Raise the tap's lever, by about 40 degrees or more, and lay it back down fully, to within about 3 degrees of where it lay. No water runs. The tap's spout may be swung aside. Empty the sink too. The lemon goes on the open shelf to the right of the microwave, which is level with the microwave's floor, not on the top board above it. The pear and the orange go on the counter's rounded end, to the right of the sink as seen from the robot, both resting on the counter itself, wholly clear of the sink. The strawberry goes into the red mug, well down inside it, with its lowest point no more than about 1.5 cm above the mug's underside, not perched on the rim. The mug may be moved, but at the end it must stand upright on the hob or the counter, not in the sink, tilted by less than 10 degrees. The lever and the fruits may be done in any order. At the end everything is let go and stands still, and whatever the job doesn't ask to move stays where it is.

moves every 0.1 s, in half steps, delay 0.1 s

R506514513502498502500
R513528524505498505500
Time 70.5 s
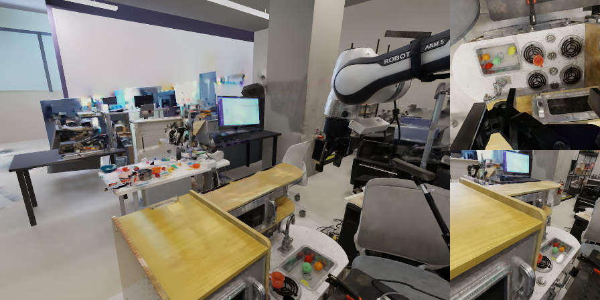C516 R583567415496600506415500447088e635488301

R520548543509496509493
R527564554510494512493
R528566557510494514495
R528570557510494516495
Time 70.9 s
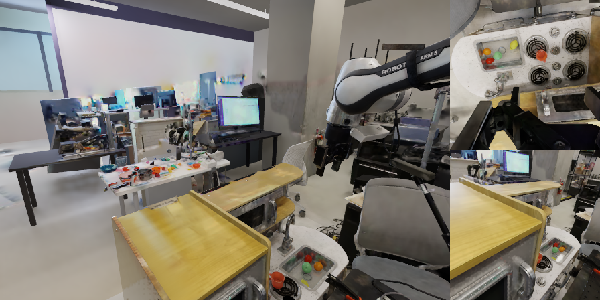C516 R586573421493599510416499446080e634488303

R526568558510494516494
R526568560512492516500
R526570562512492516495
R525570564512492516495
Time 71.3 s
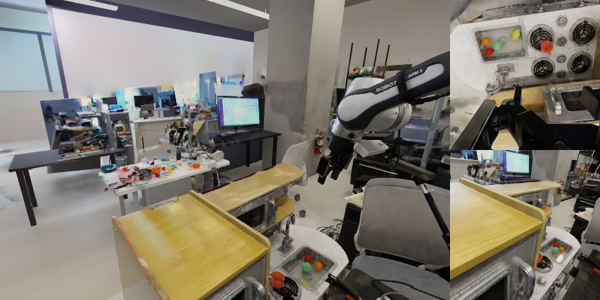C516 R590584429485598515417496444074e633487309

R523570564512492516500
R521570566514492516495
R521572566514492514495
R523572568514494514500
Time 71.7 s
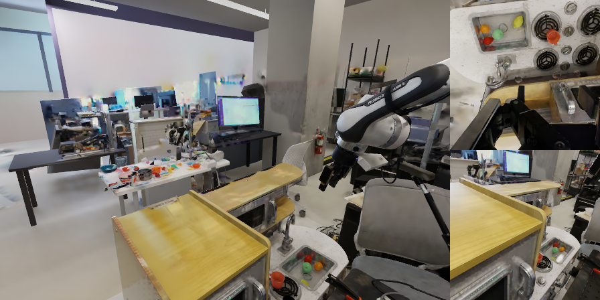C516 R595594438477595519420492441066e630487317

R525572568514494512495
R526570572514494512495
R526566576515492510500
R527566583515492510495
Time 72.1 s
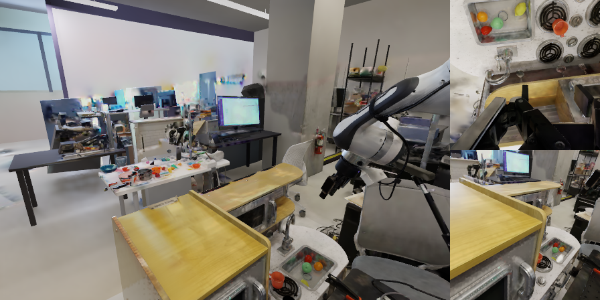C516 R599605445468592524422489439060e625488328

R528566587515492508495
R530568589515492508500
R530570587515492510494
R532570587512492512494
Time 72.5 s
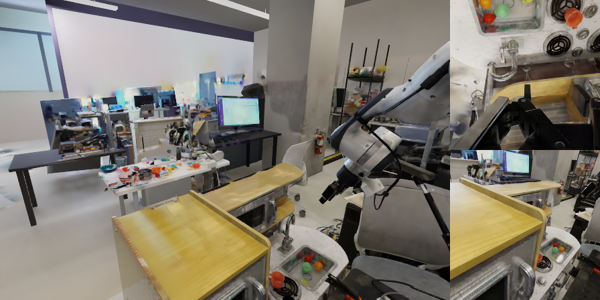C516 R603615454462588529424489436054e617492340

R530570587514492512500
R528570587514492514495
R524572586514492514495
R524572586514492514500
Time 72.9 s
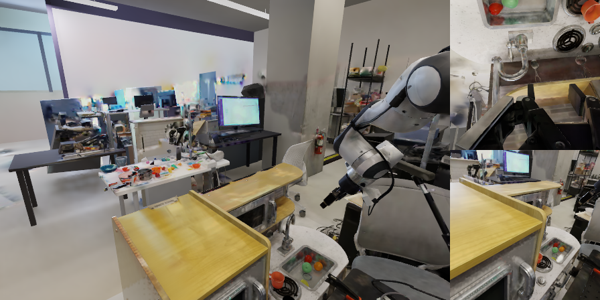C516 R608626464456584533426488433045e613499354

R520574586514492514500
R514576587514492514500
R512578587516492514500
R504580585516492514493
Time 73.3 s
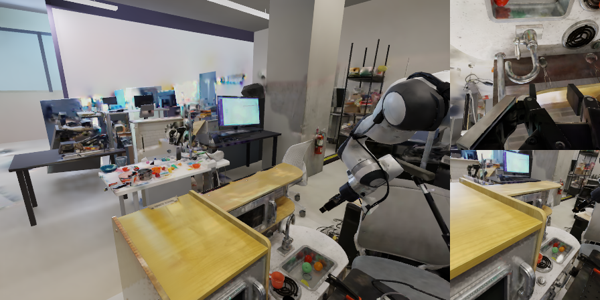C516 R612637473450579536429486431043e613509366

R498582583514492514493
R494582582514494514495
R487582581514494512500
R481582578514494512500
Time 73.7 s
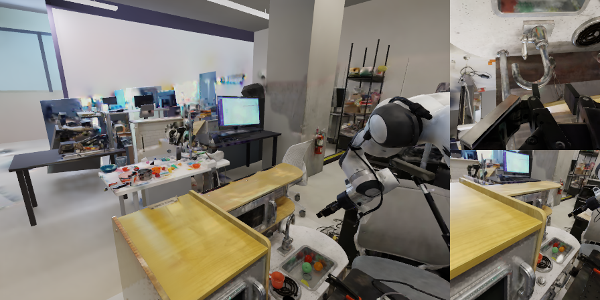C516 R612649481444574538432486428036e615521377

R477582576514496512500
R483558560511496510500
R480552554511498510500
R479544552509498507500
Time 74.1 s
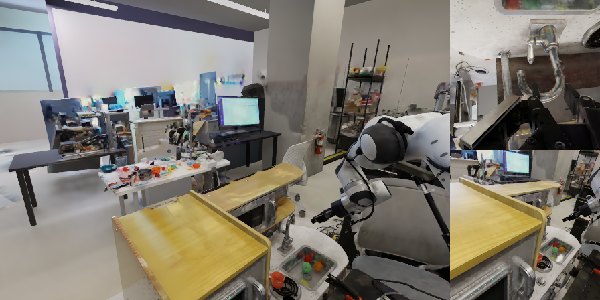C516 R609660488440570539434486426036e616533384

R477538549511498508500
R478536543509498507500
R482532540509498507500
R489522533507498507500
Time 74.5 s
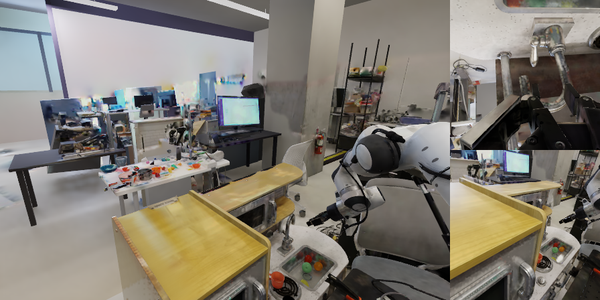C516 R606666492439568540435486425036e616540388

R492516529507500507500
R492512527507500505500
R490510527507500505500
R488512525507500505500
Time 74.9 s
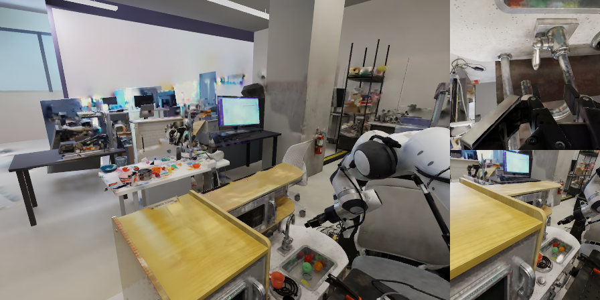C516 R605670494438568540436486425036e616544389

R488512525507500505500
R491514523507500505500
R493508521507500505500
R497504520507500505500
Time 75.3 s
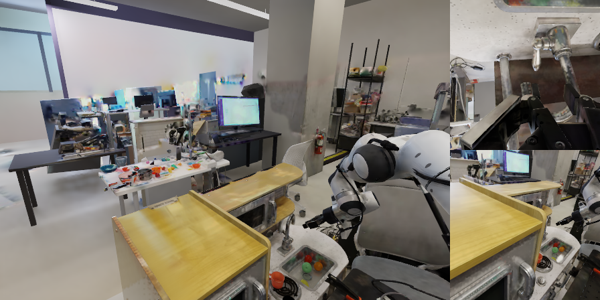C516 R603672495437567540436486424036e616546390

R499500518507500505500
R500496516505500505500
R498496514505500505500
R498496514505500505500
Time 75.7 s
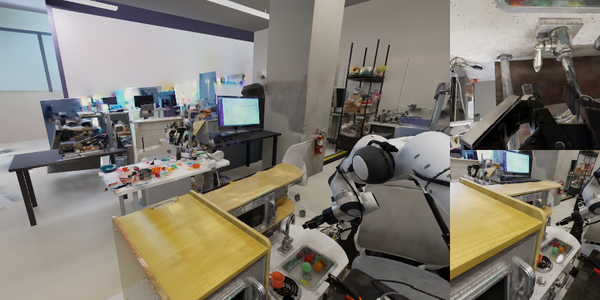C516 R603672496437566540436486424036e617547390

R498498512506500503500
R499500506
hold
hold
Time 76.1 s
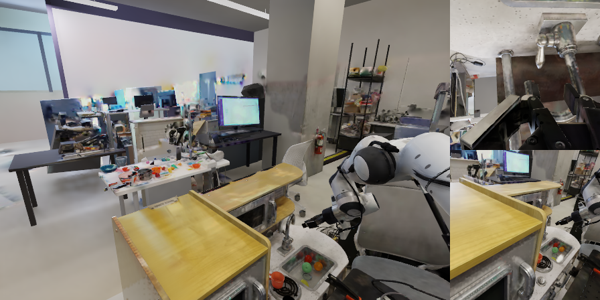C516 R603672498436564542437487424036e617548390

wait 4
R491510505500500502500
R483520508499502504500
R467538518499502508500
R456556524498500512500
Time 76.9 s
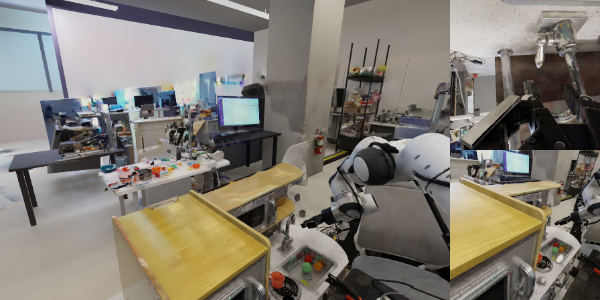C516 R601673498435563542437486424036e617550391

R447570531498500514500
R444576537498502516500
R459562533498502514500
R463556535496504512500
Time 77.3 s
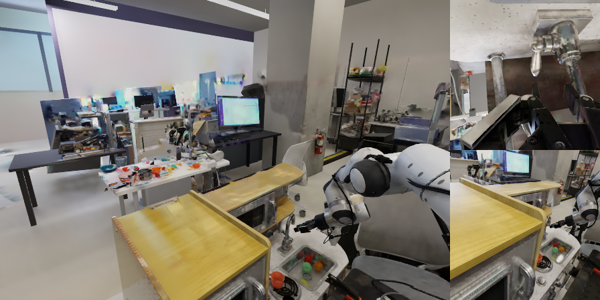C516 R593682501431559542438483423036e617560392

R469548536497504510500
R475536533497504508500
R477532533497502506500
R480530529497502504500
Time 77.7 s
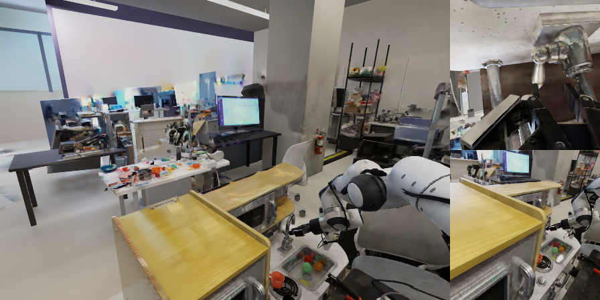C516 R589688504429556542439481423036e617570393

R486524526
R487524522
R489524519494504501500
R489522519494504499500
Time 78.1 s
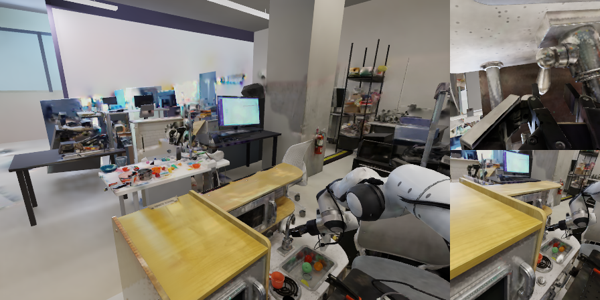C516 R586691507428555543439480423036e618577392

R492520515494502499500
R494520515494502497492
R494522513494502497492
R494524513495502495495
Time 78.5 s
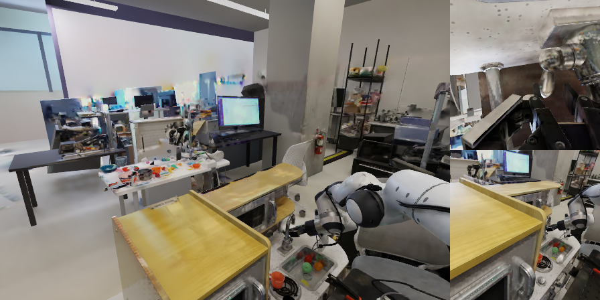C516 R584692509427553543439479423031e618582392

R497522510495502495500
R499518506493502495500
R501516504493502495500
R502512502493502495500
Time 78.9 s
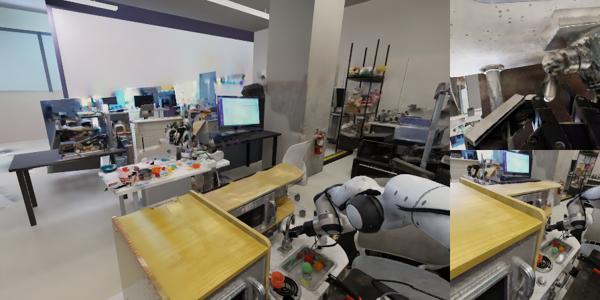C516 R583694510427553544439479424028e618585391

R504512501493500495500
R504512501493500495500
R502510498495500495500
R502508498
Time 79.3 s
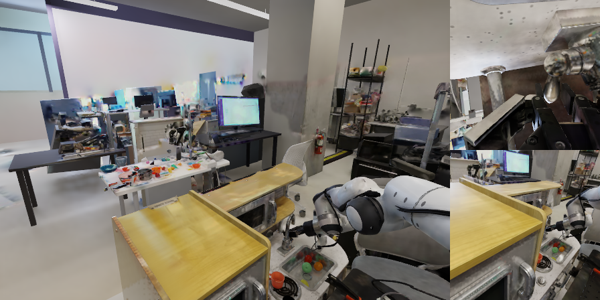C516 R584694511428554543438479424028e618586391

R500506498
R498504498
hold
R498500498500500498471
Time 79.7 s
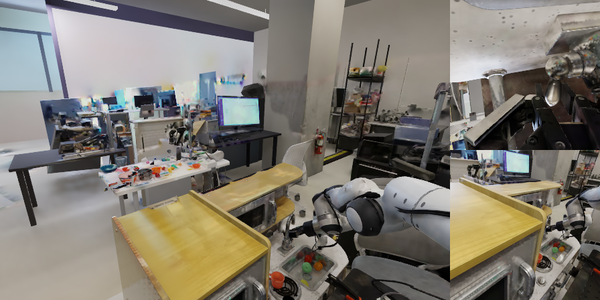C516 R584695511429555543438478425028e618587391

R498500498500500498471
R498500500500500498475
R502500502500502498480
R502500502500502498480
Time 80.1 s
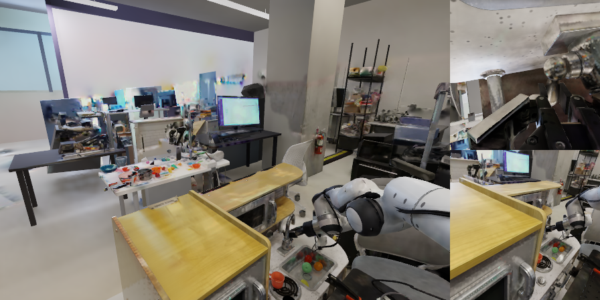C516 R584695510428555542439478424021e618587391

R502500502500502498480
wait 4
R506490497504498499490
R511480491510496501490
R518472484518494503490
R526462475525490506490
R533460468533488509490
R537462465533488511490
R535468465527492510490
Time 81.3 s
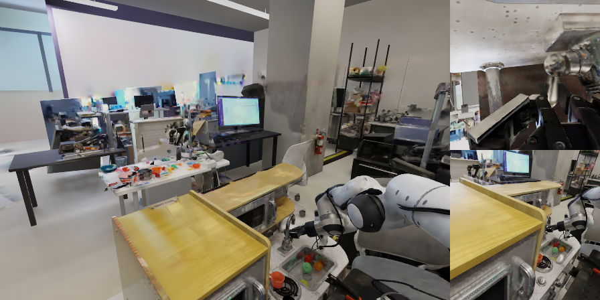C516 R585693509426551543443485419021e619584391

R535474465525494508490
R535480467523496507490
R535482467523496507490
R533486468519498507490
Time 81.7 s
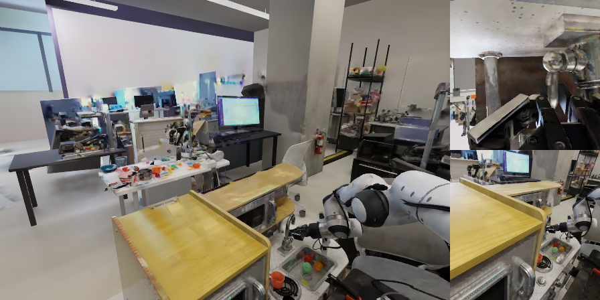C516 R587691507422544545447492415021e623582392

R533490468520498505490
R533492468520498505490
R532494470518498504490
R528496474514500504490
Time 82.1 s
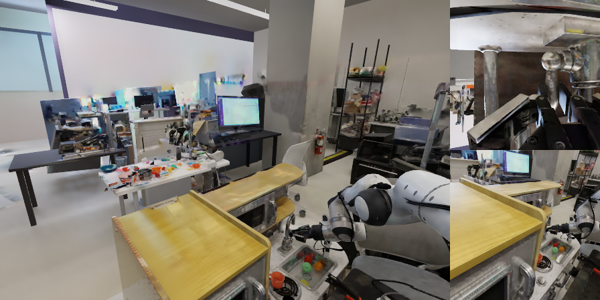C516 R588690505420539545450498414021e625582392

R525496477510502501490
R523496481508502501490
R521496481506504501490
R521496481506504503490
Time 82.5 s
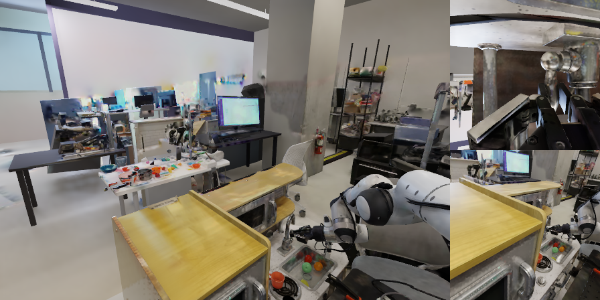C516 R589690504419538545451500413021e626582392

R521496483506504503490
R521496483506504503490
R521496483506504503490
R514498488504502501514
R507498493502502500513
R518496484496504497513
R528490476493508495505
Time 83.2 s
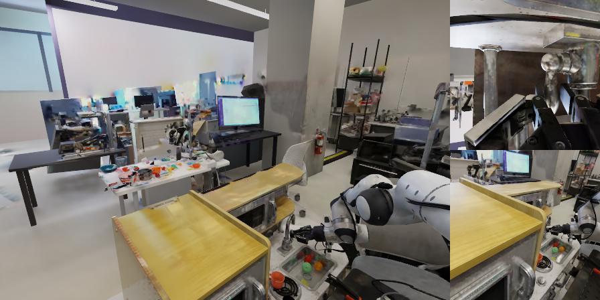C516 R590691504420539546451500413031e626581392

R530482470481510489500
R529470468472512484500
R519462468472508486491
R508460469476506486491
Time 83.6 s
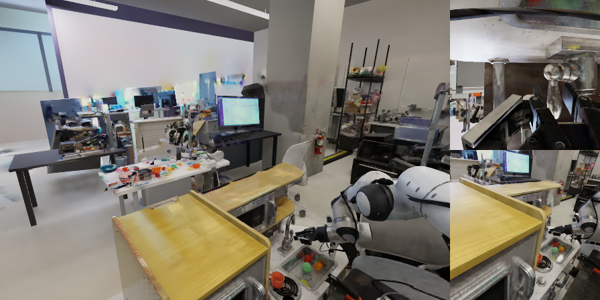C516 R595693503425547546446496416031e625578393

R496466471483504492470
R491476475488502496476
R485482480492500501480
R482484487494500503489
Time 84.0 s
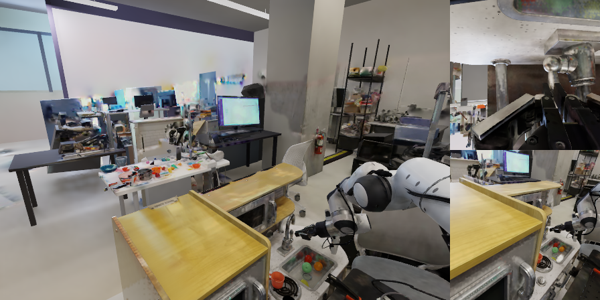C516 R596690502428554544444493418006e622571393

R473484502492502503500
R463482517491504505500
R456488528491506505500
R455496532491506505500
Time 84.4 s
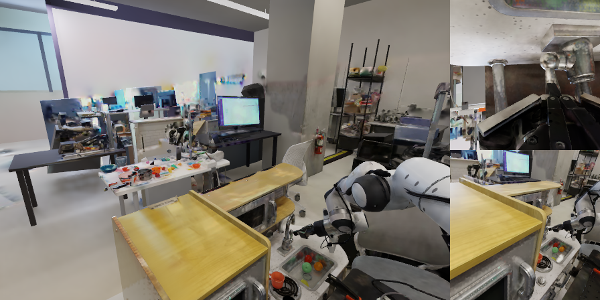C516 R593689504428555543442489419000e621571393

R462504525493504505500
R471512520495504505500
R479516519495504507500
R486512514497502506500
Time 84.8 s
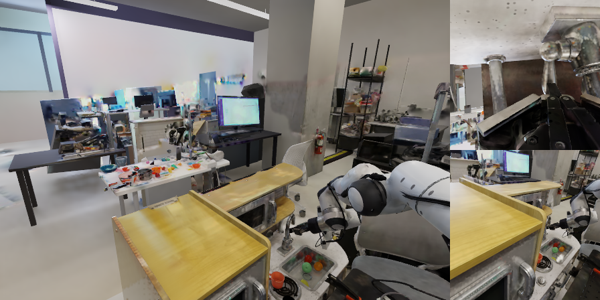C516 R588689507429556543440485421000e618574393

R488510512497502506500
R488508512497502506500
R488504510
R490504511497502504500
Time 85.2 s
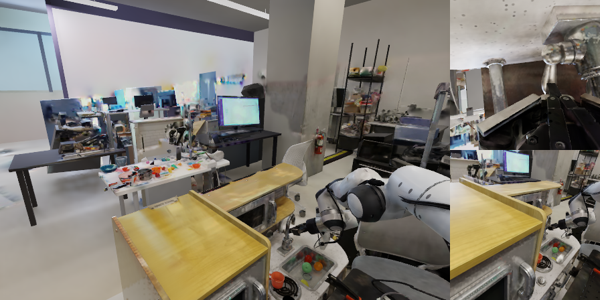C516 R586690509429555543439482423000e618578392

R491504507
R491504505
R490506503
R488508500
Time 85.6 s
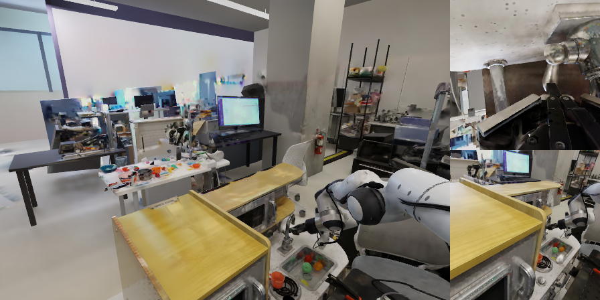C516 R586691510429555543439481423000e618580392

R486510500
R484512500
R484512500
R484512500
R484512500
R484512500
R484512500
R484512498
R484512498
R484512498
R493496489
R503480482502498502500
R523458467504498501500
R541434453
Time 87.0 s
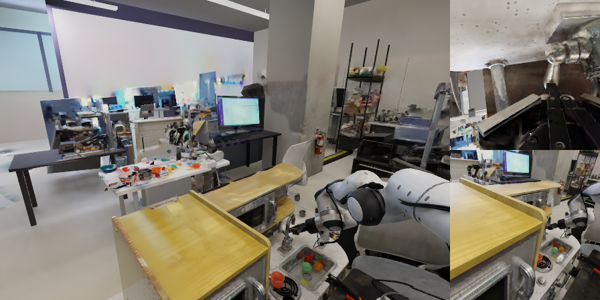C516 R586691510429555543439481423000e619579392

R574410436
R594390420502500502500
R571404425501498504514
R552430416492508503508
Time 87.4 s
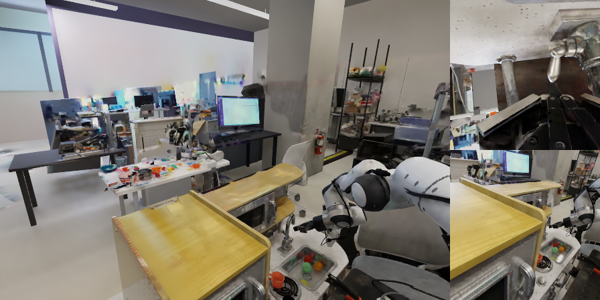C516 R597684507431557545437483424002e621569393

R531460409480516499505
R513488409473526494505
R506502416467534491508
R496506425465538491512
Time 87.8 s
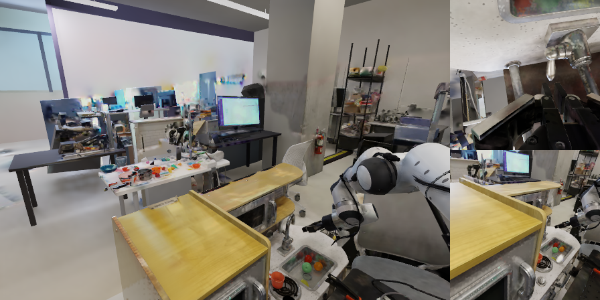C516 R605682499437563545430478432014e622557392

R494508428465540493507
R497510433467542493513
R503512434467542493508
R505512434467542493513
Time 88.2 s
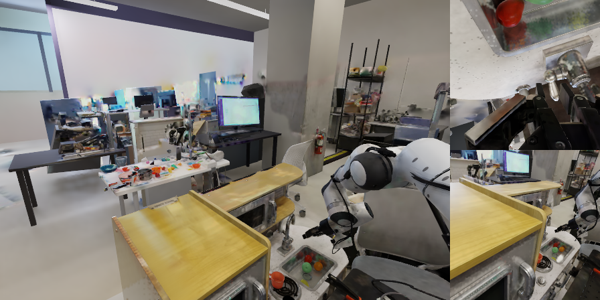C516 R605688493450575544417473451029e615553391

R507514434465542493507
R507514434465542493513
R509516435463540491507
R509520435463538491513
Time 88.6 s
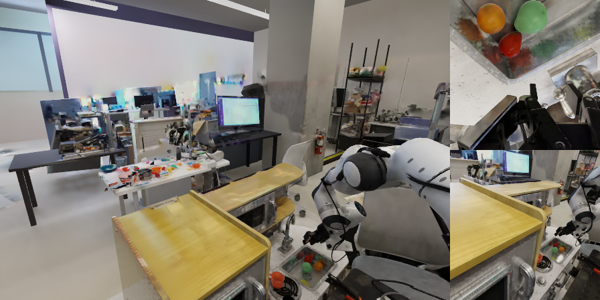C516 R606693487463584540407471476045e609553390

R511522437465534491507
R510520443473528492505
R513520447477524493507
R513518451478520495507
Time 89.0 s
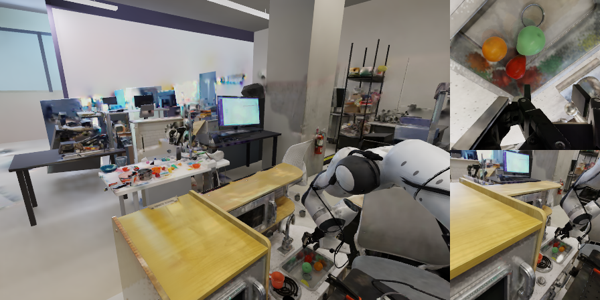C516 R606696483474591533404474496056e603554389

R515516454480518495505
R514514456480516495500
R512510457484514498500
R510510457484514498500
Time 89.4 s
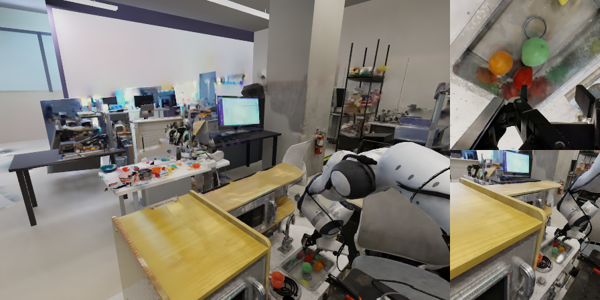C516 R607699480479594528403476506062e600556389

R510512455482514497500
R510510457484510498500
R508506461486506498500
R505502462490504501500
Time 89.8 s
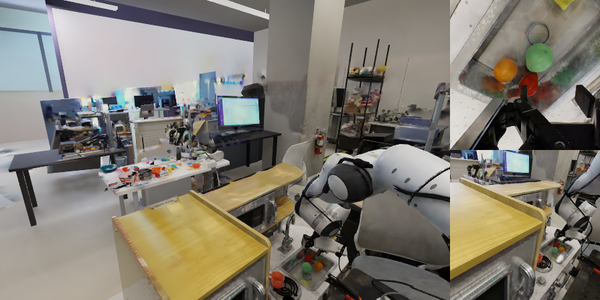C516 R608701479483595525403479513062e597557388

R505500464492502503500
R507500467492502503500
R509500467492502503500
R504498470494500503500
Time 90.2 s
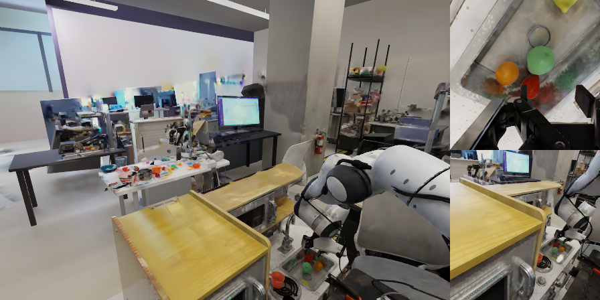C516 R608701478484596524403480515062e596557388

R499494476495500503500
R496490485
R493486493
R494488497
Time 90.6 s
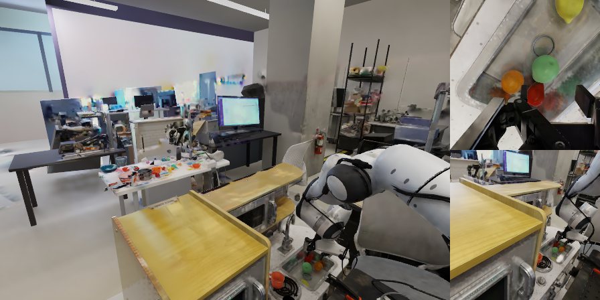C516 R609702475483596522403480516062e597556388

R496492499
hold
hold
R500506502
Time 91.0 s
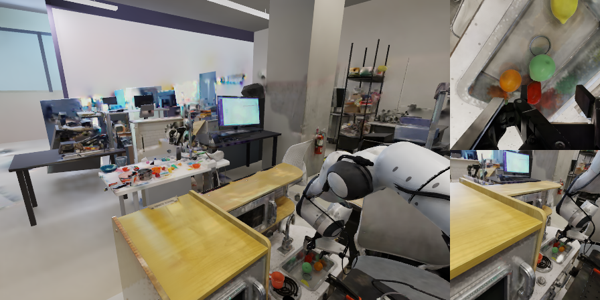C516 R609700474483596521404479516062e597554387

R500504502
R499504504
R499504504
R499504504
R501504504
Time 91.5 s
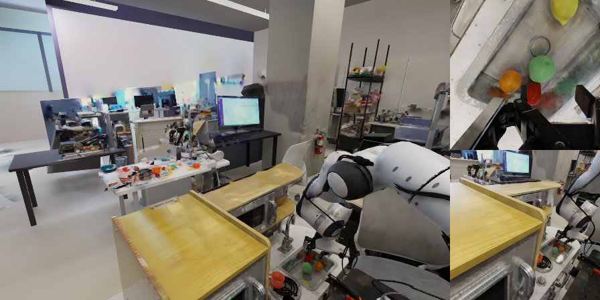C516 R609700474482596521403479516062e597554387

R501504504
R501504504
R501504504
R501504504
R503504505
R503504505
R499518508500504498493
R494534511500506498493
R489558519501510496500
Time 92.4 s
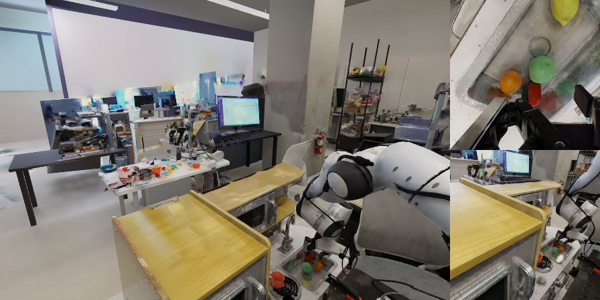C516 R609701474482596521403479515057e597556387

R487574522501514494500
R491566523501512494500
R493564523501510494500
R492556525503508494500
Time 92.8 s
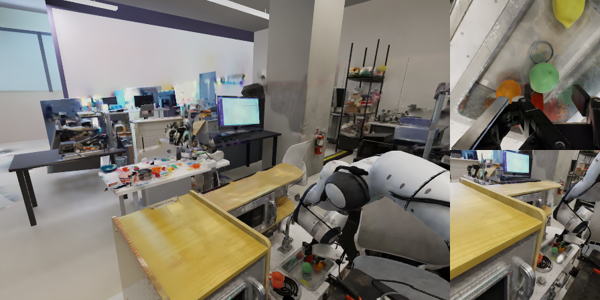C516 R607709475483596521404479518055e596563388

R494540525503506496500
R495536523503504496500
R495532522
R497530520
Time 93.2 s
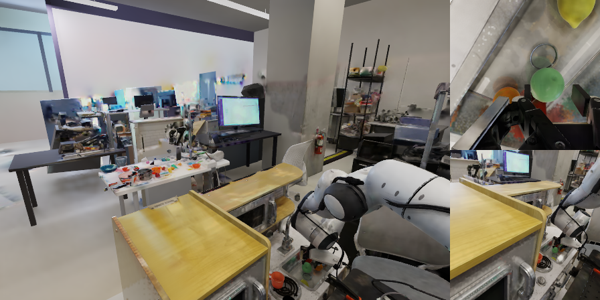C516 R606716476484596522404480519055e596570388

R499524518
R500524516
R500522516
R500522516
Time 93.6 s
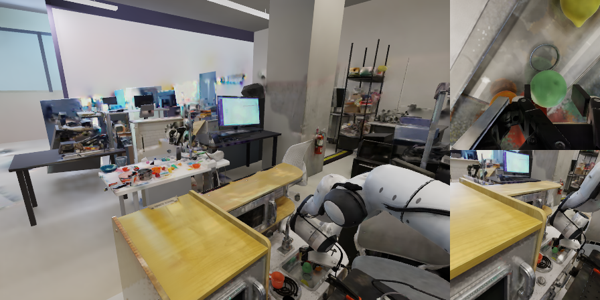C516 R605719477484596522404480519055e596574388

R500522516
R500518514
R500512512
R503508510
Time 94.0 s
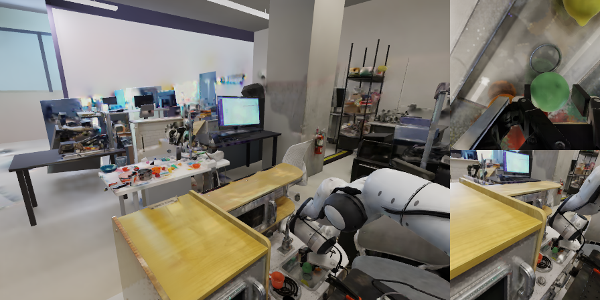C516 R605721478484596522404480520055e597577388

R503504508
R503502508
R503502508
R501502506
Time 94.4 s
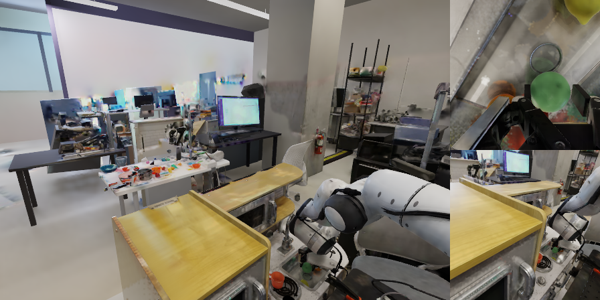C516 R605722479484596523404480520055e597578388

R501504504
R502502500
hold
hold
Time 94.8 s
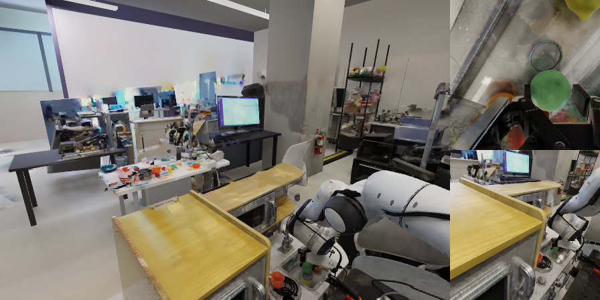C516 R605722479485596523404481521055e597579388

hold
hold
R498500498498500498460
R498500498498500500460
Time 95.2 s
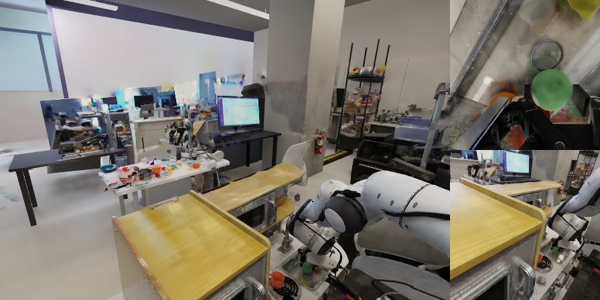C516 R605722480486596523404481521053e597579388

R498500498498500500460
R499502496500500500460
R501502496500500500460
R501502496500500500460
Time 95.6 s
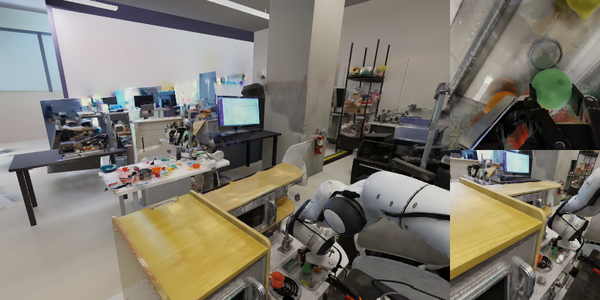C516 R605722480486596523404481521043e596579388

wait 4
R503484492
R506468489
R508434483
R512402475
R521372481500496502490
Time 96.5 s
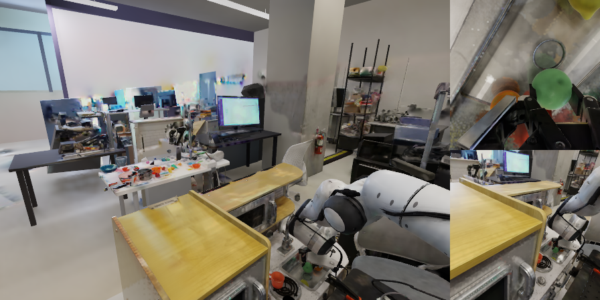C516 R607720479488597523404483522043e596576388

R530354486499494504490
R551378499499494506490
R563412509499492508490
R571446514497492508490
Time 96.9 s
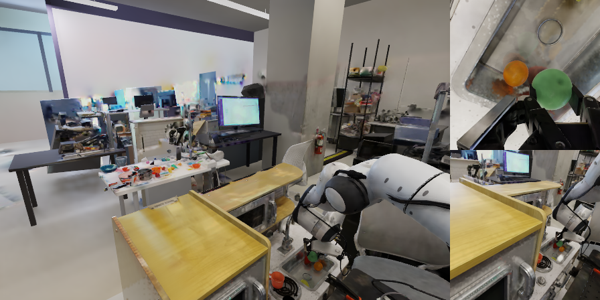C516 R612705481489596525404483521043e597564389

R578468521497490508490
R578476531499490506490
R573476543501490506490
R571476552503490506490
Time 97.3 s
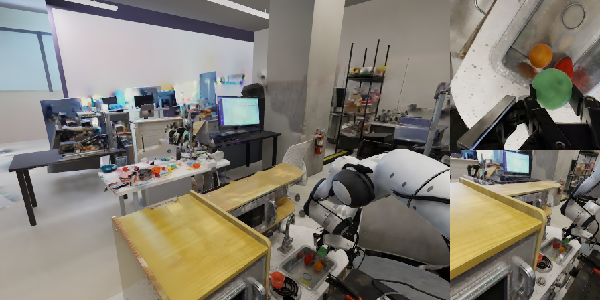C516 R625701484488596524404483520043e603561390

R571480558503490506490
R567486556503490506490
R548494545501490504490
R539508540501490504490
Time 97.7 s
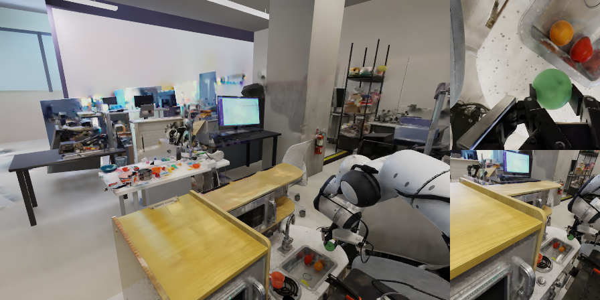C516 R636698490486596524404481518043e611563392

R529516536501492504490
R524520534501492504490
R524520532502494502490
R520516529502494502490
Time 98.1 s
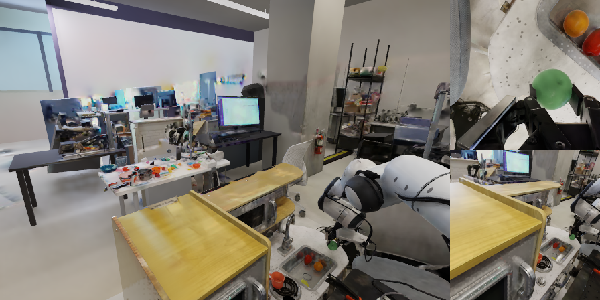C516 R641700493485596524403481516043e615567393

R514512526501496504490
R509512523
R507512521
R505512521
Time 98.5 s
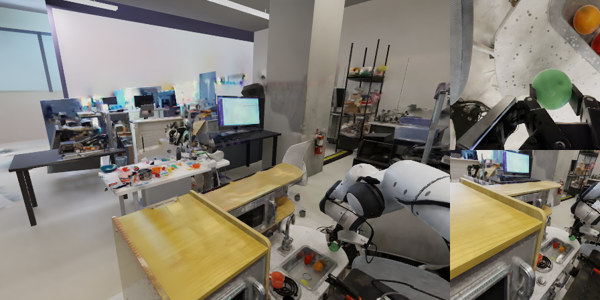C516 R643704494485596524403481515043e617572393

R505512519
R504506517
R504500517
R502500512
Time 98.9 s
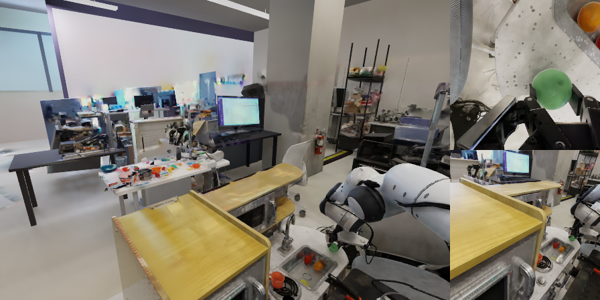C516 R644705496485596525403481515043e618574393

R503500510
R503500508
R503500508
R503500506
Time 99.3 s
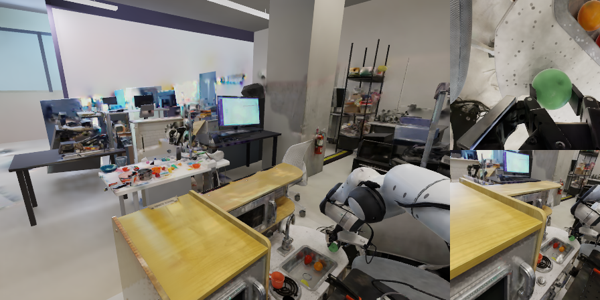C516 R644705496484596524403480515043e618575393

R501500506
hold
hold
hold
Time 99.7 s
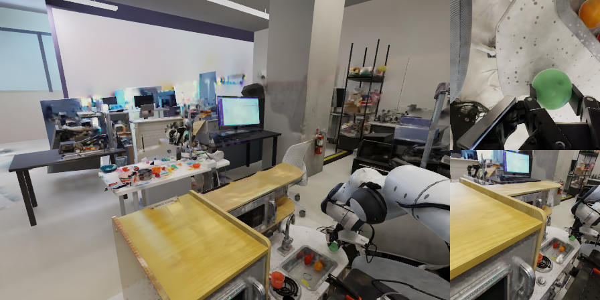C516 R644705497483596524403479514043e620576393

hold
hold
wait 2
R498500498500500500517
R498500498500500500517
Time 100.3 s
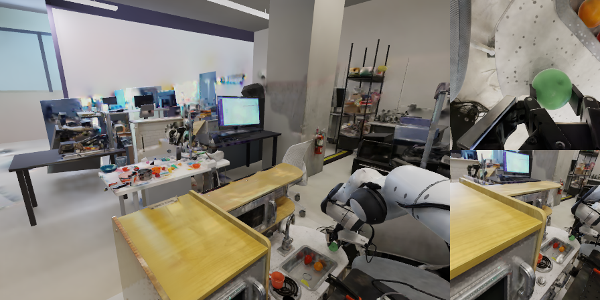C516 R644705497483596524403479514043e620576393

R498500498500500500517
R502500498500500498510
R506496501
R506494503
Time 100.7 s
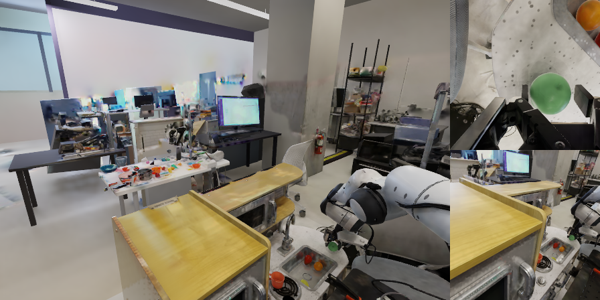C516 R643706497482596524403479514060e620576393

R506494503
R506494503
R506494501
R504494501
R502496500
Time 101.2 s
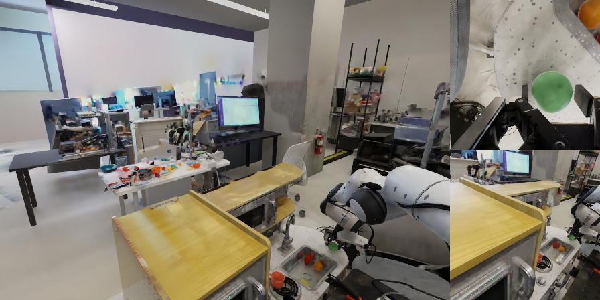C516 R644706497483596524403479514060e620576393

R500496498
R501480494
R503464490
R501438478498502500500
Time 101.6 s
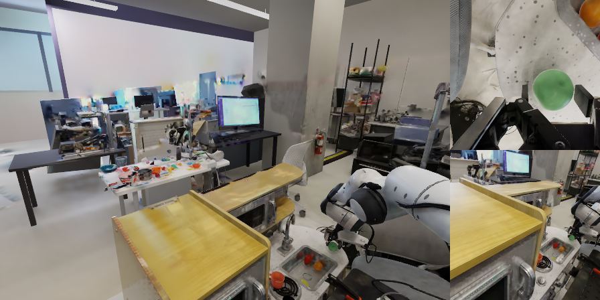C516 R644705498484595525403480515060e620575393

R497418461496504497500
R467438447491510491500
R437464433486516486500
R427490431486518486500
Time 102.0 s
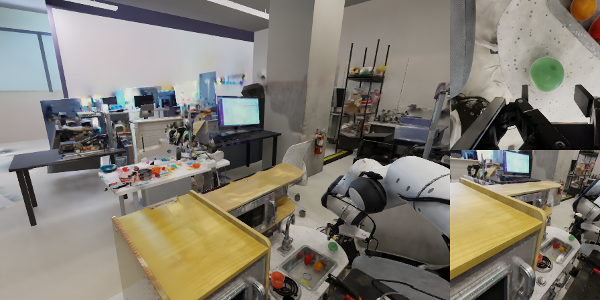C516 R644696496486596525404481518060e616567393

R421508428484522482500
R427516429485526480500
R442514437485526480500
R451510447488524482500
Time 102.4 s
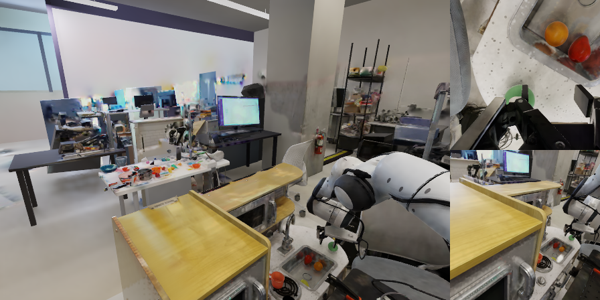C516 R631698489495598519405490529060e603563390

R464508457490520484500
R475510464492518487500
R482512469493514489500
R488512474493512489500
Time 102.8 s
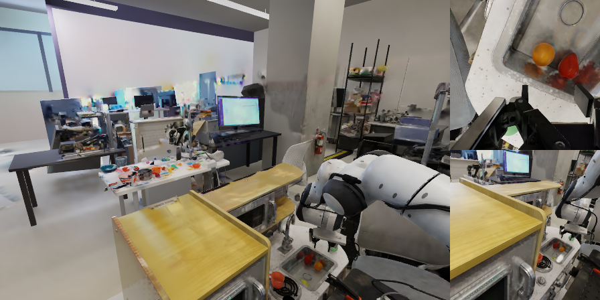C516 R623698483503599514408498538060e593563387

R493512479495510491500
R495510481495508493500
R493510481495506495500
R491510481493506495500
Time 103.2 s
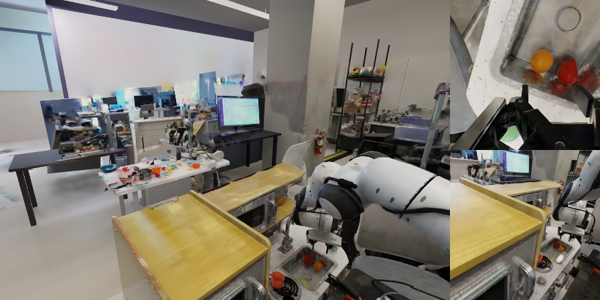C516 R620699481507599513409501543060e589564385

R489510480493506495500
R489510480493506495500
R492508483495506495500
R498508486494504497500
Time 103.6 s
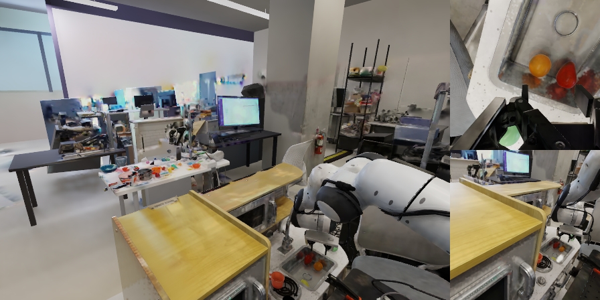C516 R618700480509599512411503545060e587564384

R502506486494502497500
R504506488
R504506488
R502506488
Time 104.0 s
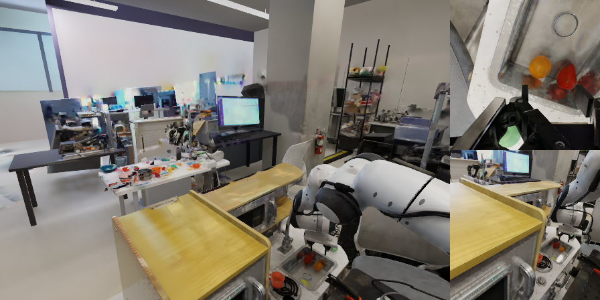C516 R618700480510599511411504546060e586565384

R501506492
R499504494
hold
hold
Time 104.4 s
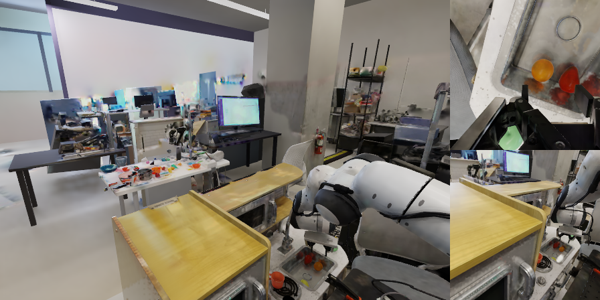C516 R618700478511599509411506546060e585565384

hold
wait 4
R502516502500500500490
R503532505500500498490
R505560509501498496494
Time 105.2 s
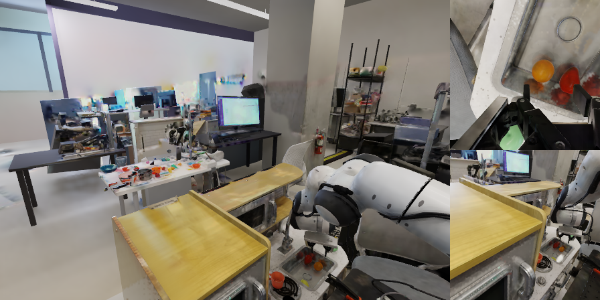C516 R619701478511599509411506546053e585566383

R506578513
R503572519
R507570523
R504562527
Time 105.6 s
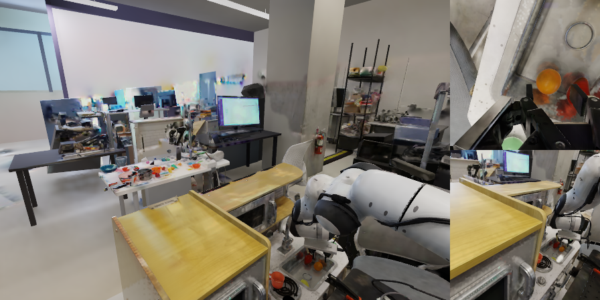C516 R620709476514599507411509545050e586573384

R502546529
R500542528
R498538526
R497536524e540530514
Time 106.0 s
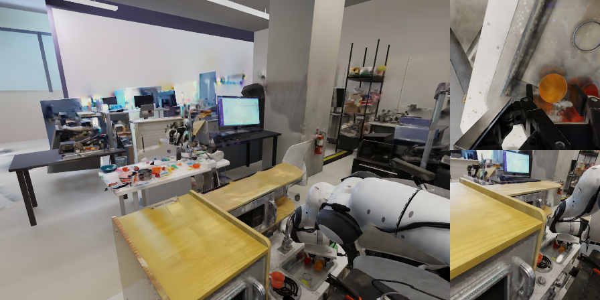C516 R621716477515599507411510545050e588579384

R497532522e540524514
R497528522506500503500
R499526524506500503500
R497526524506500503500
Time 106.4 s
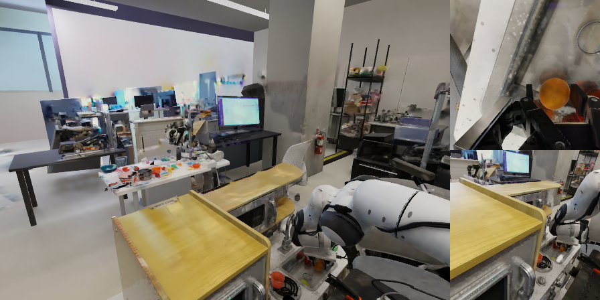C516 R621719478515599506411511545050e591582385

R497528522505500505500
R495524520505500505500e535518511
R497518518505500505500e533512511
R495512520505500505500
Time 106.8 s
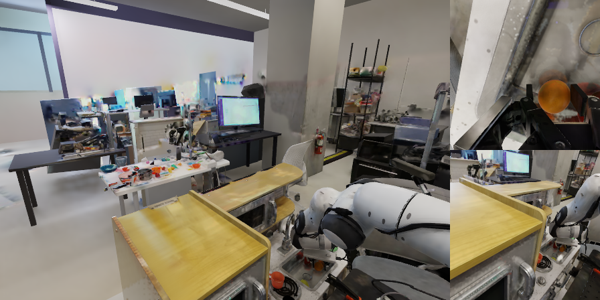C516 R622722478516599506411512544050e593584385

R495506520507500505500
R493504519507500505500
R492504517507500505500
R494504513503500505500
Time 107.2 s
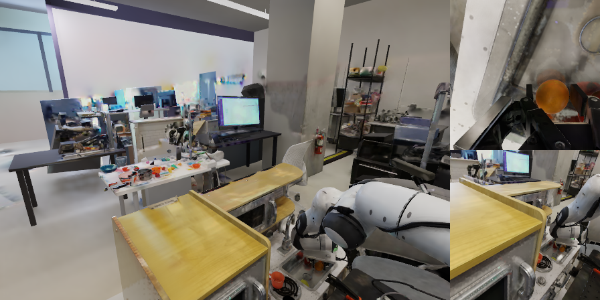C516 R622723479515599508411510545050e594585386

R499502508
R501502506
hold
hold
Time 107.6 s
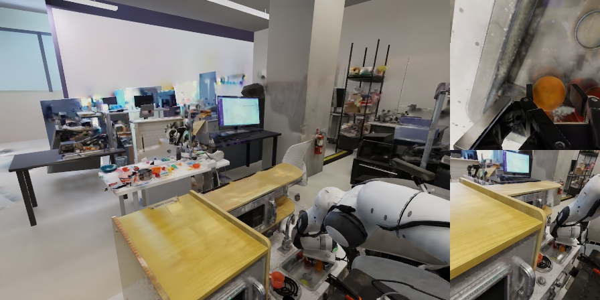C516 R621723481514599509411508545050e596585386

R498504498
R498502498
hold
hold
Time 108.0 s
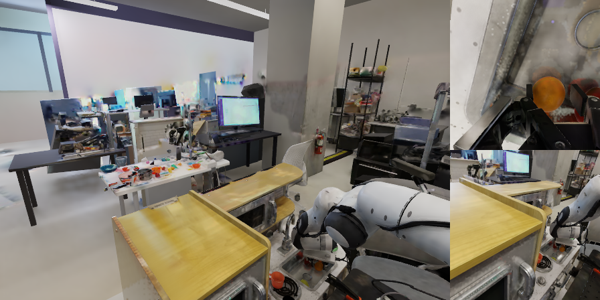C516 R621723481513599509411508545050e596585386

hold
R500498498500500500460
R500498498500500500460
R500498498500500500460
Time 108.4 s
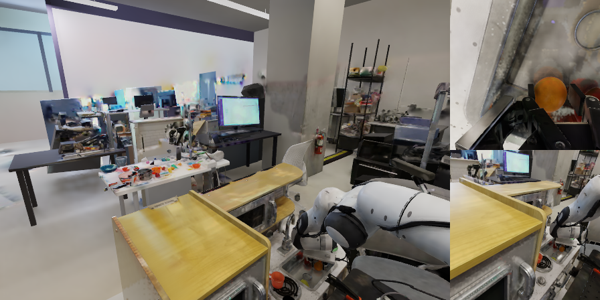C516 R621723481513599509411508545043e596585386

R500498498500500500461
R500500498500500500463
R500500498500500500463
R500500498500500500463
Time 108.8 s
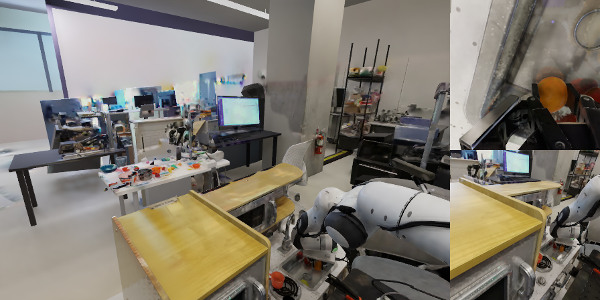C516 R621723481513599509411508545037e596585386

R500500498
R500500498
R500500498
R500500498
R499482496
R497464494
R491426491502498500490
R488392486502494500490
R489370494506484499490
R494360499510474499490
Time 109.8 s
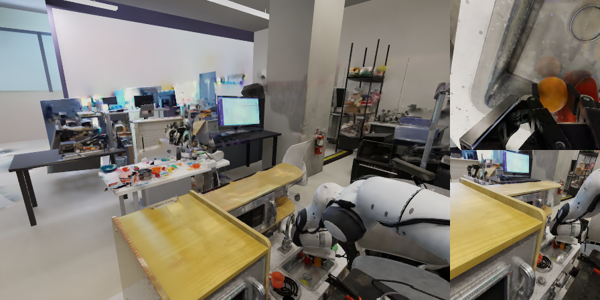C516 R621716483515598512410508542037e594579387

R509392519512468500490e513392508
R523430536514464502490e542432516
R524464530510470501490
R534482547510468501490
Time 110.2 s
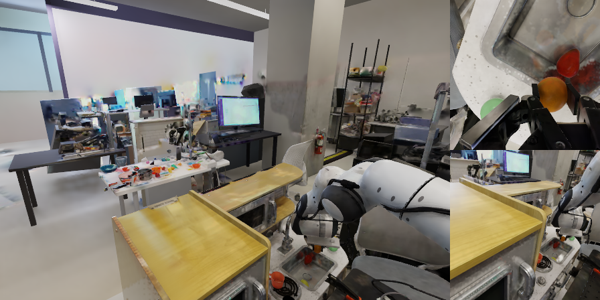C516 R621702488513597522404507528037e594567387

R535486564512466500490
R524486562512470502490
R527486579516468500490
R527488583516466500490
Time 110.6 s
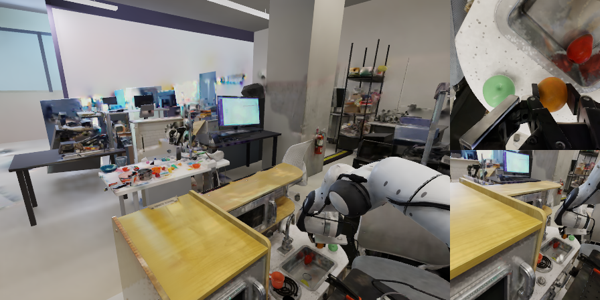C516 R626700495511595529401507513037e601568390

R525494578516470500490
R524508570514474500490
R524520562512480500490
R518528555512482500490
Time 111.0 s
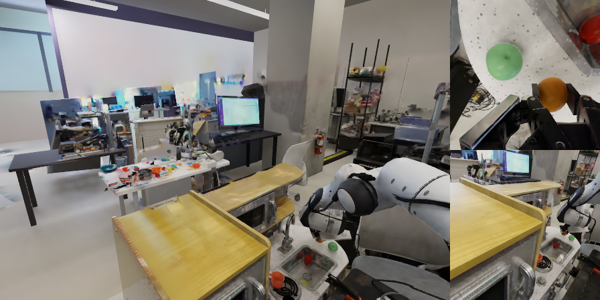C516 R630699503506593535400507500037e609571392

R515528549510486499490
R510522542510488499490
R509520536508492501490
R506518529506494501490
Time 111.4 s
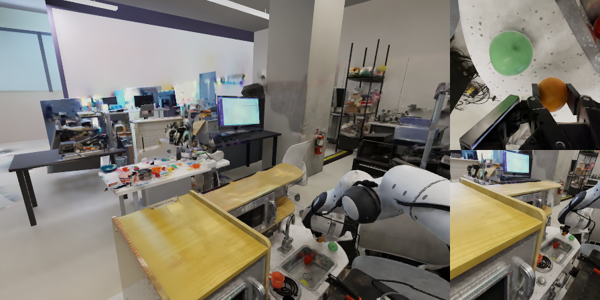C516 R632702507504592538400507494037e614577392

R507518525504496501490
R505520521
R505522519
R506518517
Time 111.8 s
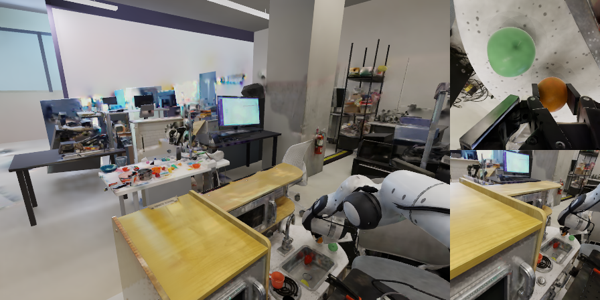C516 R632705509504592540401508493037e615582392

R506512515
R506506513
R506502513
R507502509
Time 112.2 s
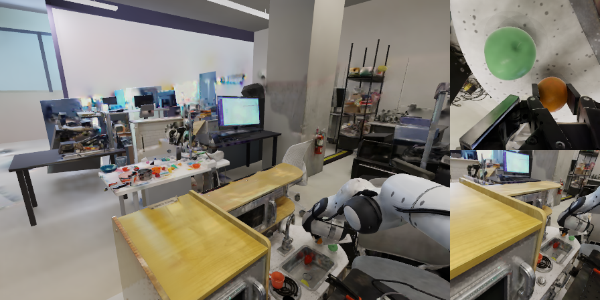C516 R632706510504591541401508492037e616584391

R507504509
R507504507
R503502505
hold
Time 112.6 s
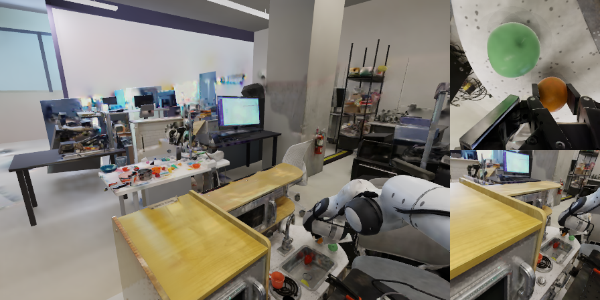C516 R633706511503591541401507491037e617585391

hold
hold
hold
hold
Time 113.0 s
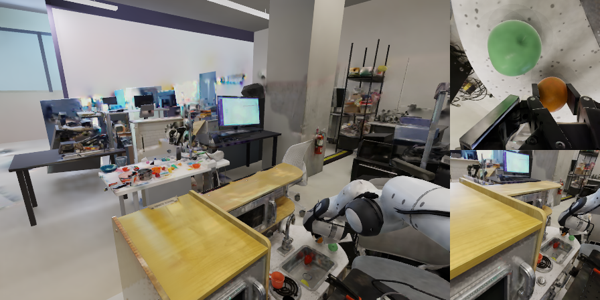C516 R633706511503591541401507492037e617586391

hold
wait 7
R500502498500500500517
R500502498500500500517
R500502498500500500517
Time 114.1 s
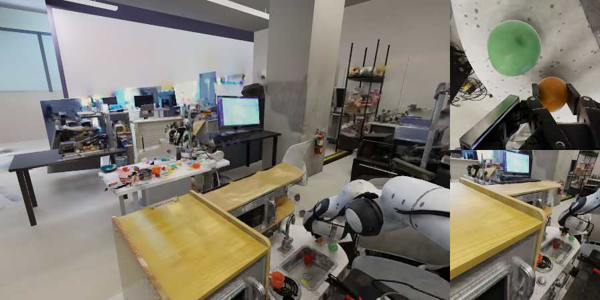C516 R633706511503591540401507492041e617586391

R500498500502500500510
R501492504
R501490506
R501490506
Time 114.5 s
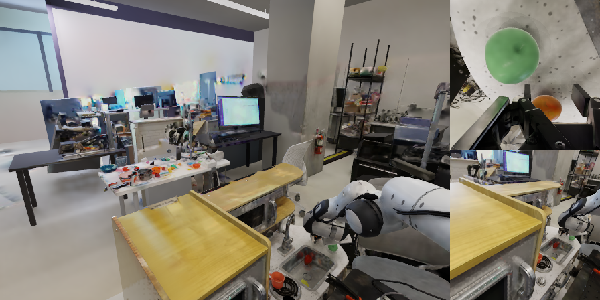C516 R633708510503592540401507492054e617587391

R501490506
R501490506
R501492504
R500494502
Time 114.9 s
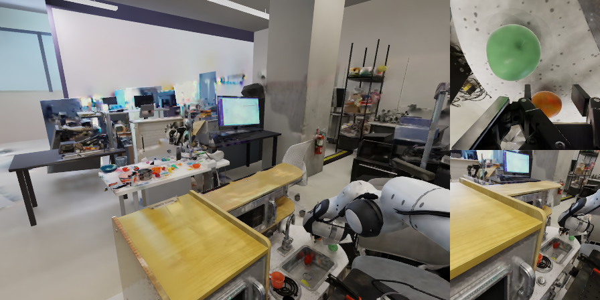C516 R633707511504591541401507492054e617587391

hold
R499480490
R499462480
R490442454497506504500
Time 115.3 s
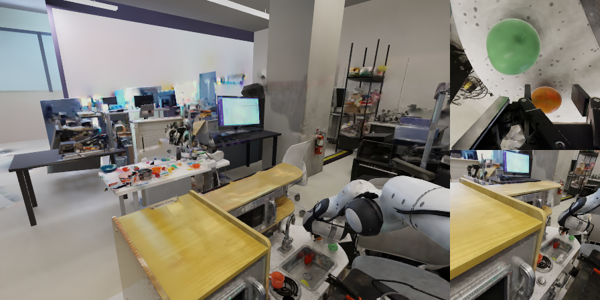C516 R633705512504591542401507493054e617585391

R479428432495510509500
R462450414494520517500
R447474400493528523500
R458492413493524519500
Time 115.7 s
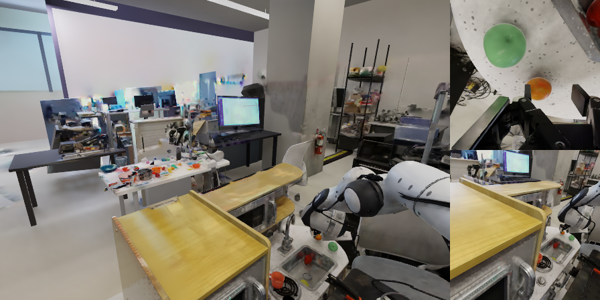C516 R629698507502590543400502500054e615573393

R462508412493526519500
R467512419493530519500
R478510430496528518500
R480508439496526518500
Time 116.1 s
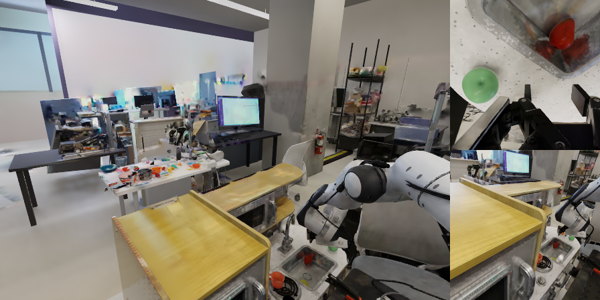C516 R621699496498591541401491513054e614565393

R485504447496526518500
R488504454496524516500
R493502461496522514500
R497502465496520512500
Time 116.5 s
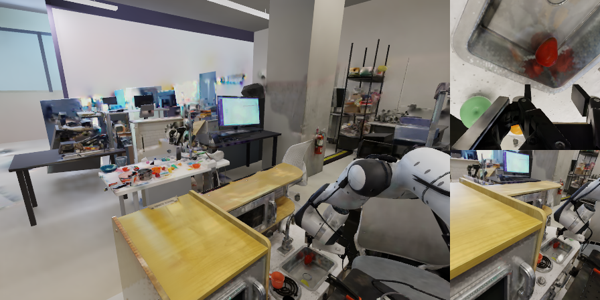C516 R616701490495591541404484523054e616562393

R502502472497516508500
R506502475497514506500
R505502477497514506500
R503504476497514508500
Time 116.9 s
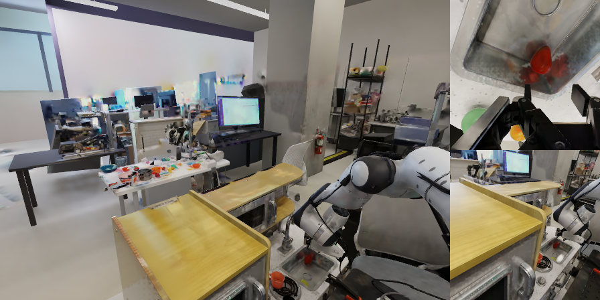C516 R614701487493591541406481528054e618561393

R504504474497516508500
R507504477497514506500
R511502481497512504500
R514502486497510504500
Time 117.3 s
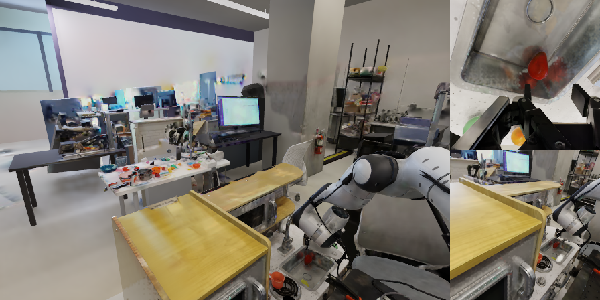C516 R612702485492591541408478532054e619561393

R516500488498508502500
R518500490498508502500
R518502490498506502500
R513502492
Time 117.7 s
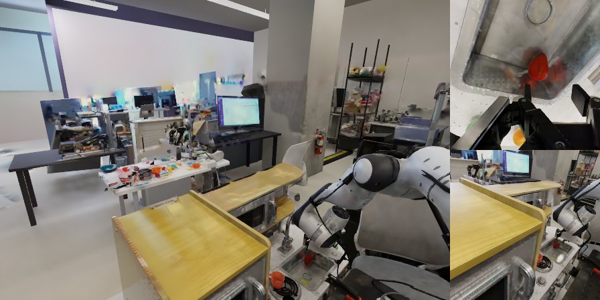C516 R612702484492591541408477533054e620561393

R509500493
R503500496
hold
hold
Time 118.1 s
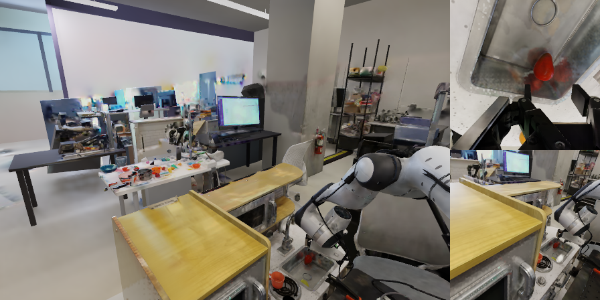C516 R614702483493591540409477535054e621560393

hold
hold
hold
hold
R501516506502502502489
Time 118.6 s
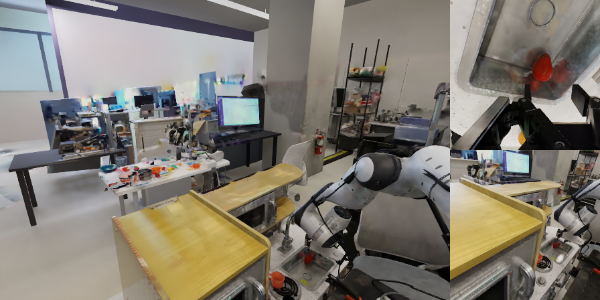C516 R613702483492591540409477535054e621560393

R500532512503504505489
R499558524505506509492
R501578535507506509500
R505574539507504507500
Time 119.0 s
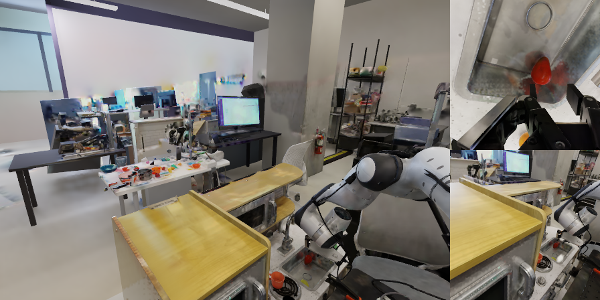C516 R612704483490591540411474537043e622562393

R504574543508502503500
R502568545508500501500
R498554542506498501500
R494552542506496501500
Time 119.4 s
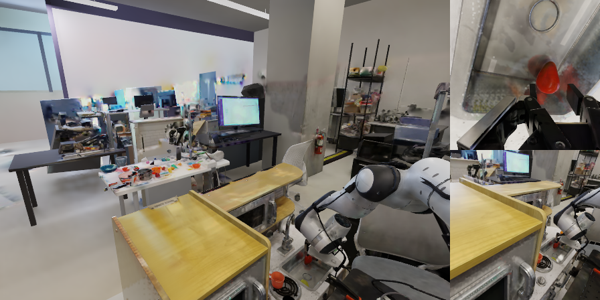C516 R613711485490590542413472540043e623571393

R493548537504496499500
R493546535
R494542531
R494540529
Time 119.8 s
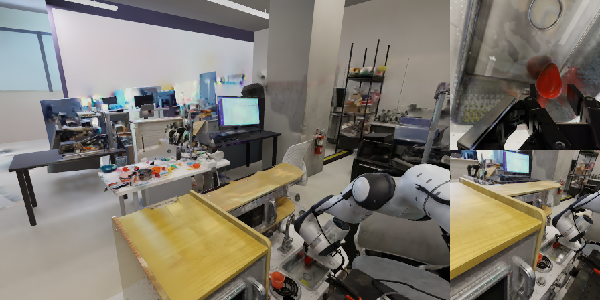C516 R613716488489590542413471539043e621577393

R494538527
R496538528
R496538526
R497534524
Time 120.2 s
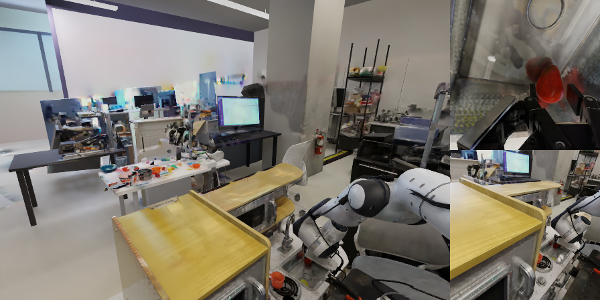C516 R612718490489590542413471539043e619580392

R495528520
R496524518
R496520516
R496520514
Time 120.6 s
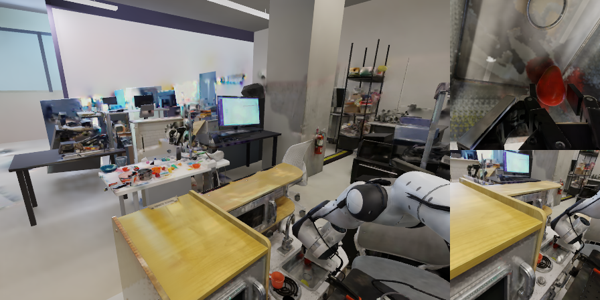C516 R612720491489590543413471539043e618583392

R496520512
R496516512
R498510512
R498502512
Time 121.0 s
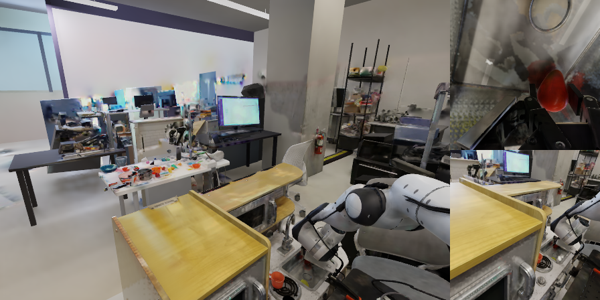C516 R612722491489590542412472538043e617585391

R501496510
R501494506
R502496502
hold
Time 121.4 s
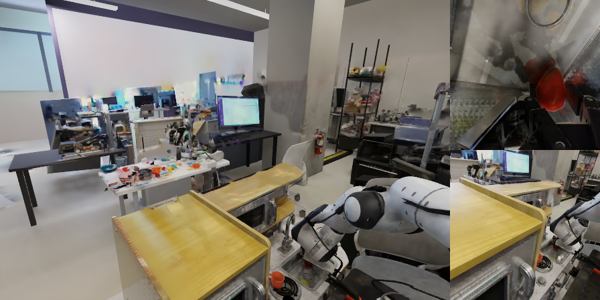C516 R612722493489589544412471537043e616587391

R501500496
R501500496
R501500496
R501500496
R501500496
R501498496
R501498496
R501498496
R501498496
R501498496
R501498496
R503498496
hold
R502496498
R502496500
R502496500
R500496500500500500460
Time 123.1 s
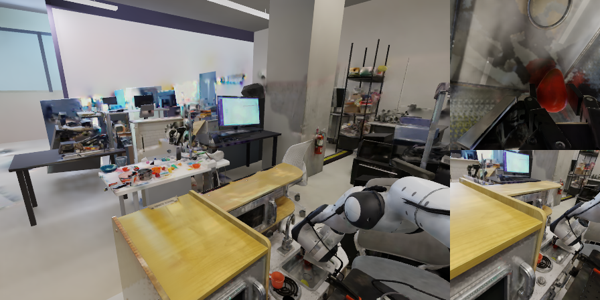C516 R612723492489590543412471538043e616587391

R500496500500500500460
R500498500500500500461
R500498500500500500466
R500500500500500500466
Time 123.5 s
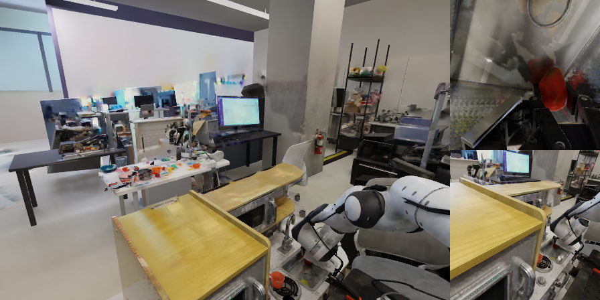C516 R612722493489590543412471538034e616586391

R500500500500500500466
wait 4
R501484492
R504466484
R506432473502494500490
R507402463504488503490
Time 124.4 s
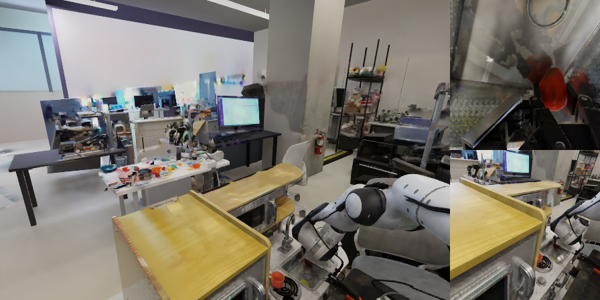C516 R612720492490589543412471539034e619583391

R506374458507474505490
R504358456511460506490
R497372453515452506490
R487396446515448506490
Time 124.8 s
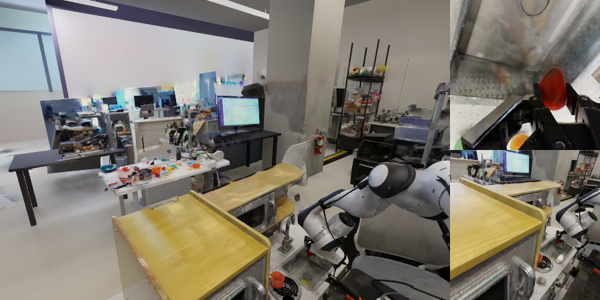C516 R612704489482586547410466527034e635570392

R474430440518448504490
R462454438518450503490
R455468443518450503490
R456472451520452505490
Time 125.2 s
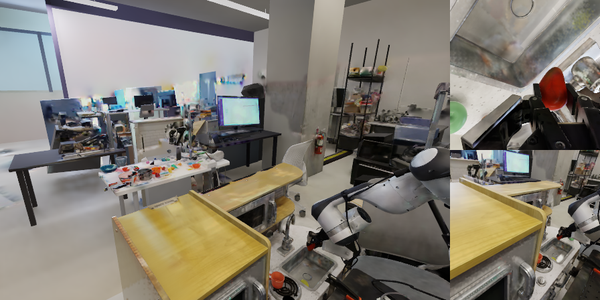C516 R607691482465581547408461499034e657563386

R457474460521452507490
R460476466521452509490
R464478469521454509490
R466478471521454509490
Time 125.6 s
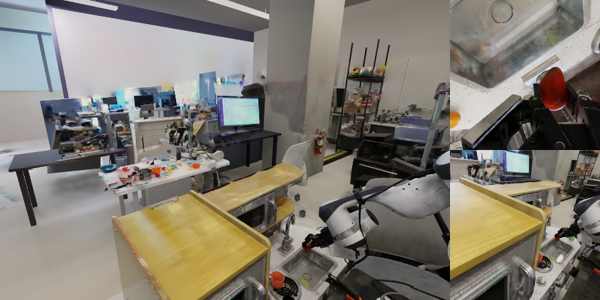C516 R599685474451576543413460472034e667562380

R463478473521454509490
R463480475523454509490
R465484475523454509490
R467488475523456511490
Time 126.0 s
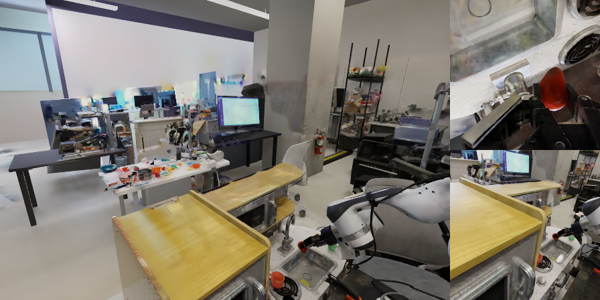C516 R591680467438570536425460447034e675564375

R471494474523456511490
R473498474523456511490
R475502474523456511490
R475506476523456511490
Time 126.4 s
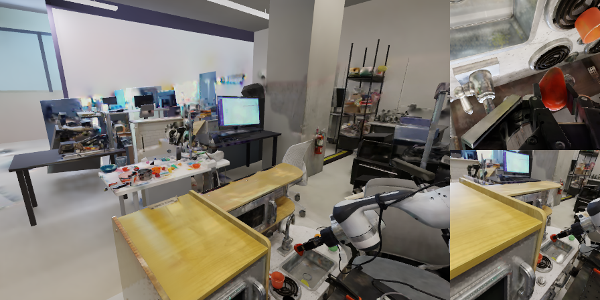C516 R585678460427563524443462427034e680566371

R475508476525456512490
R476512481525458512490
R478514485525458512490
R478514487525458512490
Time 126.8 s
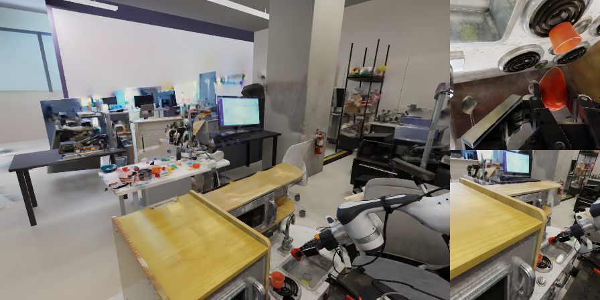C516 R579676451419558510466468412034e682569368

R479516489523460511490
R483516494521464511490
R490518503517470510490
R493518509515476508490e479522517
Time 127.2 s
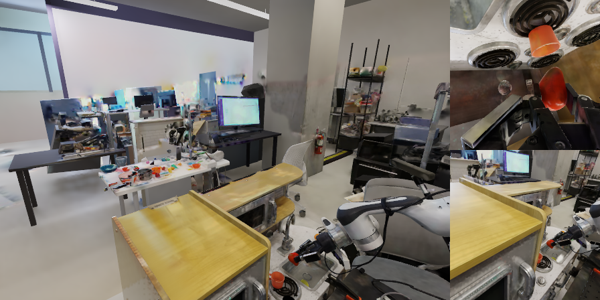C516 R574676443416554496488475404034e682572368

R494520513513480508490e477516521
R494520515513484506490
R494520517511486506490
R497522520508490503490
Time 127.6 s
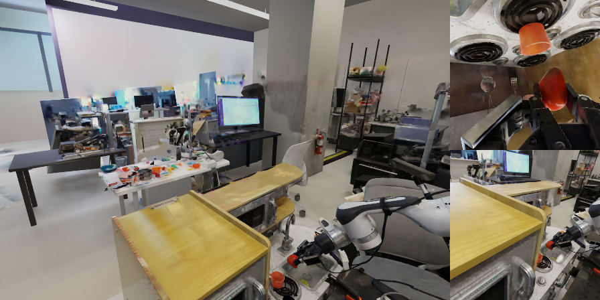C516 R571675440415551489501480402034e682573369

R499522520508490503490e472504526
R499522520508488503490e470502528
R503524521506492503490
R507524525504496501490
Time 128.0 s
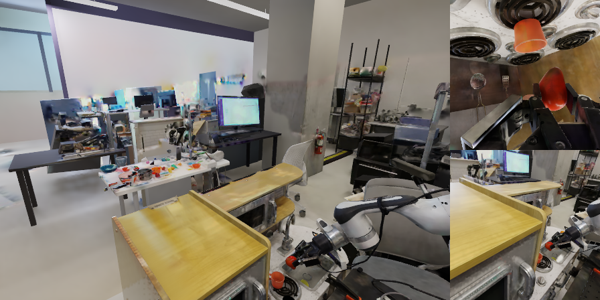C516 R569675438415550485508484402034e680573370

R512522528
R514520528
R514520528
R514520528
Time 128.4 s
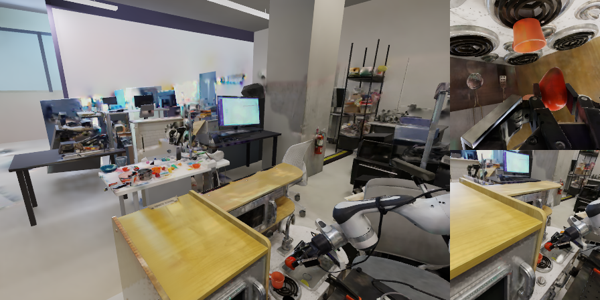C516 R569676438415550484510484402034e679573371

R512518528
R509512523
R506508515
R503504506
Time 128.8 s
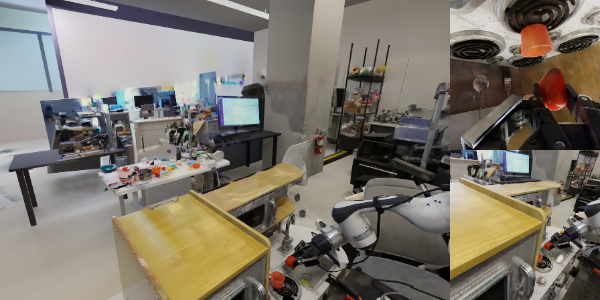C516 R570678441415550484509485402034e678573372

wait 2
R501498496
R501498496
R500498498
R500498498
R500498498
R498498498
R498498498
R500498498
R500498498
R498498498
R500498498
R500498498
R500498498
hold
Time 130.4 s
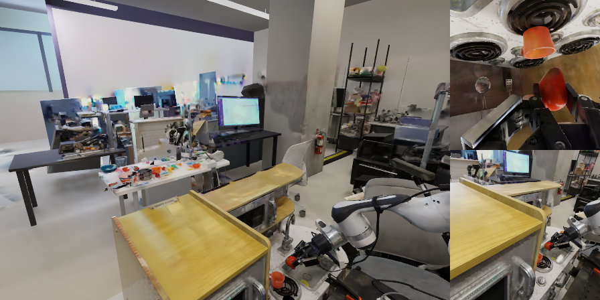C516 R571679441415550484509485402034e677574373

hold
hold
R482502499
R468508496
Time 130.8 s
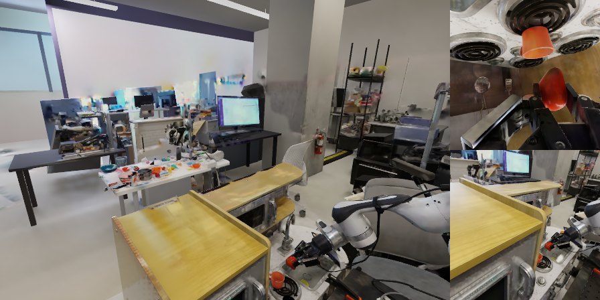C516 R571678441415550484509485402034e677574373

R444516494
R428522496
R431524500e457508534
R443532504e455508534
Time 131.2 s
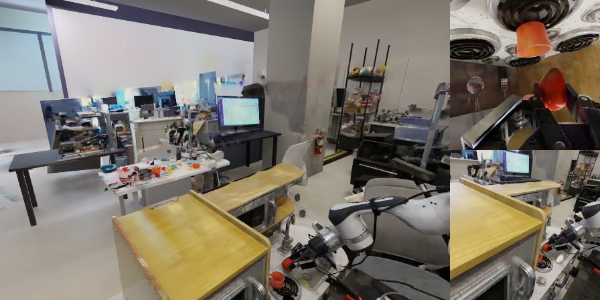C516 R565679438414549483510484402034e676575374

R461538507
R477542509503502494490
R490544515503502494490
R496542518
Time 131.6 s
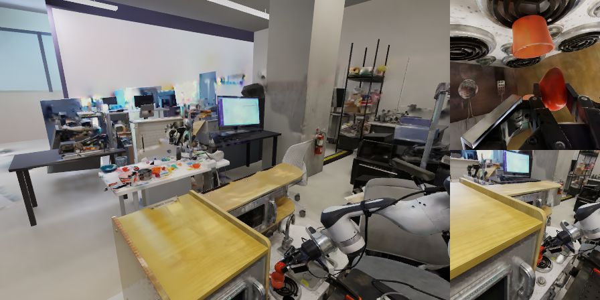C516 R558682436414548483510484402034e672576377

R497542520e469506522
R496536518e467500522
R496536518
R496534518505500495490
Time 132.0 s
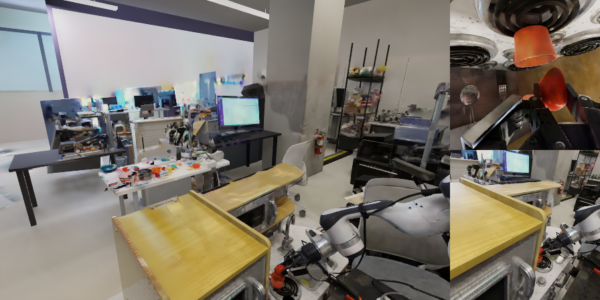C516 R558686437414548484509484402034e670578378

R497534518505500495490
R498532516503500494490e467498522
R496528516e469498520
R496524514
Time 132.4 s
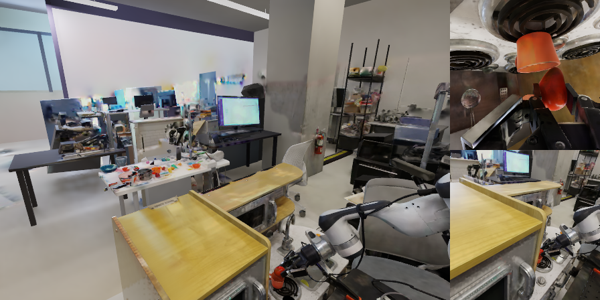C516 R558688437414548484509485402034e669578379

R496520514503498494490
R498516512503498494490
R500516512503498494490
R501514510
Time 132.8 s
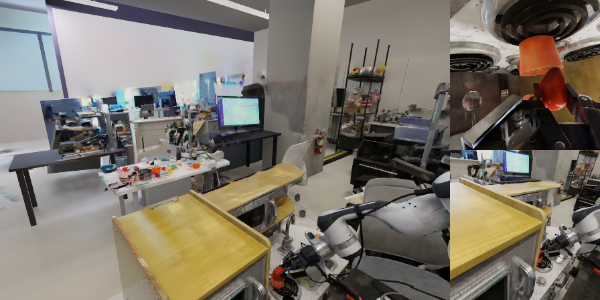C516 R558689438414548485509485402034e667578380

R499508506
R500504502
hold
R504500499
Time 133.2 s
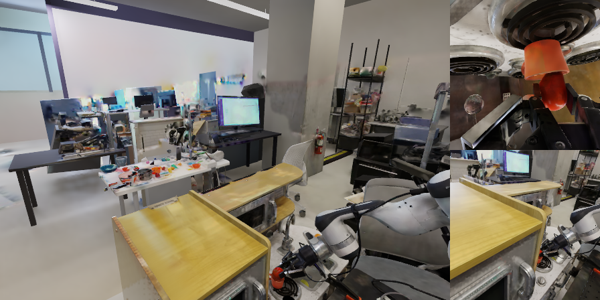C516 R557691439415550484510486402034e665578381

R504498499
R504498499
R502496498
R500498498
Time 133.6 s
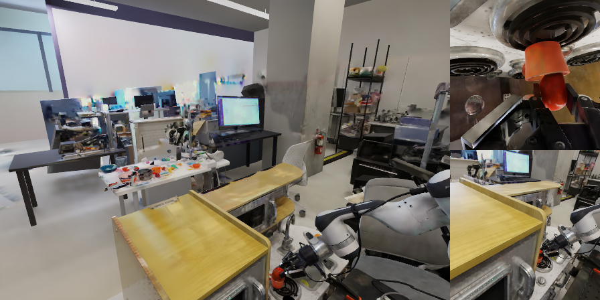C516 R558691439415550484510486402034e665578381

R501498496
R499498496
R499498496
R499498496
R499498496
R501498496
hold
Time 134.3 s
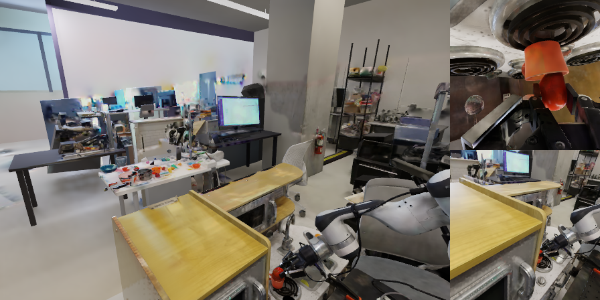C516 R558691439415550484510486402034e665578381

hold
hold
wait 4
R500500500500502500517
R500500500500502500517
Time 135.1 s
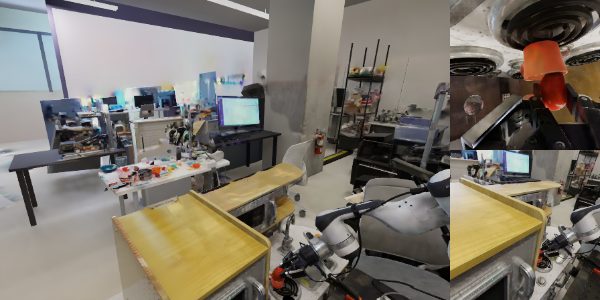C516 R558691439415550484510486402034e665578381

R498500500500500500517
R498498502500500500510
hold
hold
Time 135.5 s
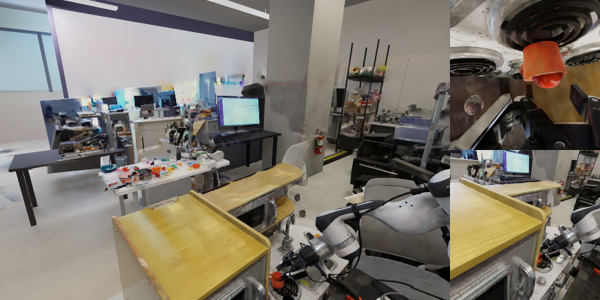C516 R558691439415550485509486401051e666577381

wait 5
R510484503
R523468505
R541464510505490495500
R557464514507480491500
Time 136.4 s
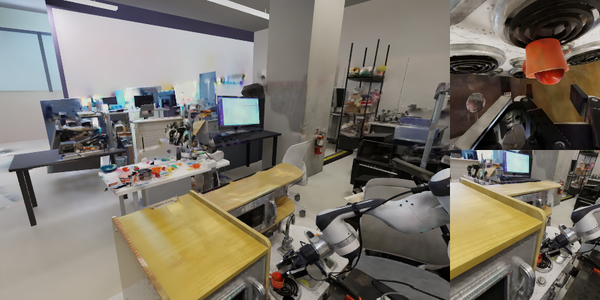C516 R559689440415551485509487401051e666576381

R559480512512468486500
R559500514519458480500
R556522516521454477500e447464529
R550536517522452473500e436474535
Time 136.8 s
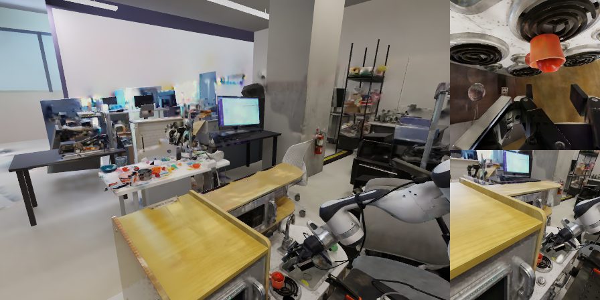C516 R566684443420556479520493402051e665569382

R548542521522450473500
R547542523522450471500
R553542524522450473505
R557542524522450473505
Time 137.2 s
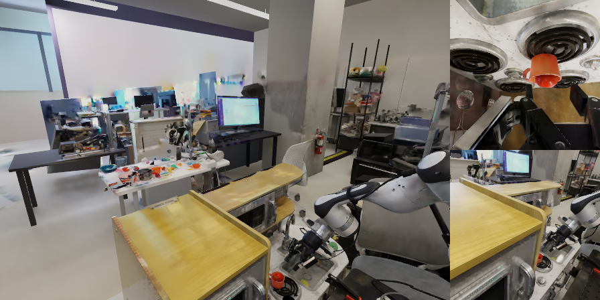C516 R571687446432568471540501408052e658565386

R559542525522450473505
R559542523522450473500
R559540523520452473500
R559540523520452473500
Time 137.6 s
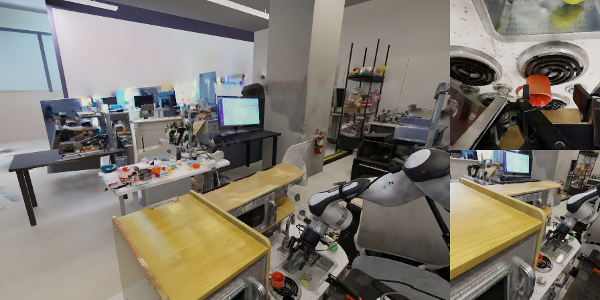C516 R577691449448579467559506420058e651563388

R561540523520452473500
R561540523520452473500
R562540521518452472500
R558536518516456474500
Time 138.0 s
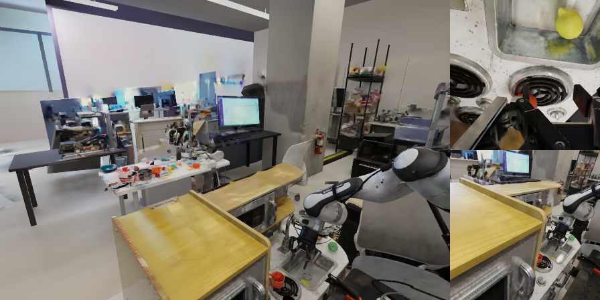C516 R583695453464588468576507435058e645562390

R551532513513464478500
R547530511511470479500
R543528510509474481500
R541528510508476483500
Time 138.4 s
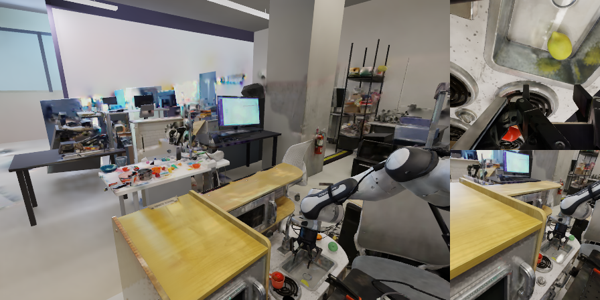C516 R588697456477593470586505449058e641561391

R537528511508476485500
R531526508508482487500
R531526508508482487500
R531528508508482487500
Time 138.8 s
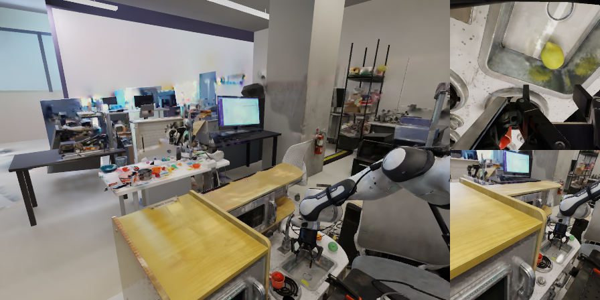C516 R591698457484595472590502456058e639561391

R529526506506484489500
R524524503505488491500
R520522503503492492500
R518520503503494494500
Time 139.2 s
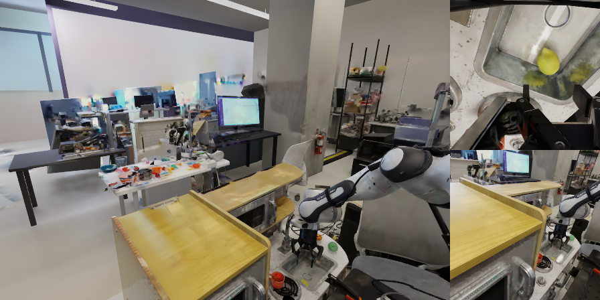C516 R593699458488596474592501461058e638561392

R516520500501494494500
R516520500501494494500
R512518500501496496500
R508514501
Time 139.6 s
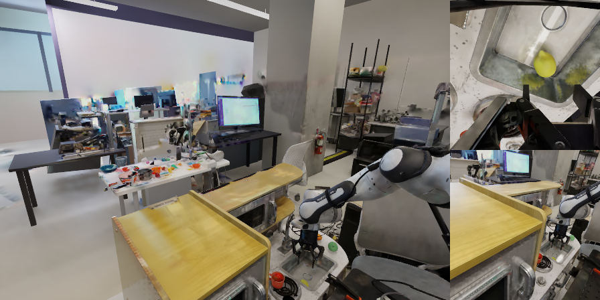C516 R594700458490596474593499463058e637561392

R502512502
R499510504
R498508502
R496506501
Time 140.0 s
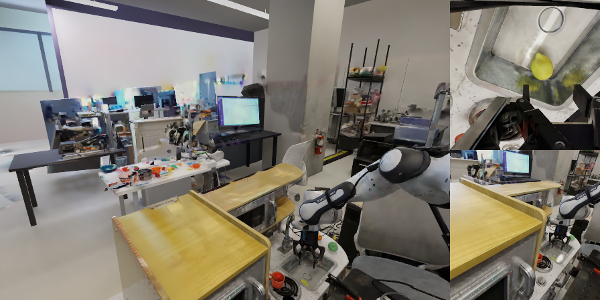C516 R595701458491596474593499464058e637561392

R496504499
R496502499
R496502499
R498516500501496504489
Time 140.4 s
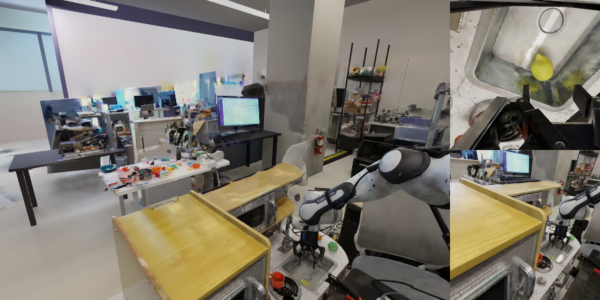C516 R595701458491596474593499464058e637562392

R498528498503490510489
R495552493502490512493
R490574484502492512500
R486582482501496508500
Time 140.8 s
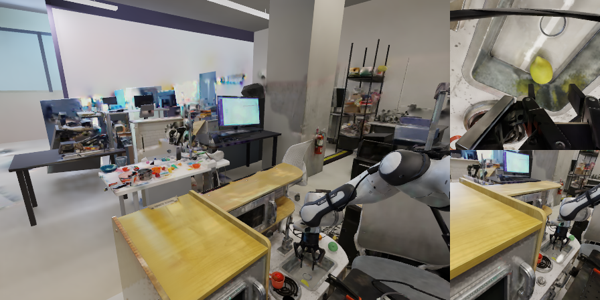C516 R596704458490596475595502468046e638564392

R482578485501498506500
R487554492
R492538499
R494528503
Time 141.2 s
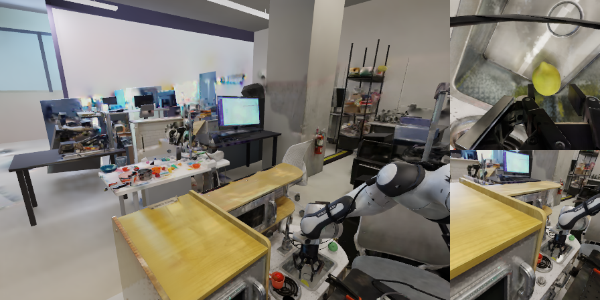C516 R594716454487596474595504469047e638573392

R495524503
R496520501
R498518502
R498516500
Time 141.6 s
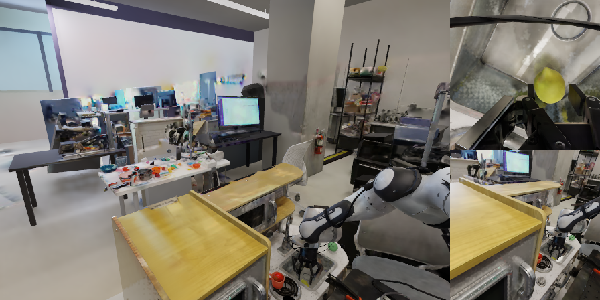C516 R593720454487596474595505470047e636576392

R498516500
R498516500
R496516499
R498510502e488502502
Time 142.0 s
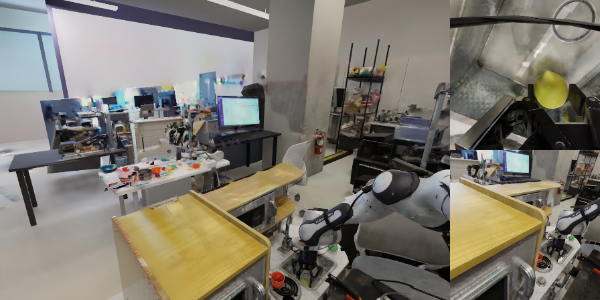C516 R593722453487596474595505470047e636578392

R498504502e490498503
R497500504
R494494503
R495494503
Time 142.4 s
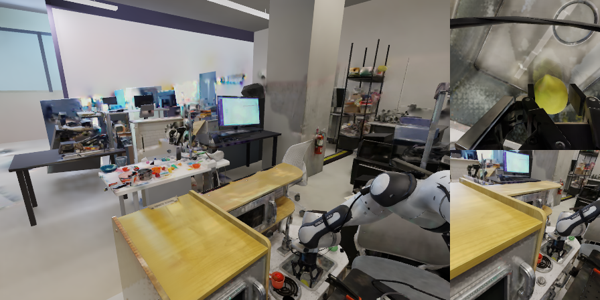C516 R593724453489596475596504471047e635579392

R496494501
R496494499
R498494498
R498494498
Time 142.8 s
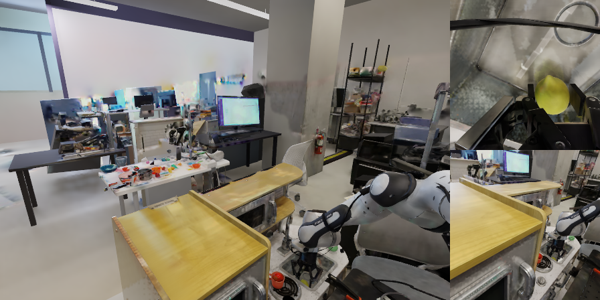C516 R593724453487596475595505470047e634579392

R500496498
R500496498
R500496498
R502494498
R502494498
R502496498
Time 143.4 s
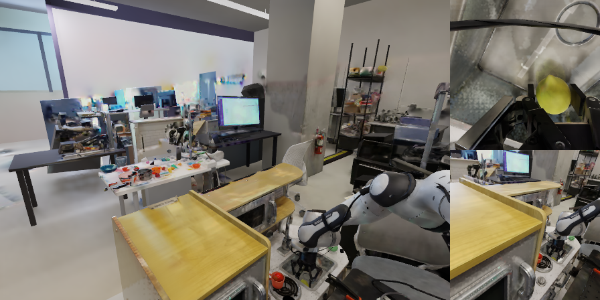C516 R593724454487596475595505469047e634579392

R501496496
R501498494
R499498494
R499498494
R501498496
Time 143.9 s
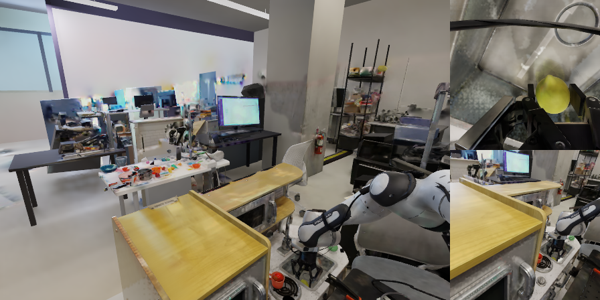C516 R593724454487596475595505470047e634579392

hold
hold
hold
hold
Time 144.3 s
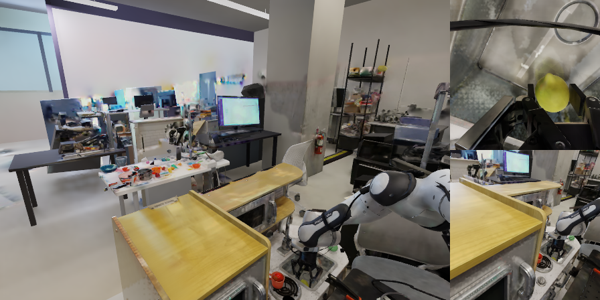C516 R593723453487596475595505470047e634578392

R500500500500502500460
R500502500500502500460
R500502500500502500460
R500502500500502500464
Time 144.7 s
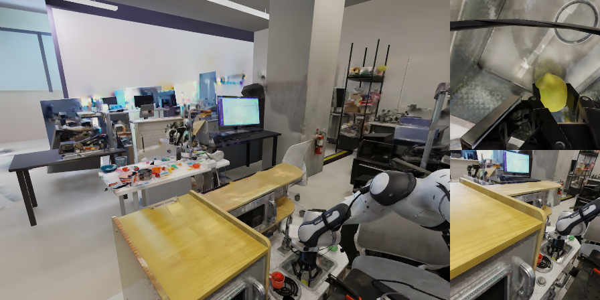C516 R593723453487596475595505470036e634578392

R500502500500500500464
R500502500500500500464
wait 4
R501484504
R505464509
R508426517500506502490
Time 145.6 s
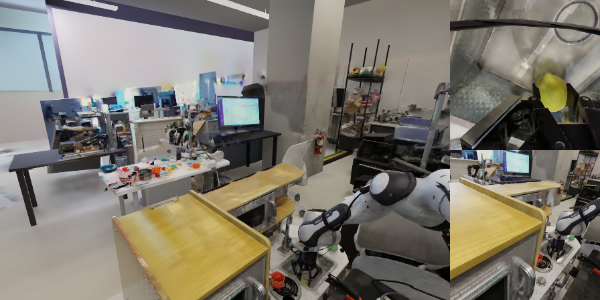C516 R593723453487596475595505470036e635577392

R511392522499512506490
R510374518497528510490
R511368510496538516490
R508380503494544517490
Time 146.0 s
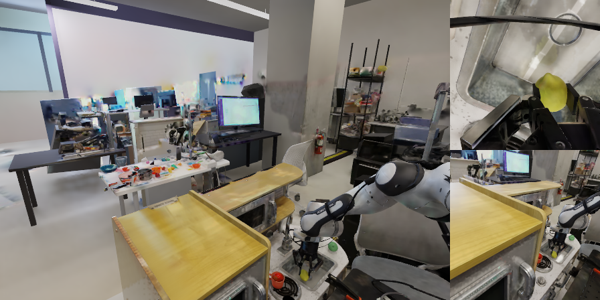C516 R594711459483596478592508462036e638570392

R504396501495548520490
R497410504497550520490
R491418507497550520490
R488420510497550520490
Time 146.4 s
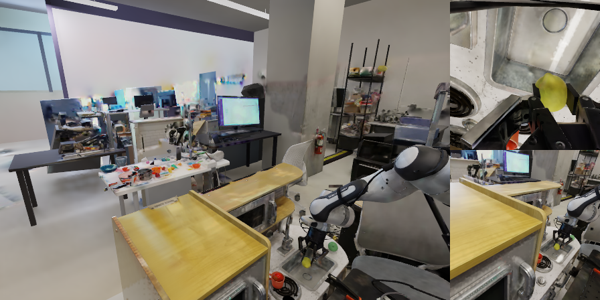C516 R596697461469593482579515441035e648559389

R490418515499550520490
R491416519499552518490
R493414519499552518490
R493412519499552518490
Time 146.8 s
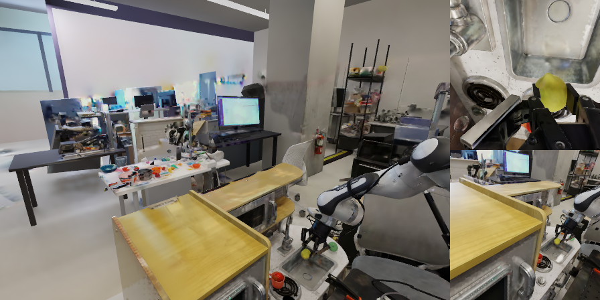C516 R595687464456589491560521422035e655553385

R493412519499550518490
R495412520499550518490
R497412520499550518490
R497412522499550518490
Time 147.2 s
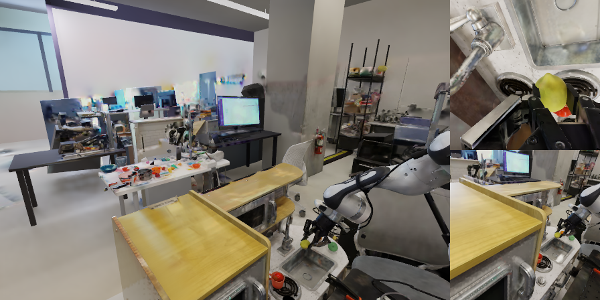C516 R594676467447585503535525410035e661548381

R499410522499550518490
R499410522499550518490
R499410524499550518490
R499408524499550518490
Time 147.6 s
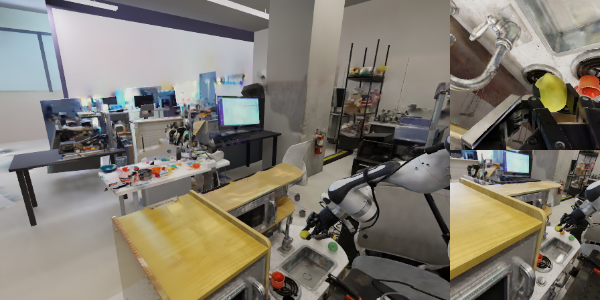C516 R594666470442580517508526404035e666543377

R501408524499550518490
R502408527499550518490
R502408527499550518490
R502408529499550518490
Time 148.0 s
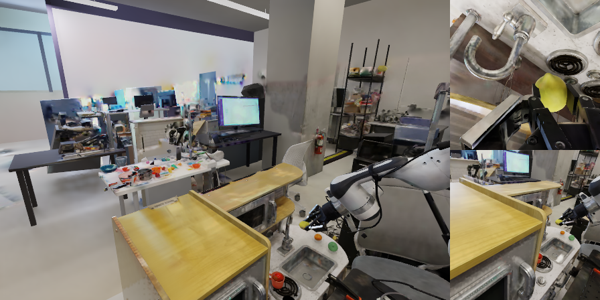C516 R594656473441574532480525405035e670540373

R502406529499550518490
R490412545500546516490
R475418561500542516490
R475434559503530510490
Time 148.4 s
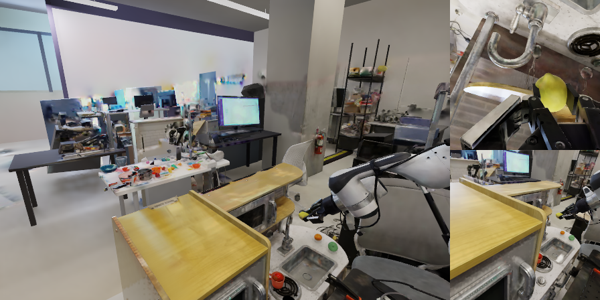C516 R593646477444569545455521413035e671538371

R462452571503520506490
R452464584501512504490
R451470592502510502490
R452480596504508501490
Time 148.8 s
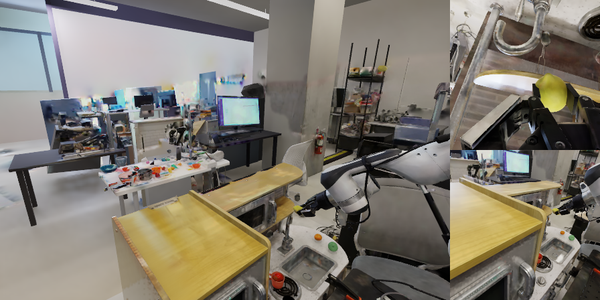C516 R588642482446568550447519417035e666537374

R459486589504506501490
R466490582
R474492573
R479492566
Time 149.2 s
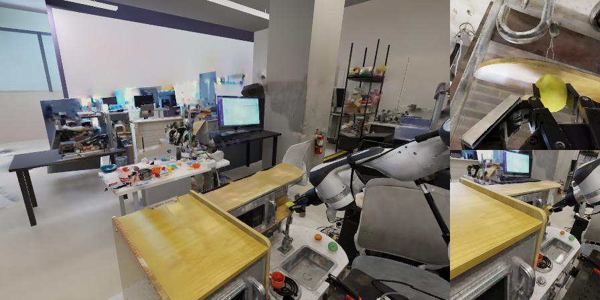C516 R581642490448568551446520418035e658538379

R484492554
R487498549
R488502543
R488506541
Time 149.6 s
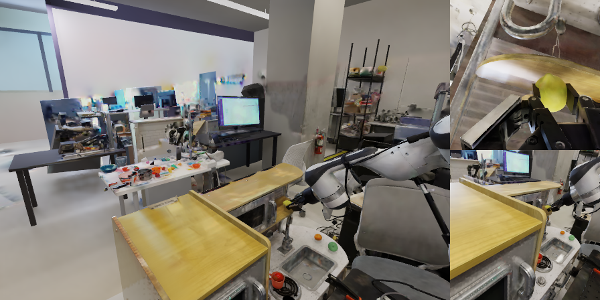C516 R580642494449568552445521419035e655540381

R486506540
R486506540
R486504540
R488500539
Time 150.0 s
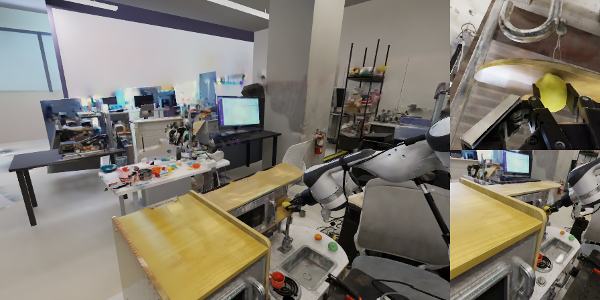C516 R579644495449568552444520419035e654542382

R491500535
R492500531
R494500529
R494500529
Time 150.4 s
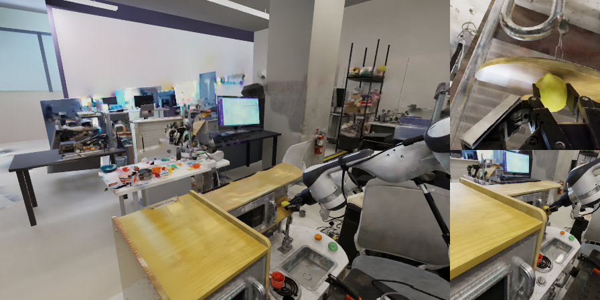C516 R578644496448568553444520419035e653542383

R494500525
R497500522
R500500514
R503500506
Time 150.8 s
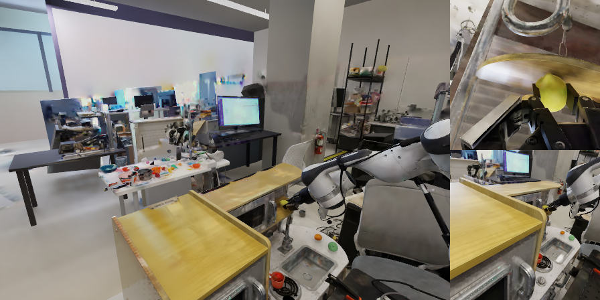C516 R577644499447567552444520419035e652544384

hold
R504500499
R505500497
R505500497
R503500496
R503500496
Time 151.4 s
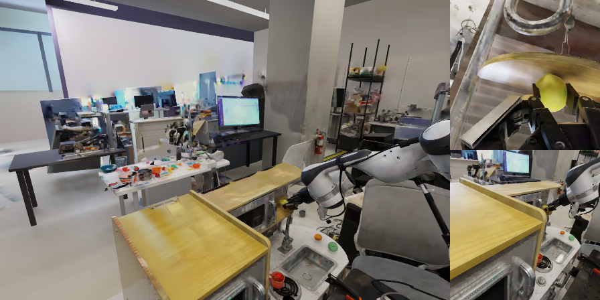C516 R577644500447567553444520419035e652544384

R503500496
R503500496
R503500496
R503500496
R503500496
R503500496
R503500496
R503500496
R503500496
R503500496
R501500496500500500517
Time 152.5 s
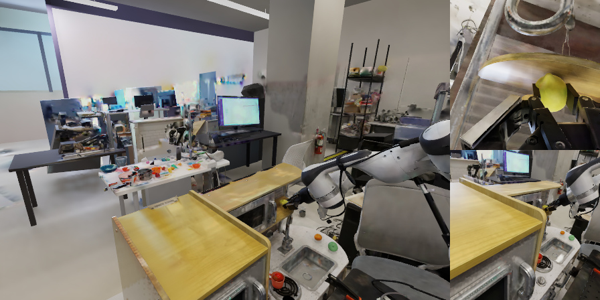C516 R577644500447567553444520419035e652544384

R501500496500500500517
R501500496500500500517
R498496498500500500510
R494492501
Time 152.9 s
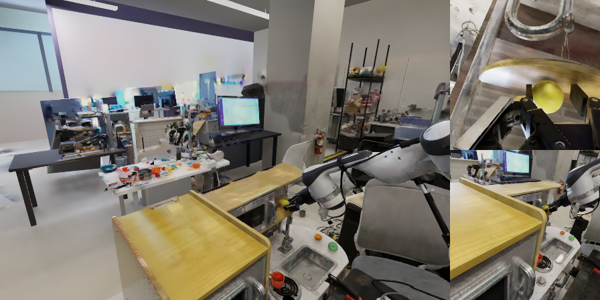C516 R579645499448567553444520419052e653544384

R492492501
R492492501
R492492501
R492492501
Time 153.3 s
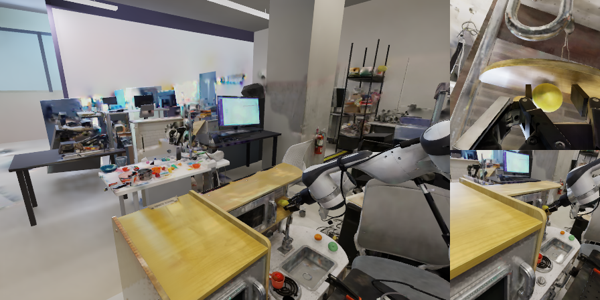C516 R579645499448567553444519419052e653544384

R492492501
R495492503
R497492504
R509484493
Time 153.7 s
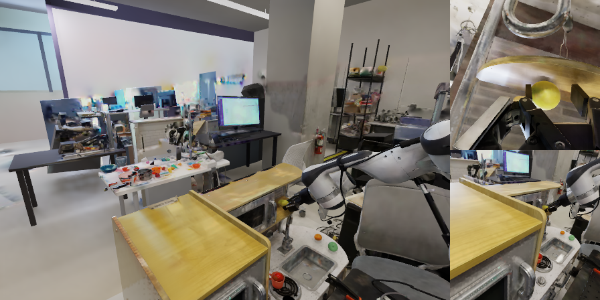C516 R577645499447567552444519419052e653544384

R520472485
R539462465
R558454448
R556462447
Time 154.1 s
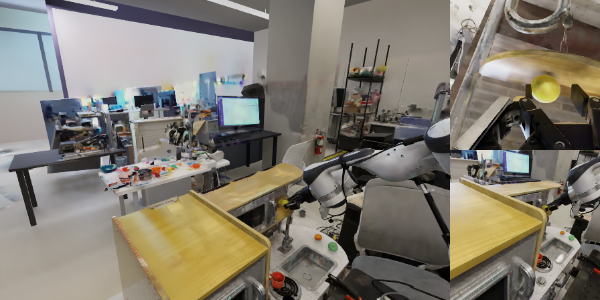C516 R579642498447567553444520419052e655542382

R561478438
R564490430500496498500
R563498428
R560506420503486494500
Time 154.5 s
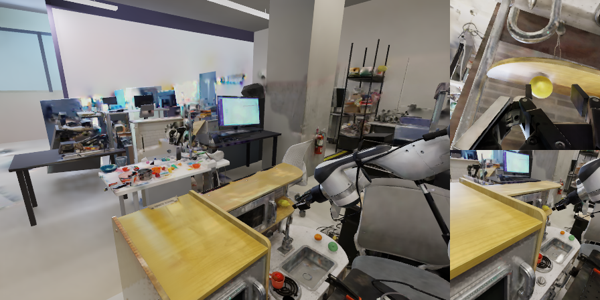C516 R588639490447567552444518419052e663537376

R552514414503478490500
R539512425503476490500
R522516426501468490500
R514520429500460488500
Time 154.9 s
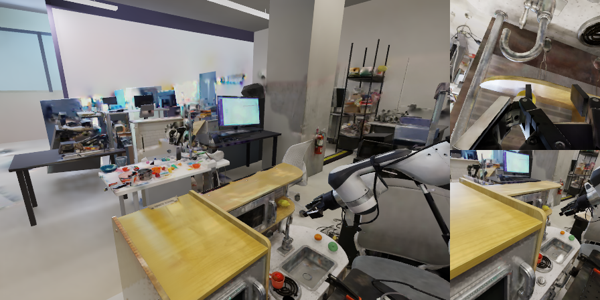C516 R595643479445569548450519415052e671536369

R510522429500454486505
R513524435502456484505
R513520447502464486500
R514516456502468488500
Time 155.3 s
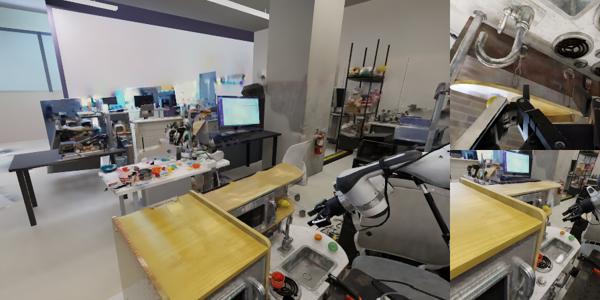C516 R596647469440572536468520407057e674535366

R514514462502472488500
R513510467503474490500
R512508473503478490500
R513506478503480492500
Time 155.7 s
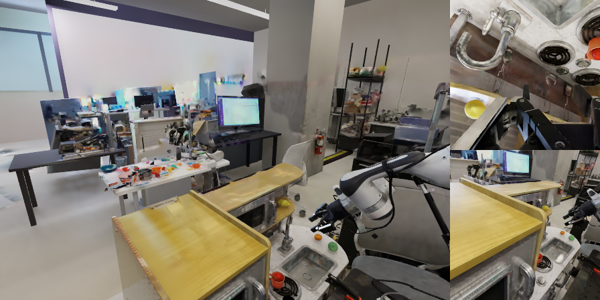C516 R596650463439574528480521404057e675533365

R512502484503486492500
R512500486503486494500
R512500486503484494500e503492490
R512502484503484494500
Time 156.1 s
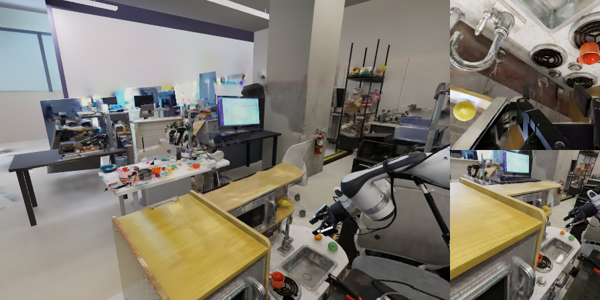C516 R596651460439575525486521403057e675533365

R512500488503486494500
R511498491503490496500
R509496495503492496500
R508494499503494496500
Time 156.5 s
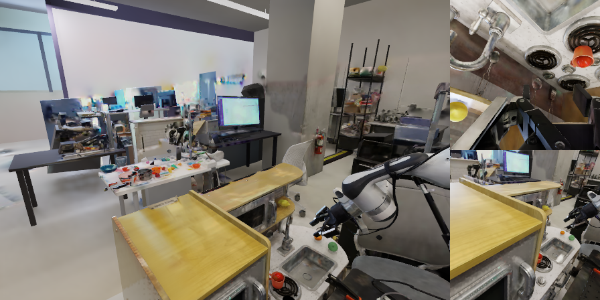C516 R597652458439576523490521403057e675533364

R510494499503494496500
R510494499503494496500
R510494501503494496500
R508496501
R504498503
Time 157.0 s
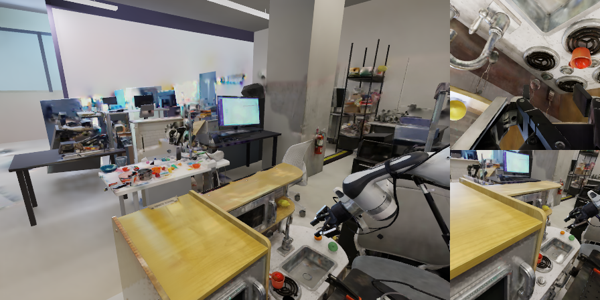C516 R597652458440577522492522403057e675532364

hold
hold
hold
hold
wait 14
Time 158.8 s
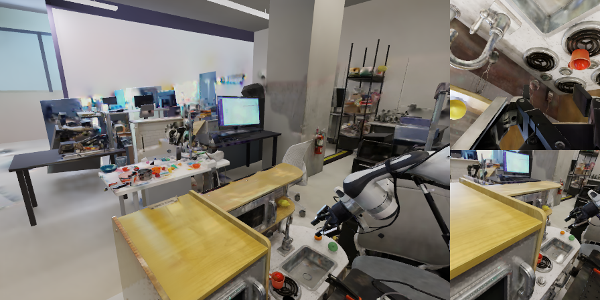C516 R598652458440577522493522403057e674531364

hold
hold
hold
hold
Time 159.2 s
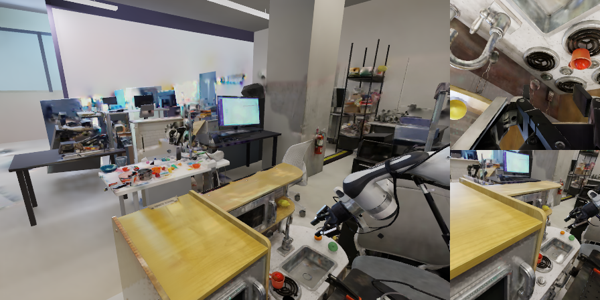C516 R598652458440577522493522403057e674532364

hold
hold
hold
hold
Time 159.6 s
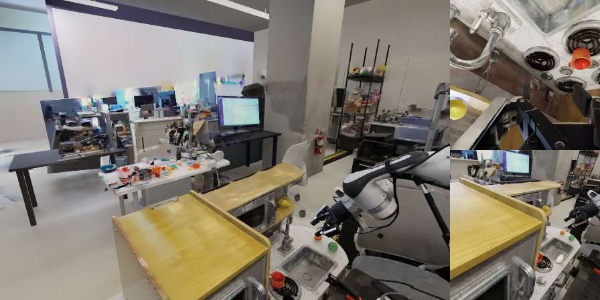C516 R598652458440577522493522403057e674532364

hold
hold
hold
hold
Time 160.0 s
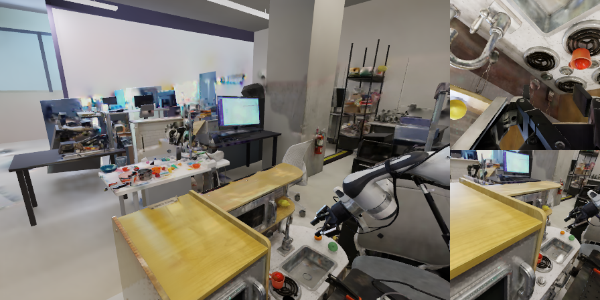C516 R598652458440577522493522403057e674532364

hold
hold
hold
hold
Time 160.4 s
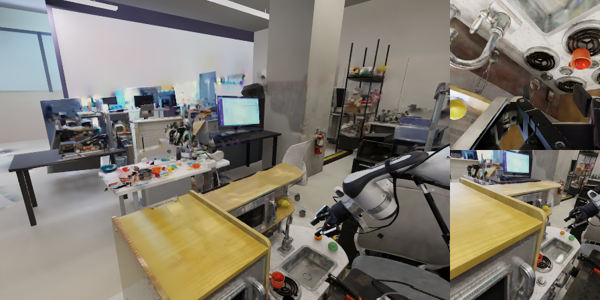C516 R598652458440577522493522403057e674532364

done
